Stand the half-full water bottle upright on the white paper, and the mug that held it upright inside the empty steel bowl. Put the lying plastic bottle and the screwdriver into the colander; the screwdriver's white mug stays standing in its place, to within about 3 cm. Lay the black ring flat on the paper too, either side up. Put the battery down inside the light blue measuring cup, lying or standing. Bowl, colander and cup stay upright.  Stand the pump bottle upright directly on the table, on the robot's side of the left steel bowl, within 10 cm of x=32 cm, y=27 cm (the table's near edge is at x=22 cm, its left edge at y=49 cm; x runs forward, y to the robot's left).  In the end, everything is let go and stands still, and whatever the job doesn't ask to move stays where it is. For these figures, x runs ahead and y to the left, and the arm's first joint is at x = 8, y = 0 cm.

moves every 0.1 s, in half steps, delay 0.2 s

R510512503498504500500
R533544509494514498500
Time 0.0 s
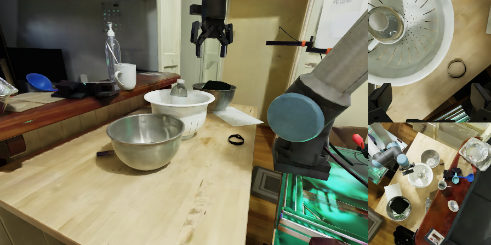C521 R524505410503600498591498541085

R565590513490526497500
R592628510486538497500
R605652497484544499500
R602656482482548499500
R587648471484544501500
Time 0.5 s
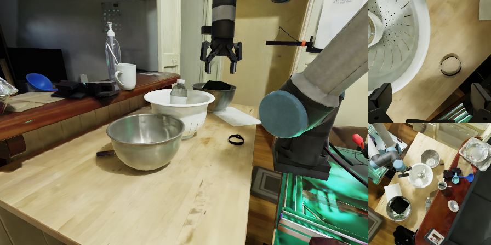C521 R536522412504599491597499525085

R565622467486538501500
R540580475490524501500
R517536487496510502500
R504510494
R500502496
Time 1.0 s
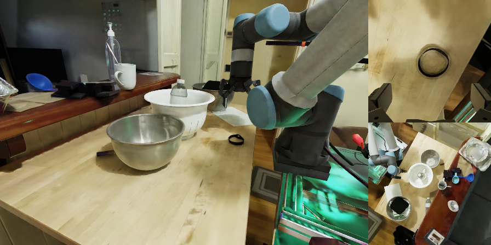C521 R551548407499598479600500497085

R500504496
R500504496
R500504496
hold
hold
R500524498
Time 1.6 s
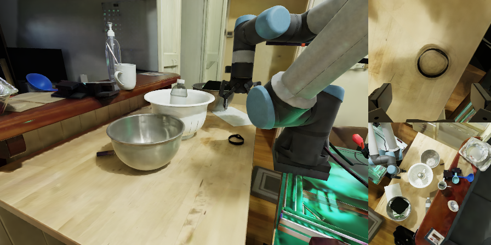C521 R551549407499598480600500497085

R499570490
R500610478
R500602472
R501554482
R499516494
hold
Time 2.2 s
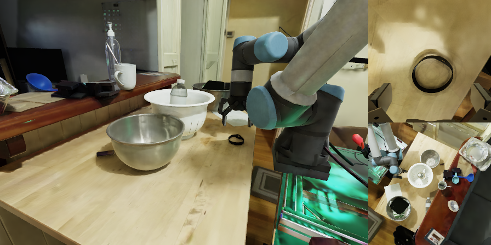C521 R552565404499598480600501496085

hold
hold
hold
R500520498
R501554490
R503568482
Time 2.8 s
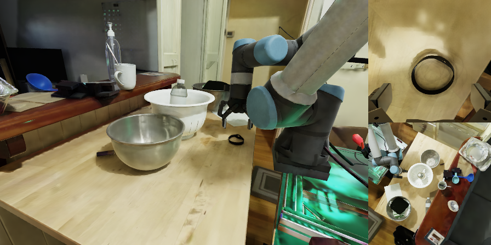C521 R551567403499598480600500497085

R503544484
R500514494
hold
hold
hold
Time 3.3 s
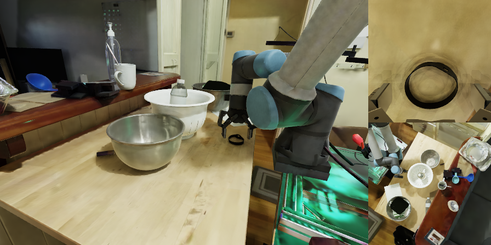C521 R552575401499598479600500497085

hold
R500498500500500500465
R500498500500500500465
R500498500500500500467
R500500502500500500483
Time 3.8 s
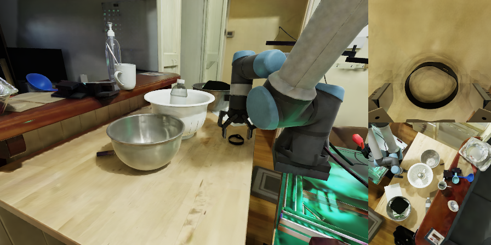C521 R552575401499598479600500497075

R500498502500500500494
R500498500500500500494
R500496500500500500494
R500494500
R501472508500500500460
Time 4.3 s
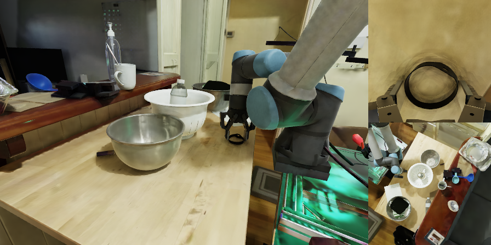C521 R552575401499598479600500497056

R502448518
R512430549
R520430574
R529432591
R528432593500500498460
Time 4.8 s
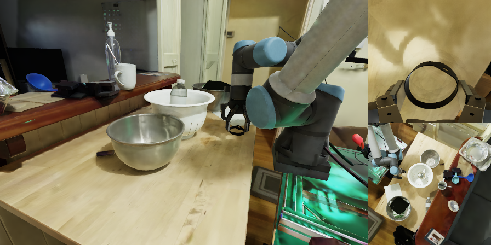C521 R553566406499598479600500497054

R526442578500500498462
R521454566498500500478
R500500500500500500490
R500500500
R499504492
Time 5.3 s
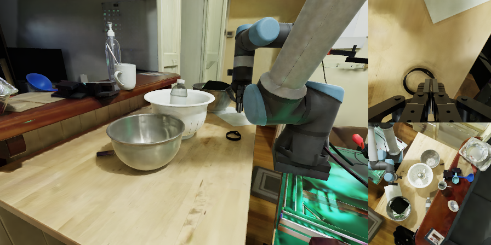C521 R558553424499598480600500497001

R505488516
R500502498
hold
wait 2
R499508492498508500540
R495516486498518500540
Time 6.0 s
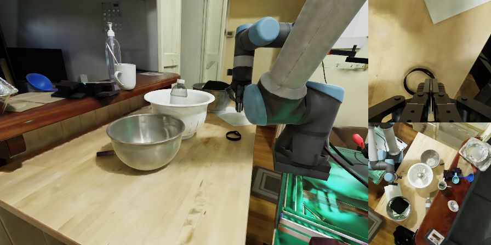C521 R558553423499598480600500497001

R492522479498526502540
R492522479498528502540
R492520479498526502540
R492520479498526500538
R492522479500526500525
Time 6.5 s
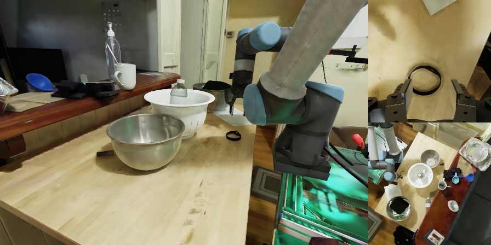C521 R556557420496598478598500481048

R492522481500526500513
R492522481500526500500
R492522481498528502500
R494522481498526502500
R493522485498520502500
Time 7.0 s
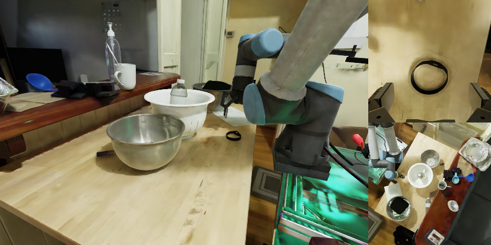C521 R554562415491597478592500462080

R495522488500512500500
R495522490500510500500
R495520490500508500500
R495518492500508500500
R495518492
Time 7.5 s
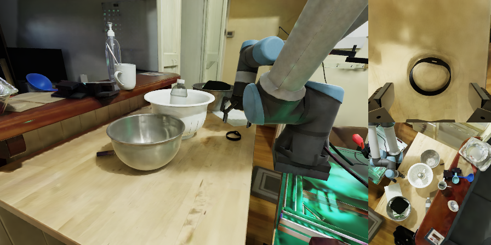C521 R553567412488597479587500450080

R497516492500504500500
R497514492
R499514494
R498514496
R498512496
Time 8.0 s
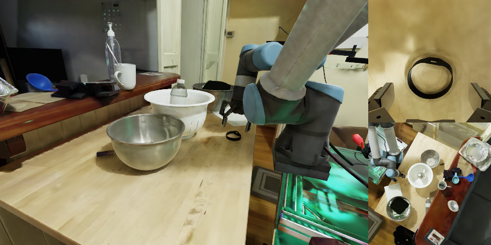C521 R552570410487597480585500447080

R498510496
R498510496
R498510496
R498510496
R498508496
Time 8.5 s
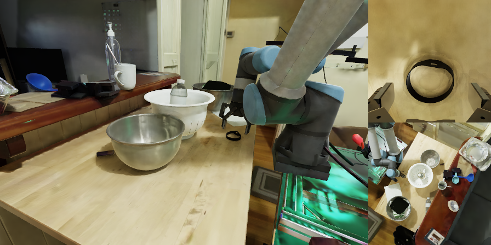C521 R552572410487597480585500447080

R498508496
R498506496
R498508496
R498506496
R498508496
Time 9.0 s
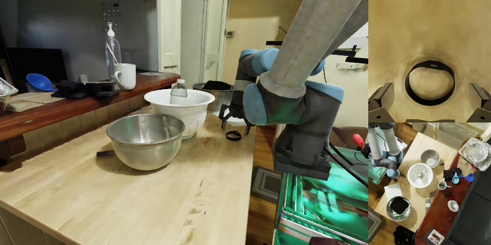C521 R552574410487597480585500447080

R498506496
R498508496
R498506496
R500508496
R500506496
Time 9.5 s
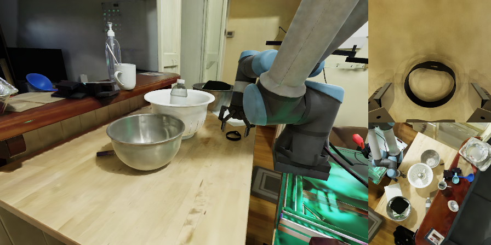C521 R551575409487597480585500447080

R500504498
hold
hold
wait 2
R498502498498500500462
R500502498498500500462
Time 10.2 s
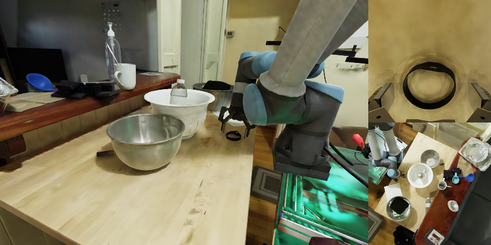C521 R552576409487597480585500447080

R500502500500500500464
R500500502502500500480
R500500500500500500487
R500500500500500500487
R500496500500500500487
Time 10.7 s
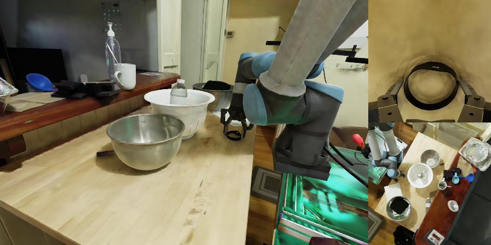C521 R551576409487597479585500447055

R500494502
R503472506
R507452515
R516434546
R524432568
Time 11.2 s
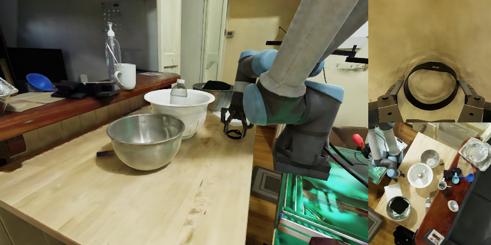C521 R552573409487597479585500447055

R526442574
R521452560
R511476533
R507490515
hold
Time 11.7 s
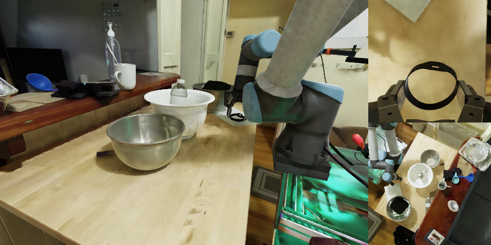C521 R556560422487597479585500447055

hold
R503504514
R512512549
R524530594
R538550626
R545566630
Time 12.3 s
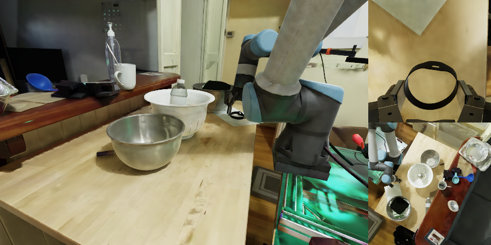C521 R558561428487597479585500447055

R545570612
R534554575
R517526536
R505506510
hold
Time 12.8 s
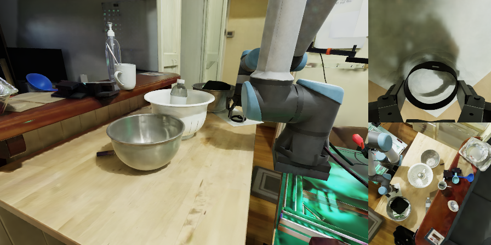C521 R566574451487597479585500447055

hold
hold
R500500502500500500517
R500500500500500500517
R500500500500500500517
R500500500500500500507
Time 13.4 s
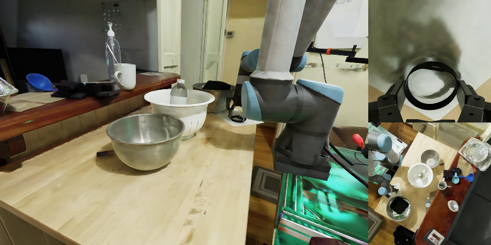C521 R566574452487597479585500447060

hold
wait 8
R500470500502494500500
R500442500504488502500
R488406495506478502500
R477392490506474502500
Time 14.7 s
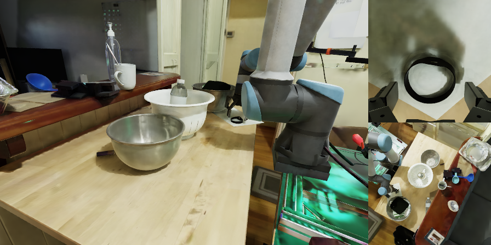C521 R566572452487597479586500449072

R450392478506470502494
R432404470508472505494
R415418461508470505492
R411422458508472505500
R407426456506470504495
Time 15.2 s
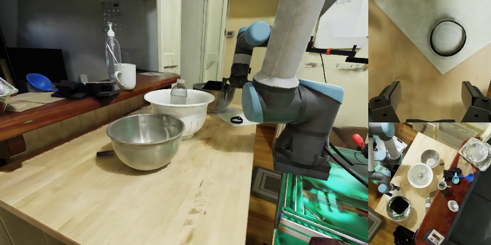C521 R557550448489598481594505467066

R407426456506472504500
R407426456506470504495
R407426454506472504500
R407426454506470504495
R407426454508472505500
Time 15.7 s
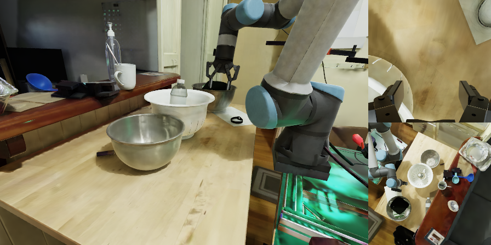C521 R536533438490598483599509490059

R407428456508470503495
R407430454506472502500
R407430454504472502495
R407428454506472504500
R421440461504474504500
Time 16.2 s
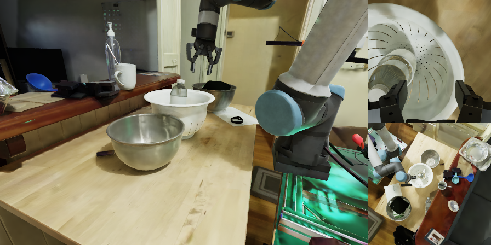C521 R515517428491599486598511514053

R433450466504478502500
R463474481502488500500
R483490491
hold
hold
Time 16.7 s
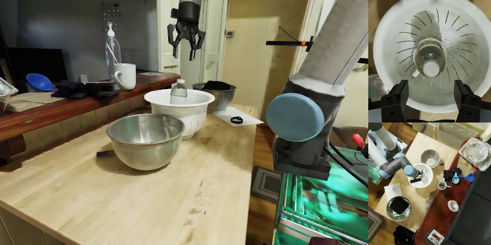C521 R500505421490599488595513530050

hold
R496526498
R489584493498500498500
R485632483
R490624481
R497566486
R500520496
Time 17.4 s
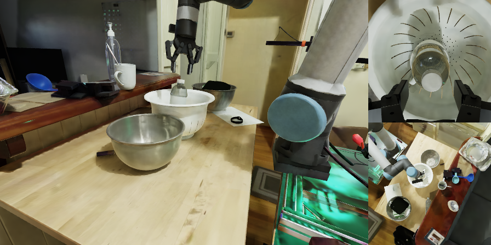C521 R498520420491599487595512530050

hold
hold
hold
R500502498498500498460
R500500500498500500460
R500500500498500500460
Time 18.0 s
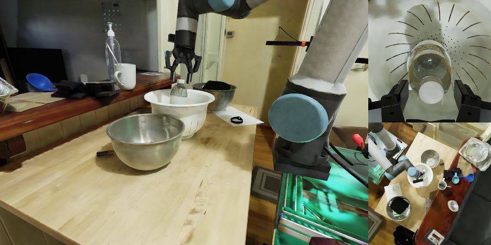C521 R498526419491599487595512530049

R500498500500500500468
R500498500500500500472
R500496500500500500472
R500494500500500500472
R500492500
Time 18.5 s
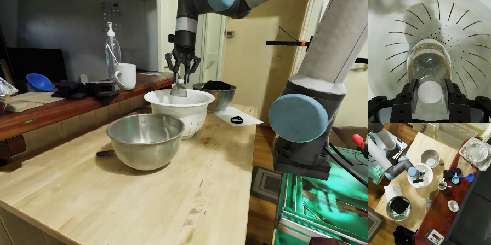C521 R498526419492599486595512530028

R500486500
R498482500
R500452504
R501426506
R503390508
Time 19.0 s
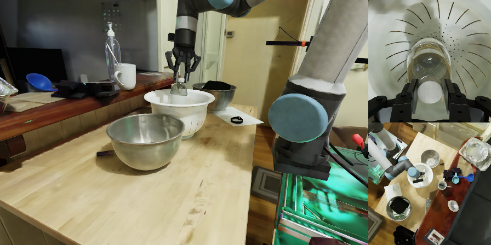C521 R498524419492599486595512530028

R505374508
R517366517
R528368522
R544376532
R553380535
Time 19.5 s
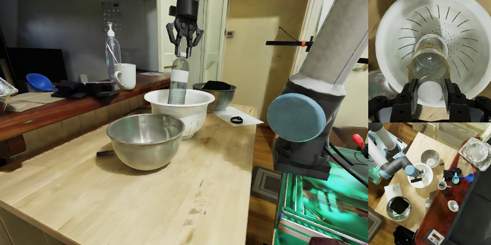C521 R500500421492599486595512530028

R551398534
R546410528
R525446516
R513474507
R502494500
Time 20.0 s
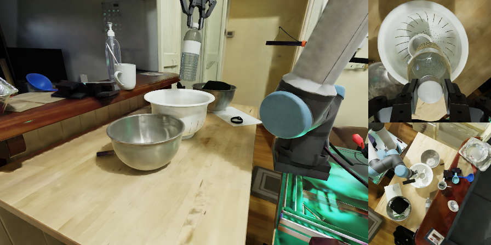C521 R510477428492599486595512530028

R502494500
R500494498
R500494498
R500496498
R509500511
R529510541504500500490
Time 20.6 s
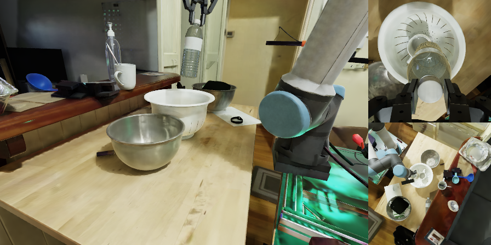C521 R511476428492599486595512530028

R561526581506500500490
R597538616510500499490
R631548635512500497490
R659554638512500495490
R680558625510500495490
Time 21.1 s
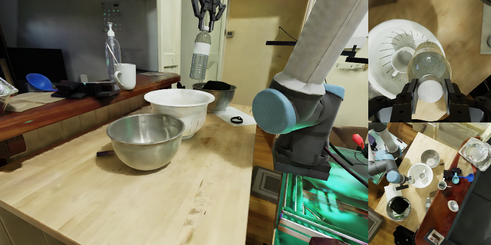C521 R523480444492599491595510530028

R690556604509500493490
R686552578509500491490
R666544554507500491490
R634536531505502492490
R585522515
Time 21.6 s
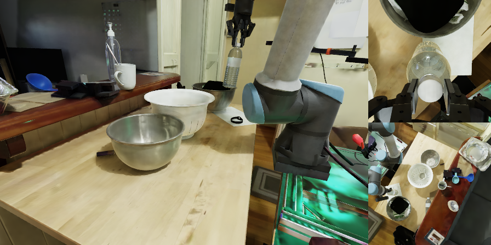C521 R564492468498600499595503531028

R538512505
R508504503
hold
hold
hold
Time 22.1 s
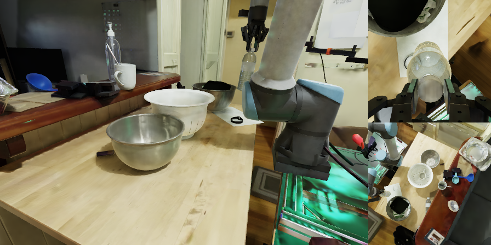C521 R578496472500600500595500530028

R500522502
R501570508
R501628510
R501664506
R499658494
R499614488
R499554492
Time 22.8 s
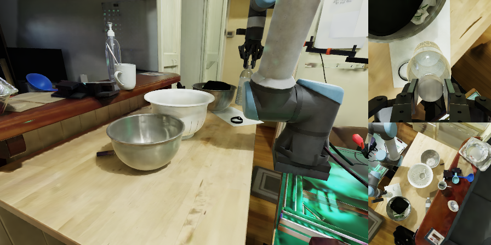C521 R578518473500600501595500530028

R500514498
hold
hold
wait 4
R500500500500500500531
R500500500500500500531
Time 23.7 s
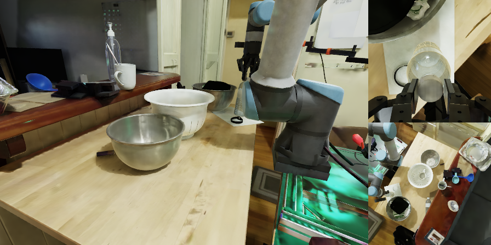C521 R578529471500600500595500530028

R500500500500500500531
R500500500500500500521
R500500500500500500508
hold
R498472500
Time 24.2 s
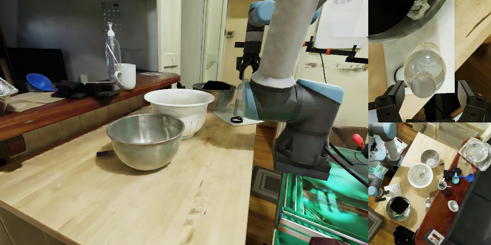C521 R578529471500600500595500530058

R498444500
R467420483500500500494
R439420465500498500494
R416422451500498500488
R414424451502500500493
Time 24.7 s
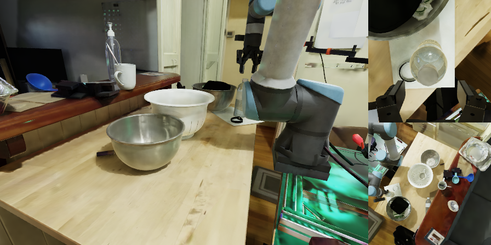C521 R575519470500600499595500530055

R412426451502500500487
R410426448502500500493
R412426449500500500488
R412426449502500500494
R423436455502500500490
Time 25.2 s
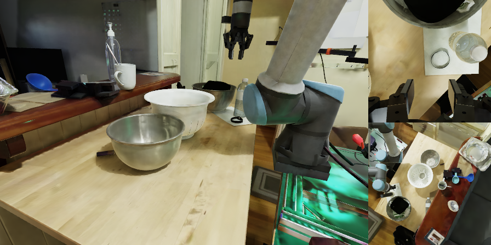C521 R555503459500600499595500531038

R435446460502500500495
R466470477
R485488491
R500500500
hold
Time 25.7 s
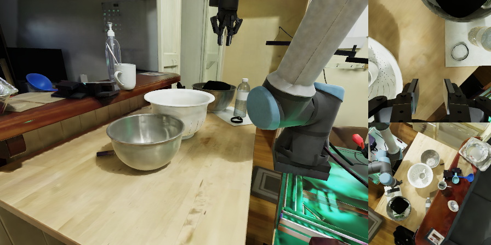C521 R541491451500600500595500531028

R490510501500494500500
R458542502500476500500
R414586497498452500500
R373628481498432500500
R351658455498418500500
R346672425498412502500
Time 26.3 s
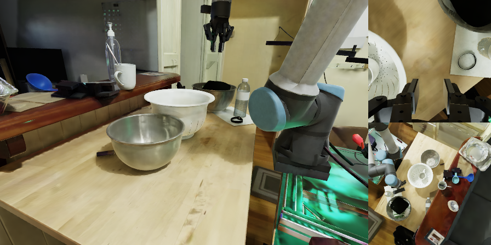C521 R531500451500600500588500548028

R360672398498412502500
R385656384498420502500
R419626393500434500500
R452582424500458500500
R481538464500482500500
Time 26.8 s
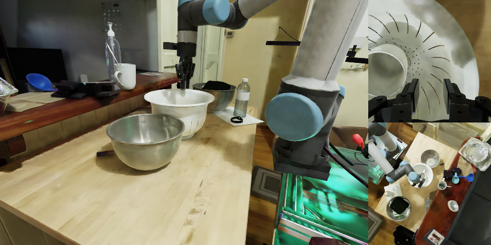C521 R500536432499600499540502591028

R497512490
R500504498
hold
hold
hold
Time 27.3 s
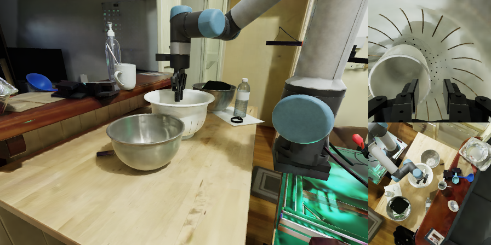C521 R496544425499600499528502596028

hold
R502524498
R509570493
R511588489
R509558493
R502516498
hold
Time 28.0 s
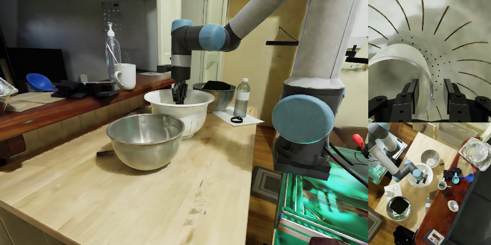C521 R497555424499600498528502596028

hold
hold
R500498500500500500472
R500498500500500500472
R500498502500500500474
R500498502500500500489
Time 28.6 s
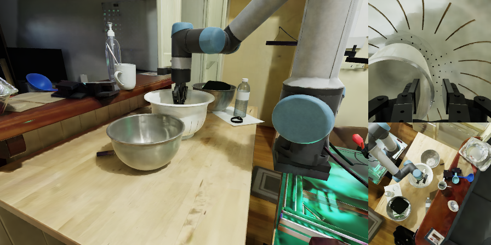C521 R498556424499600498528502596018

R500496502500500500490
R502496502500500500490
R502494500
R502492502
R502488500
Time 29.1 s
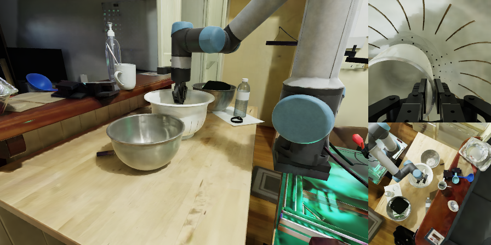C521 R498555424499600498528502596009

R500482502
R500454502
R498426502
R498390500
R496374498
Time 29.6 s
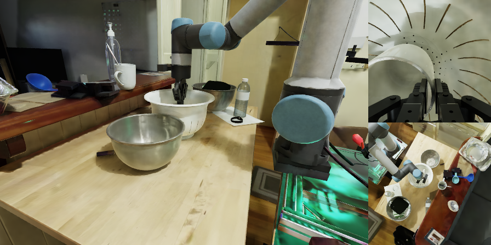C521 R498550423500600497528502596008

R487366483
R479370466
R465386439
R458398424
R451410410
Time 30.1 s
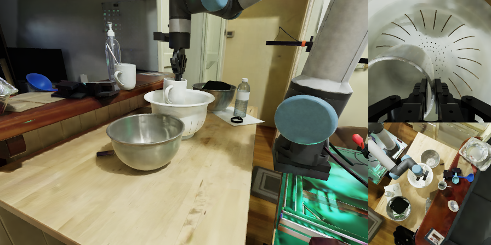C521 R495524419500600498528502596008

R450414407
R448416405
R448420405
R455430416
R462442429
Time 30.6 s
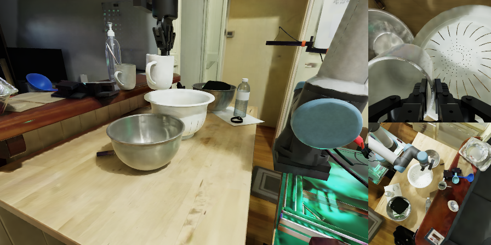C521 R484505399500600498528502596008

R479466462
R489484485
R498498500
hold
R494512500500496500492
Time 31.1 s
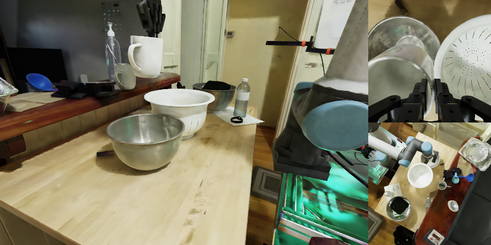C521 R479496388499600498528502596008

R480550496500484500492
R465602489500466500492
R455652480500450500492
R460680471500440500492
R473694462500436500492
R492690455500438500492
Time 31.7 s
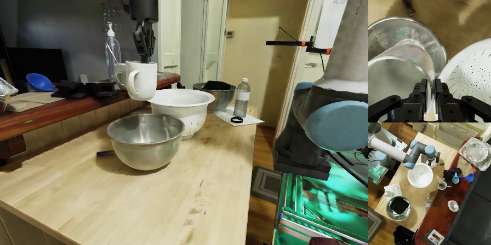C521 R472515386500600498506502600008

R506670456500444500492
R515634463500454500492
R514584475500470500492
R507538487500486500492
R502510496
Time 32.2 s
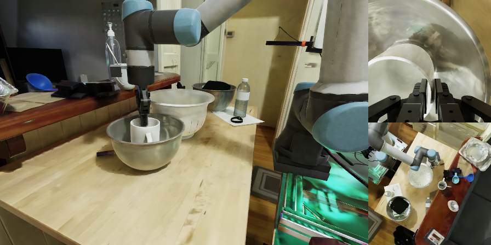C521 R472553377500600498463502593008

hold
hold
hold
R500500500502500500520
R500500500502500500520
R500500500500500500520
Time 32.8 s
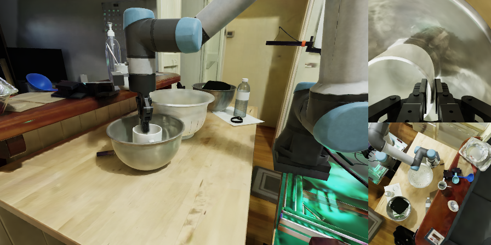C521 R472555376501600498460502592008

R500500500500500500508
hold
hold
hold
hold
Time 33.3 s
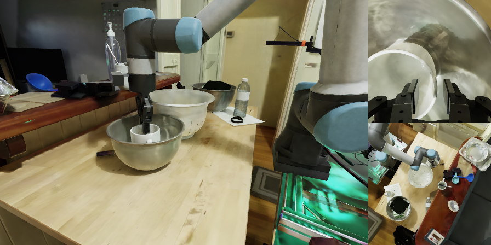C521 R472555376501600499460501592028

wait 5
R500468500
R500436500
R472406496500510500500
R444400493500522500500
R412402491500536500500
R401412490500542500500
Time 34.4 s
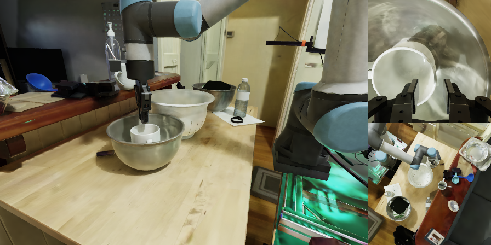C521 R470545375501600498463502593028

R433448490500576500500
R470478496500606498500
R500500498500628498500
R498498500502628498500
R500498500502628498500
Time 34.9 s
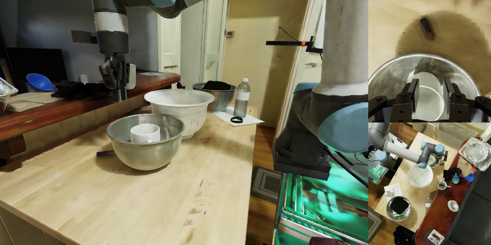C521 R456531374501600498519502598028

R500496500502628498500
R498498500500626498500
R498496500500626500500
R498496500500626498500
R500496500502628498500
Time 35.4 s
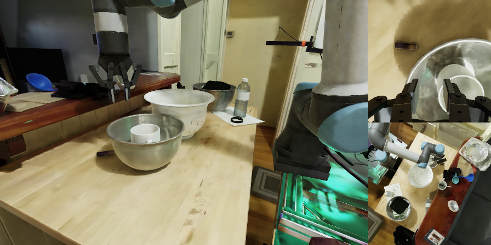C521 R456532374501600498594499535028

R460468497502598498500
R422440492502568500500
R406428490500538500500
R421440489500534500500
R456468494500518500500
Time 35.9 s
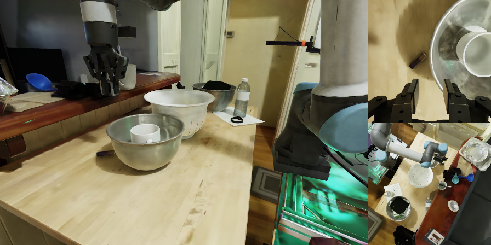C521 R448525373501600499591498458028

R480486496500508500500
hold
hold
R498506500500504500500
R494526501502512498500
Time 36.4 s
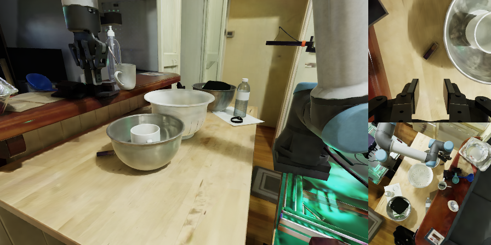C521 R440519372501600498586498448028

R490554501502524494500
R486584501505536490500
R486606499507544489500
R488622499509550489500
R492628499509552489500
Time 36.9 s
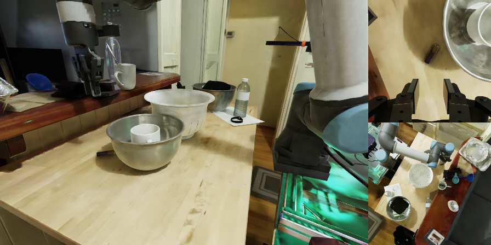C521 R438530372505600500576496435028

R498628498511552491500
R502620496511548491500
R506604497511542491500
R506582497509532493500
R506552497506520497500
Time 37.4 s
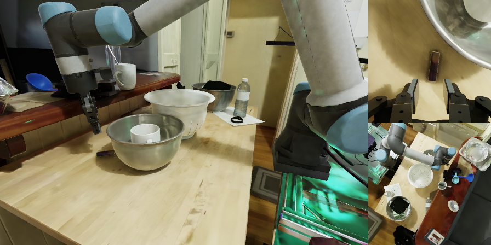C521 R437557372513599504544498410028

R502526498502508498500
R500508498
R500504500
hold
hold
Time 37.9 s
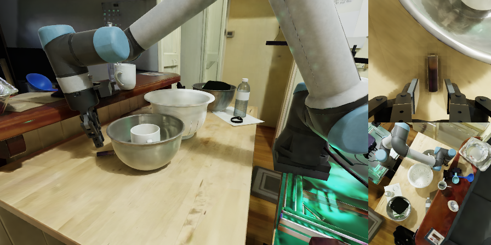C521 R438566372517598506533500406028

R504520500
R510552499500496500500
R514566499
R510544501
R504514500
hold
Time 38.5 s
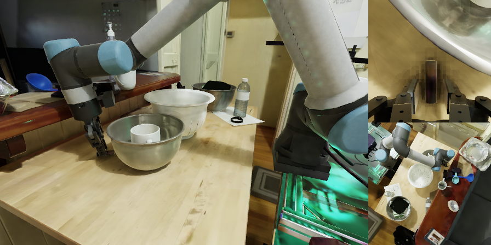C521 R439574371517598506534500406028

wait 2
R502502502
R502504502
R500504502500498500472
R500502500500500500472
R500500500500500500474
R500498500500500500487
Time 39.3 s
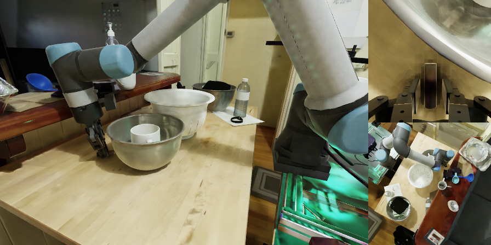C521 R440575372517598506535500406020

R500498500500500500487
R500498500500500500487
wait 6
R500496500
R500494500
R494466498500508502490
R490440497502516502490
R488402497502526504490
R492384499502530504490
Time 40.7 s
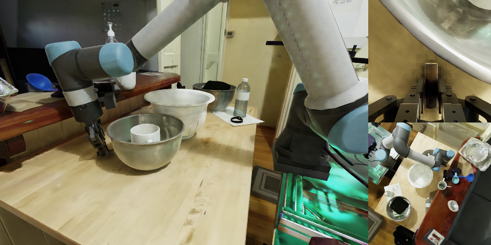C521 R440572371517598505533500405014

R496370500500532504490
R498370500500532504490
R496370502500532504490
R494370503502534504490
R484374519502534504490
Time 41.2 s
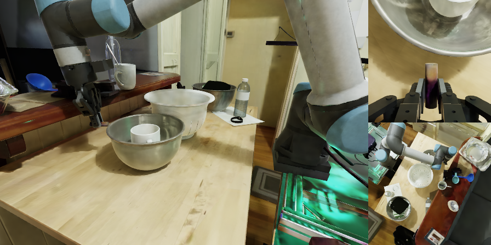C521 R439547371516599502510501400014

R479378534502534504490
R465390557500534504490
R458400569502534504490
R451416580502534504490
R449426584502532502490
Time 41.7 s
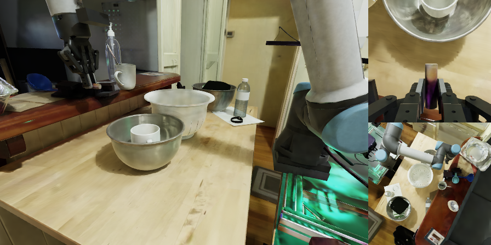C521 R435520378514599499483501402014

R446432590500532502490
R446432590500532502490
R446434590500534502490
R447434588500534502490
R453446576500530502490
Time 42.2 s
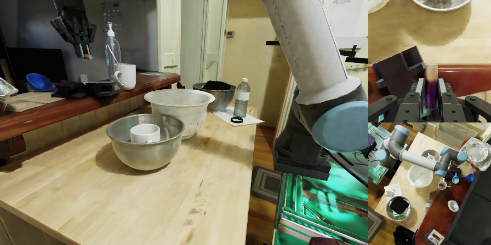C521 R423502397512599496458502409014

R460456565500524502490
R477478536500514500490
R489494517
R498506502
R498506502
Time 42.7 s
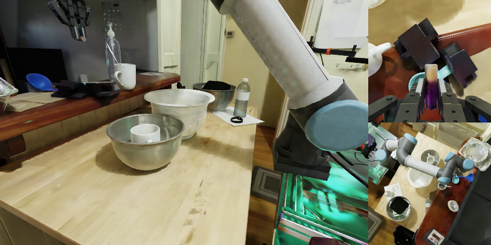C521 R415491411509599495442501419014

R498504502
R498504502
hold
R484538519500510502490
R461614555502532502490
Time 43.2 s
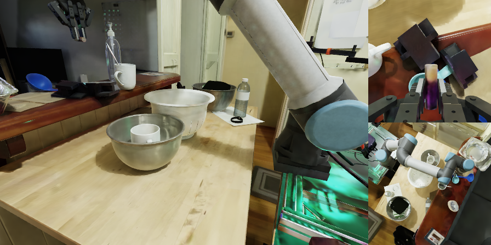C521 R415492411510599494442501419014

R447684588502552504490
R457674581502550502490
R480596543500528502490
R495526512500508500490
hold
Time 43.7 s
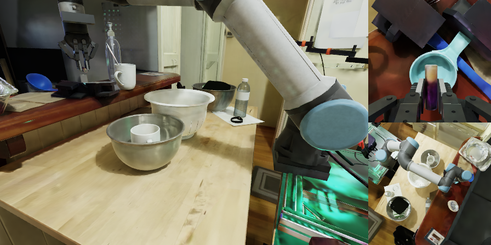C521 R407519424506600493422500437014

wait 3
R498524498
R497564494
R499580490
R499552492
R500516494
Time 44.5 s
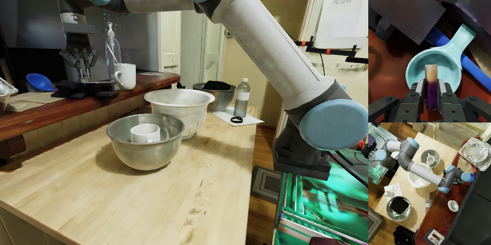C521 R406527424506600493421500439014

R498498496
R500500496
R498498496
R498498496
R498496498
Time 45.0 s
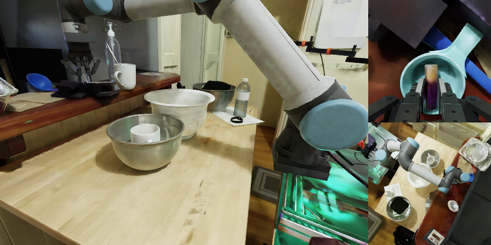C521 R406531424506600493421501439014

hold
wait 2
R500498498500500500514
R500498500500500500510
R500498500500500500510
hold
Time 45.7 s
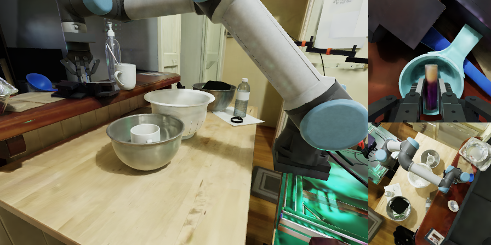C521 R406531423506600493421500439018

hold
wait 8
R500470500503496506500
R500442500507490511500
R518408505513484517500
R533396509516482519500
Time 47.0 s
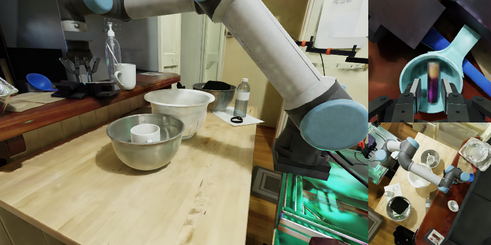C521 R406528423504600494422500438024

R565398513518482524500
R583408519516480523500
R598420522516480523500
R598420524516480521500
R600424522518482522500
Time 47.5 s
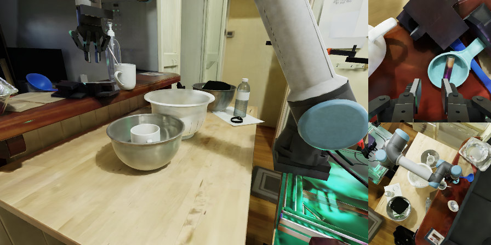C521 R418508426488599505432496427024

R600424522518482522500
R589434519514484519500
R575444516513486517500
R541468509507492511500
R518486505504496504500
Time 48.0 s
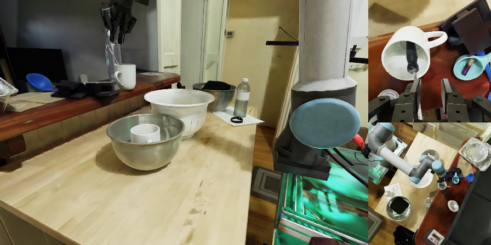C521 R440491431471595515444496417024

hold
hold
hold
hold
hold
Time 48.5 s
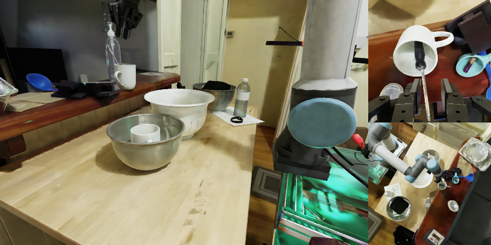C521 R443488431468593516447496416024

R504510502
R511530507502496504500
R523558510505492510500
R537578511509488517500
R551592508513486517500
R564594501514484519500
R573590494515484517500
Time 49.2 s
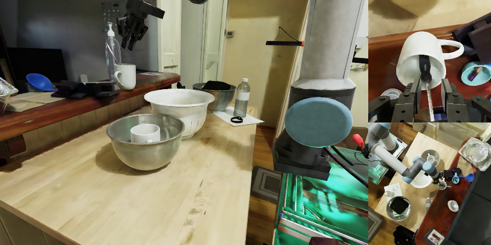C521 R448500433461590517451495413024

R571578486513486517500
R561558485511488513500
R541536485509492509500
R519512494506496502500
R504500496
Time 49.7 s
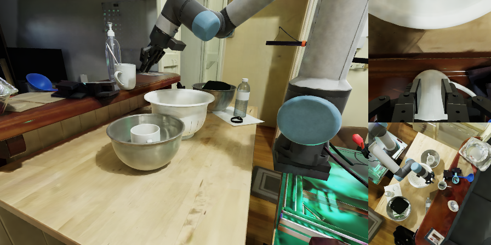C521 R463518432448583521462499408024

hold
hold
hold
R479526508
R444582523
R431608528
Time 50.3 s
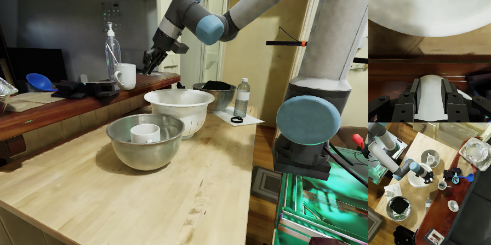C521 R464520431447582522463500407024

R454574516
R486524505
hold
hold
hold
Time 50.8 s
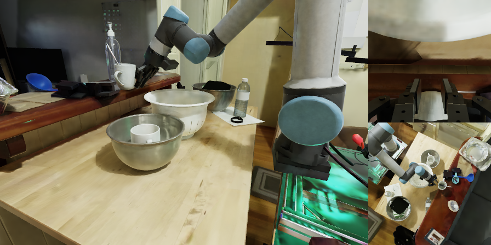C521 R455533435447582522463501407024

R490502503
R483502507
R477502508
R477502510
R477504510
R477504510
R500480498500500502500
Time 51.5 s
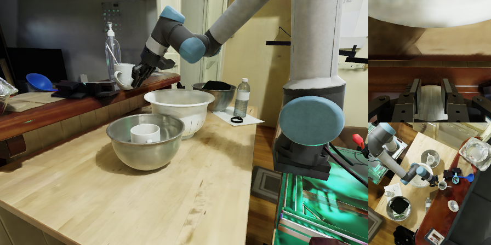C521 R451533436447582522463501407024

R521454490
R525414488500498504505
R514392495502496504505
R492380503501494506506
R477382510503494506500
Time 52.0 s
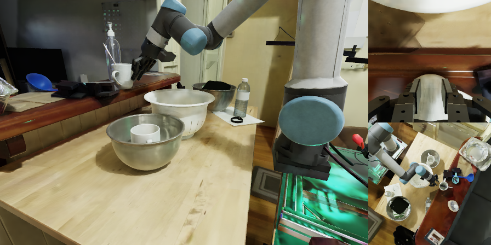C521 R452523436446581521463500407026

R444396521503494508500
R425406528503496508500
R421430528501496506500
R432446524
R463474513
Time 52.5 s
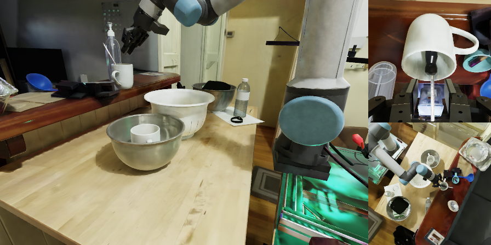C521 R442499440440577521467500406030

R484490505
hold
hold
hold
R475528508500498500500
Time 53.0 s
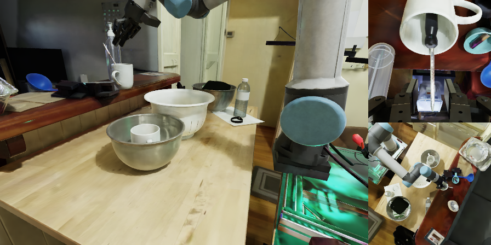C521 R435494442440577521468500405030

R432578520
R416600525500496500500
R445568515
R484522505
hold
hold
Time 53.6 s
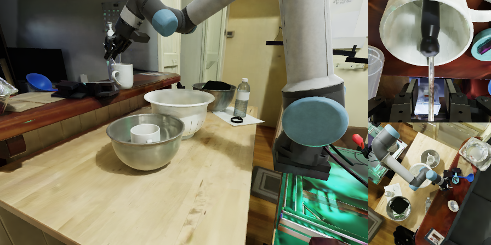C521 R424508445439577519470500405030

hold
R498498500500500502470
R500498500500500502470
R500500500500500500472
R502500500500500500488
R502498502500500500494
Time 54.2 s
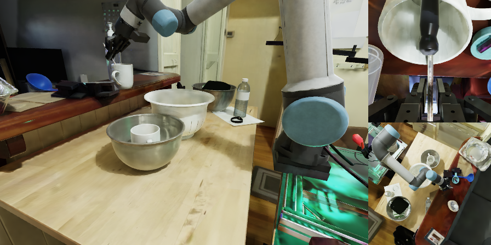C521 R424507445439577519470500405009

R500498502500500500494
R500496502500500500494
R500494502
R500488500
R502482500
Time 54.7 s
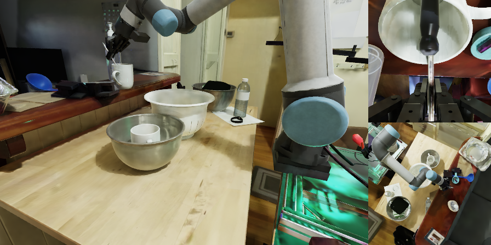C521 R424507445439577519470500405006

R498460502
R492442505
R487412507
R488396505
R494382500
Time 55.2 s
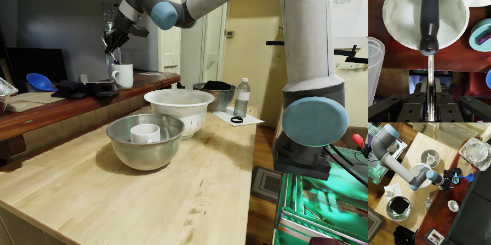C521 R423501446439577519470499405006

R498382498
R523390486
R544398478
R552416474
R544430480
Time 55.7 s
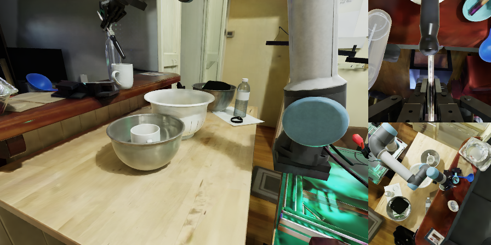C521 R423478445439577519470499405006

R525460488
R512478495
R502492500
R502492502
R502492502
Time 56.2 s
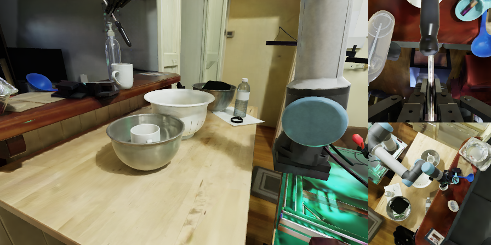C521 R430468441439577519470500405006

R502494500
R500496500
hold
hold
hold
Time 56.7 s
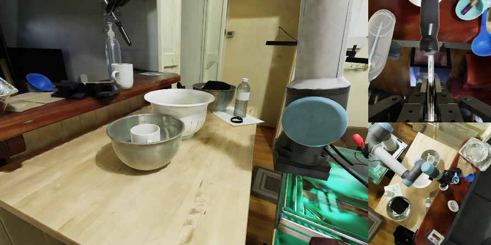C521 R430467442439577519470500405006

R506512499500500498494
R520542496501496492494
R543586490503488486494
R568628482502482480494
R591660469502476476494
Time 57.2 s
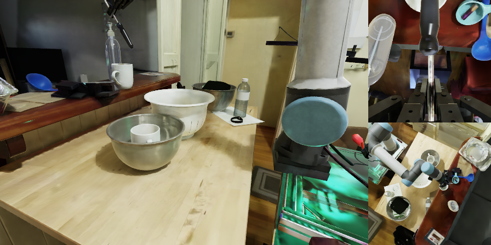C521 R432472441441578518471501404006

R610680457500474474494
R625690444500470472494
R636688433496470474494
R639676425496468476494
R631656423494470479494
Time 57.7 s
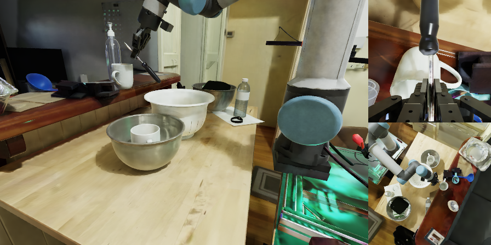C521 R455510432455589508492505400006

R616632427495474484494
R591600439495482488494
R559562461497488494494
R526526482498494498494
R506506497
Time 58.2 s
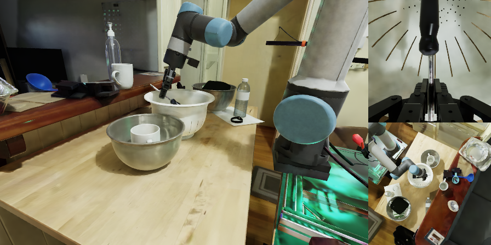C521 R482540416467594496512500401006

hold
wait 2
R500522500
R500560500
R500578498
R502552498
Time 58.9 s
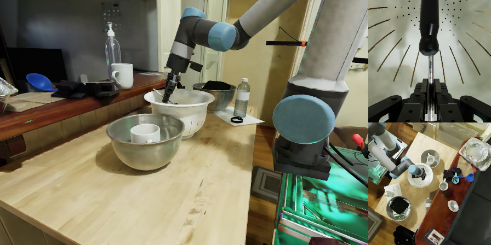C521 R483544415467594496514500401006

R502520498
R502504498
R500504498
R500504498
R500504498
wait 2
R500502500500500500515
R500502500500500500515
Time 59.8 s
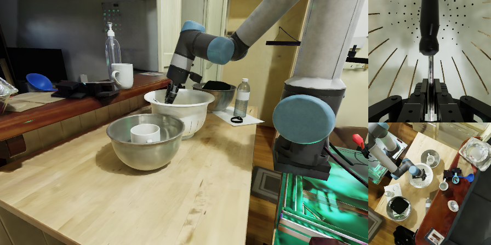C521 R484552415468594496514500401006

R500502500500500500515
hold
hold
hold
hold
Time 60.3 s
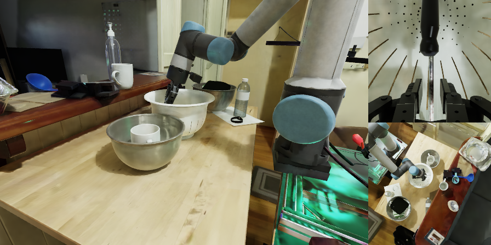C521 R484552415468594496514500401021

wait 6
R500482500504492498500
R502466500508482495500
R500442500517470493500
R500430502519466494500
R497424514521462494500
R496426526521462494500
R493436542523460492500
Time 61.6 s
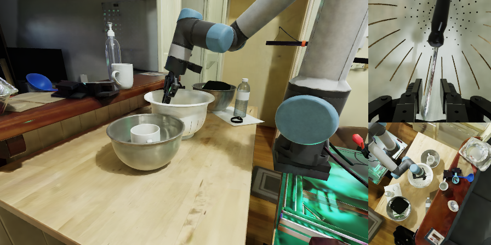C521 R484543415473596499532508405021

R492442551523462492500
R491448559521462492506
R493450562521462494506
R493452562521462494507
R493454562521462492500
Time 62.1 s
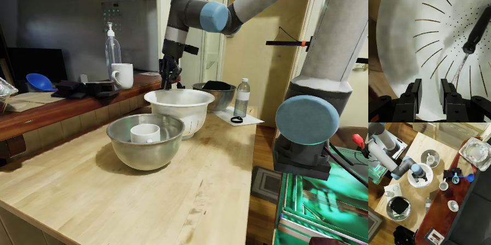C521 R482531425478597507559519422024

R491454561519462492500
R493454562519462492500
R493454562521462492505
R493454564521462492505
R493454564521462492507
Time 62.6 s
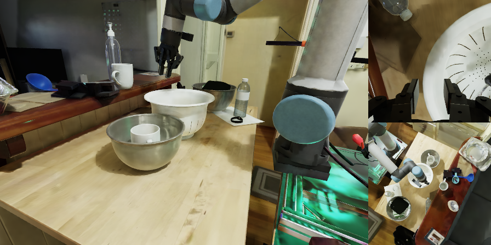C521 R481521438480597516581525447029

R493454564521462492500
R493456562521462492505
R493454564521462492500
R493454564521462492500
R493452564521462492500
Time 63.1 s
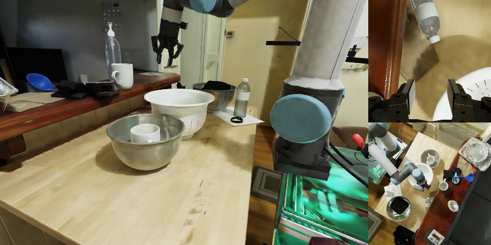C521 R479511452480595526594526478038

R493458556517468493500
R494464548514474495500
R496480528508486497500
R497488514504494498500
R500496504
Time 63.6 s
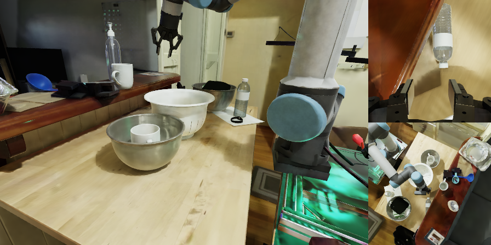C521 R477503464478592533598521506039

R500496502
R500496502
R500496502
hold
hold
hold
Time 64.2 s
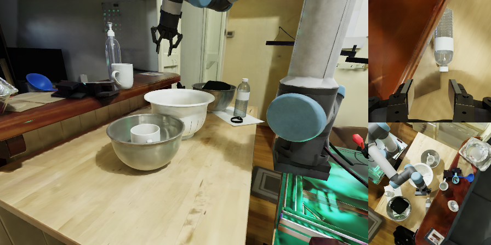C521 R477502465478592533598521508039

R498514506
R489550515
R478604528
R473652534
R477684530
R488696521
R497690508
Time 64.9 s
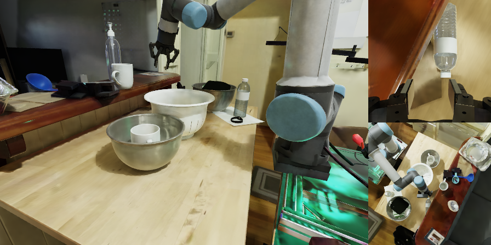C521 R473521470478591534597521508039

R506670499
R511634491500498500500
R511588491
R506540495
R504512498
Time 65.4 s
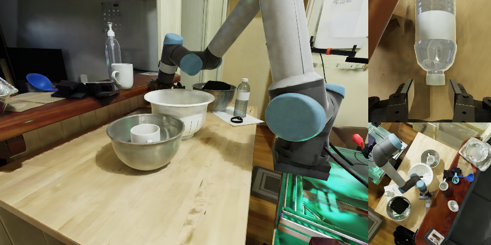C521 R473559471477591534597521508039

hold
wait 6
R494516505
R484550519500502500500
R480566524
R487544517
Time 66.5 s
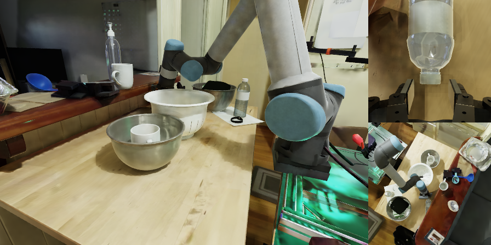C521 R473564471477591533597521508039

R496514506
hold
hold
hold
R500498502502502500461
R500498502502502500461
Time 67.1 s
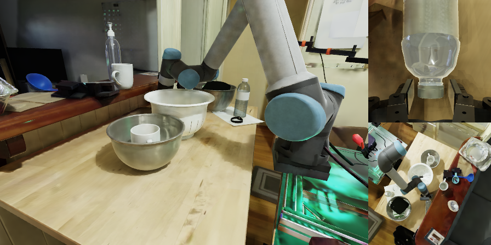C521 R471571474478592533597521508039

R500500502500500500464
R498502498500500498471
R498500500500500498471
R500498500500500500471
R500496500
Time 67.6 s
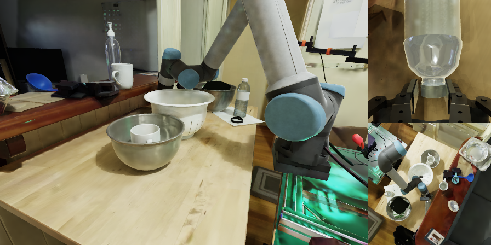C521 R471570474478591534598520507029

R500494500
R509470491490502499490
R520446482482502499490
R531410470470504498490
R535392465464502497490
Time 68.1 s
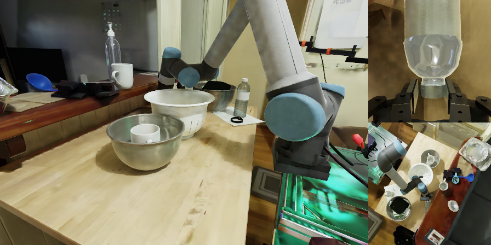C521 R472569473479593530598520506029

R535378463460504497490
R535378465462502499490
R533376467464502499490
R533376467466500499490
R529374466466500497490
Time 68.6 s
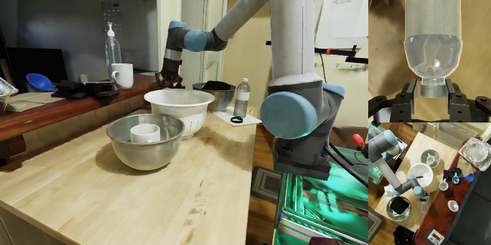C521 R480546464482598502598518498029

R529376466468500499490
R527374466468500499490
R527374466470500500490
R525374468470500500490
R527374468470500500490
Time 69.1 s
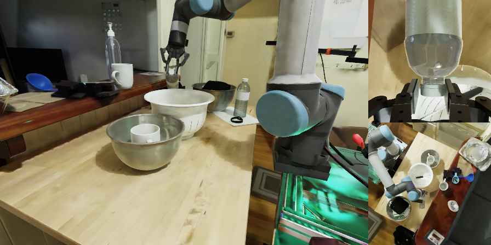C521 R487519456483595475599516493028

R522390472474500500490
R520406476480498500490
R511448487490498501490
R506476497
hold
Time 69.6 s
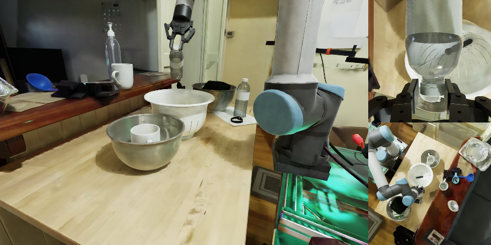C521 R492495450484588455599514491028

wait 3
R505496464502494498490
R520496379507474493490
R548498281511450487490
R583504232513434485490
R603512254513436487490
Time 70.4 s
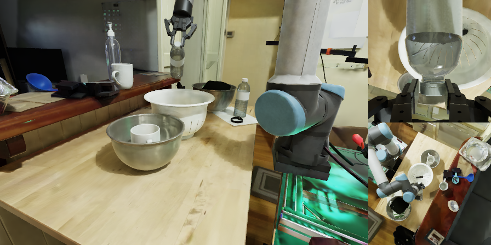C521 R494493437490589455599511500027

R586514333511454491490
R547510422506478495490
R514504479
hold
hold
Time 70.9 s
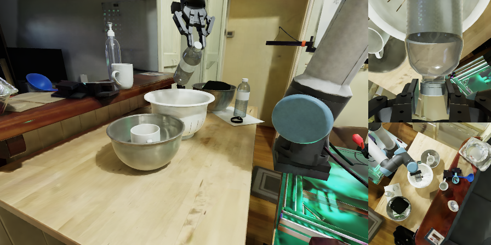C521 R510495398512592463593502536027

hold
R498518500
R492564505
R487624511
R491668507
R502678498
R511656491
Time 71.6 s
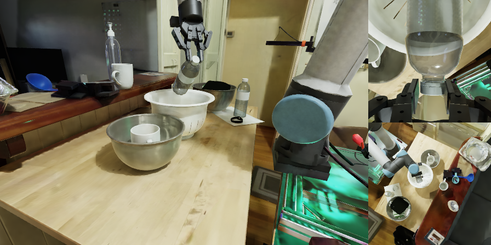C521 R509510399512592463593502536027

R511608491
R506552495
R500514498
R500502500
hold
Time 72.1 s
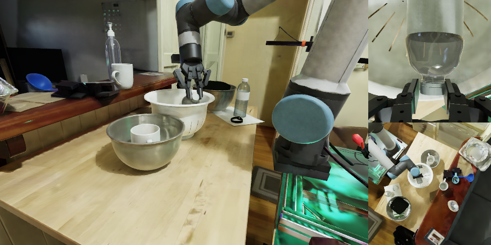C521 R510535397512592463593502536027

hold
hold
R500502500498500500514
R500502500500500500514
R500502500500500500514
R500500502500500500508
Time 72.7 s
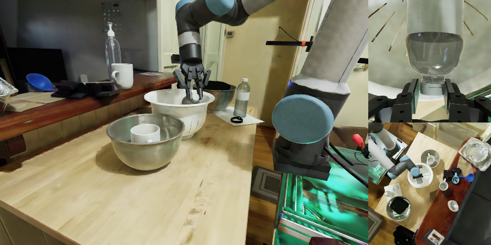C521 R510535397513592463593502536031

hold
hold
hold
hold
hold
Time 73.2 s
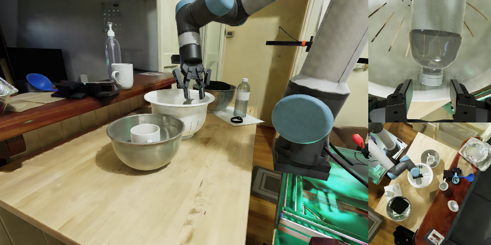C521 R511535398513592463593502536042

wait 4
R498478504
R495456508
R495440512500500500512
R497438512500500500512
R499460508500500502511
R500480504
hold
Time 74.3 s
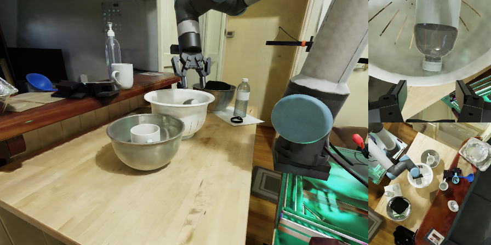C521 R510526399513592462593502536054

hold
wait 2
R491496509504500502500
R465488537511494509500
R425474578523488518500
R384460619532482527500
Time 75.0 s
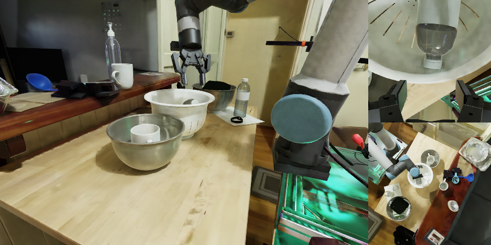C521 R508524401511593464593503536054

R349444650541480534500
R323426672549476538500
R306410683555474539500
R298398682557474539500
R299388674559476539500
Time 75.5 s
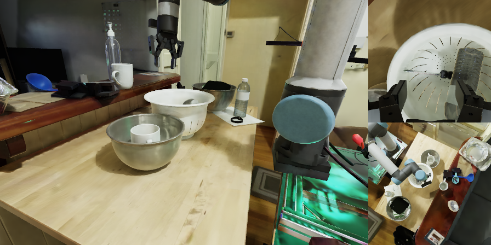C521 R478511432491599494585511552054

R310382659559478539500
R328382636557480535500
R352390614552484530500
R378408588542488526500
R410432563533492519500
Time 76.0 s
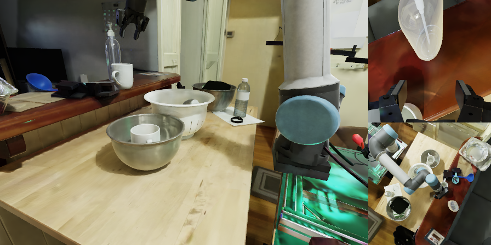C521 R436484469460585533571506570054

R445460536519496512500
R475486514510498505500
R492502501
R496508498
R496508498
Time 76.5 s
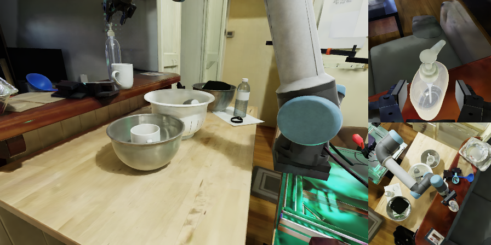C521 R421471480449572547567500574054

R496506498
R496506498
R496506500
R498504500
hold
hold
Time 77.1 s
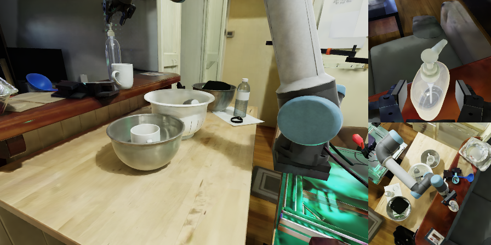C521 R421472480449572547567500574054

hold
R483522515
R450564542
R437582553
R459556535
R489516513
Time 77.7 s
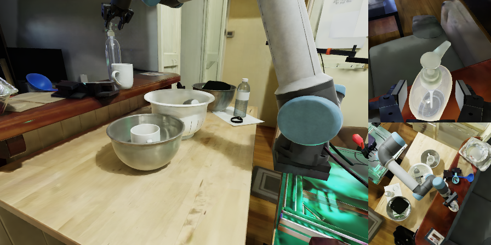C521 R415478484449572547567500574054

hold
hold
hold
R500498502500500500460
R500498502500500500460
R500498502500500500460
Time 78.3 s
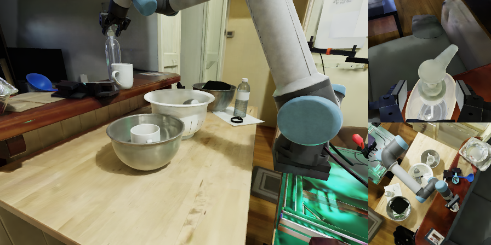C521 R412483487449572547567500574053

R502500500500500500464
R502500500500500500473
R500498500500500500473
R500496500498500500473
R500494500
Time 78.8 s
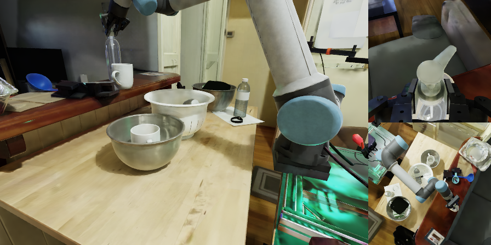C521 R412483487448572547567500574027

R502490500
R500484500
R511466491
R521448484
R521416484
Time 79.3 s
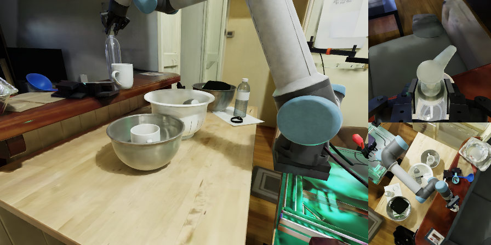C521 R412481487449573546567500574027

R511394491
R502378496
R502378496
R502394498
R502416498
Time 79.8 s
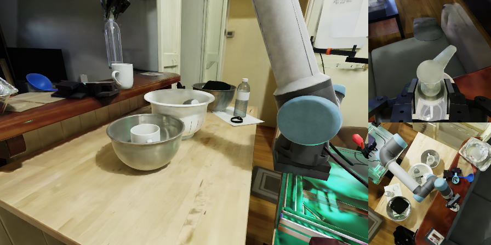C521 R415462485449573546567500574027

R500454498
R500480498
hold
hold
R497502484
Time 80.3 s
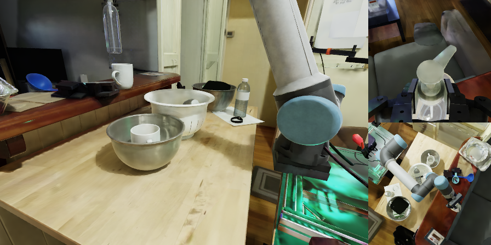C521 R415449485449572546567500574027

R493504437498502498490
R491508369494502498490
R499508299490502497490
R515516242488502495490
R543522201489502493490
R539512299494502496490
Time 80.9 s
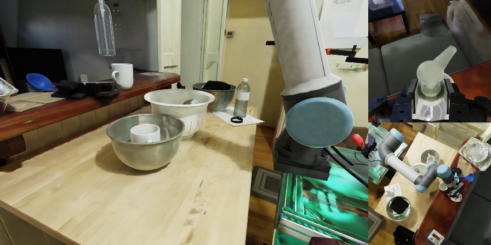C521 R414452459451576543568502573027

R564516289494502496490
R600526258496504496490
R590522285
R617528301500502498490
R652540292
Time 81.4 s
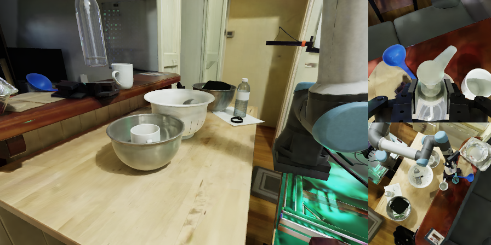C521 R428459403456580540570502572027

R638534317
R649536348504500500490
R679548356506500500490
R657542375
R652542406506500504490
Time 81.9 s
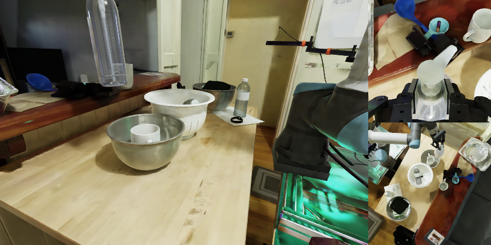C521 R458468364458581541570500571027

R663550421507498507490
R712568411511496511490
R681560445509494513490
R647552468507494513490
R608540485505496508490
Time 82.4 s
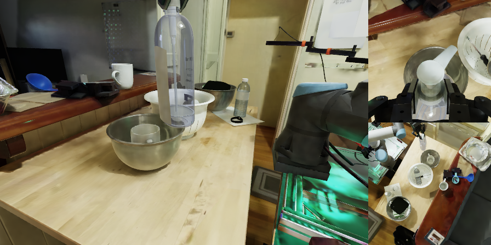C521 R498481342454576546569498572027

R565524493503498506490
R528510498
R508500501
R504498500
R504498500
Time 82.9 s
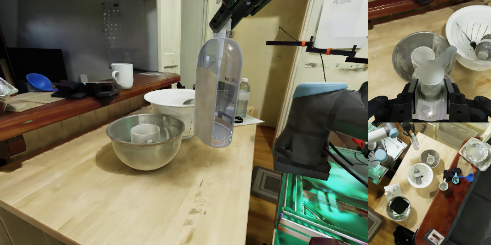C521 R516489339449572547567499574027

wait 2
R498514500
R492552495
R489602493
R492636495
R502646502
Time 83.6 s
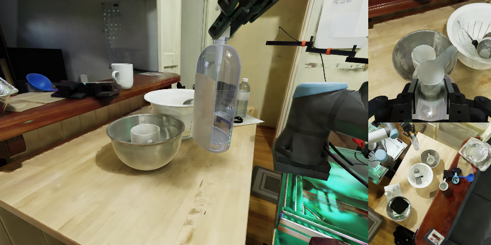C521 R516494338448572547567500574027

R509628507
R509588507
R506542502
R500512500
hold
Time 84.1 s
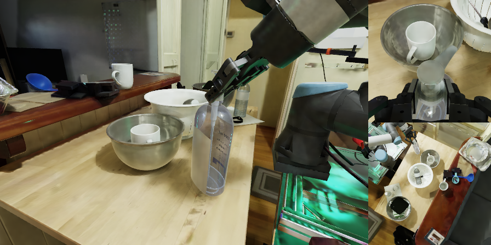C521 R517520339448572547567500574027

hold
hold
R500502500500500500533
R500502500500500500533
R500502500500500500533
R500500500500500500523
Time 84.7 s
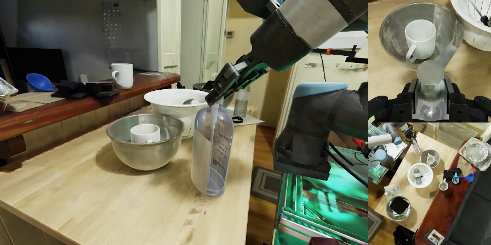C521 R517521339448572547567500574032

R500500500500500500511
hold
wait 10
R515478487
R530458472
R541420461
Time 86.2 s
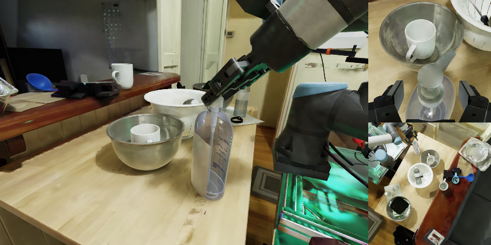C521 R517521339449572547567500574060

R539400463
R531396470
R522410478
R511448489
R506476495
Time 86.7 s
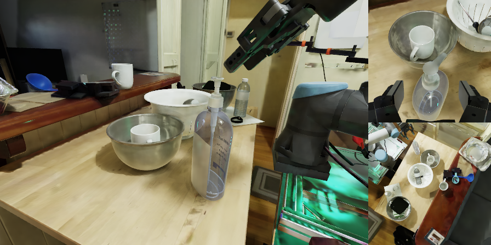C521 R525503332449572547567499574060

hold
hold
hold
hold
hold
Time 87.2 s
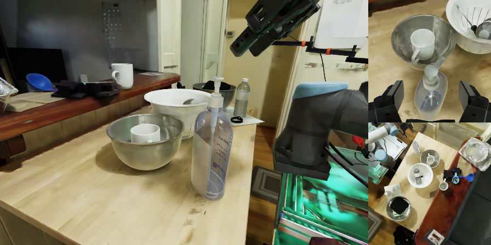C521 R526499330449572547567500574060

hold
hold
hold
hold
hold
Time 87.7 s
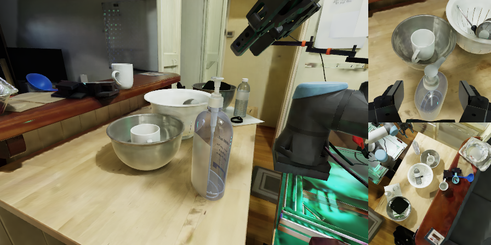C521 R526498330448572547567500574060

hold
hold
hold
hold
hold
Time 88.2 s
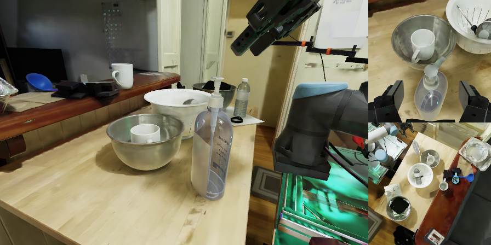C521 R526498330448572547567500574060

done
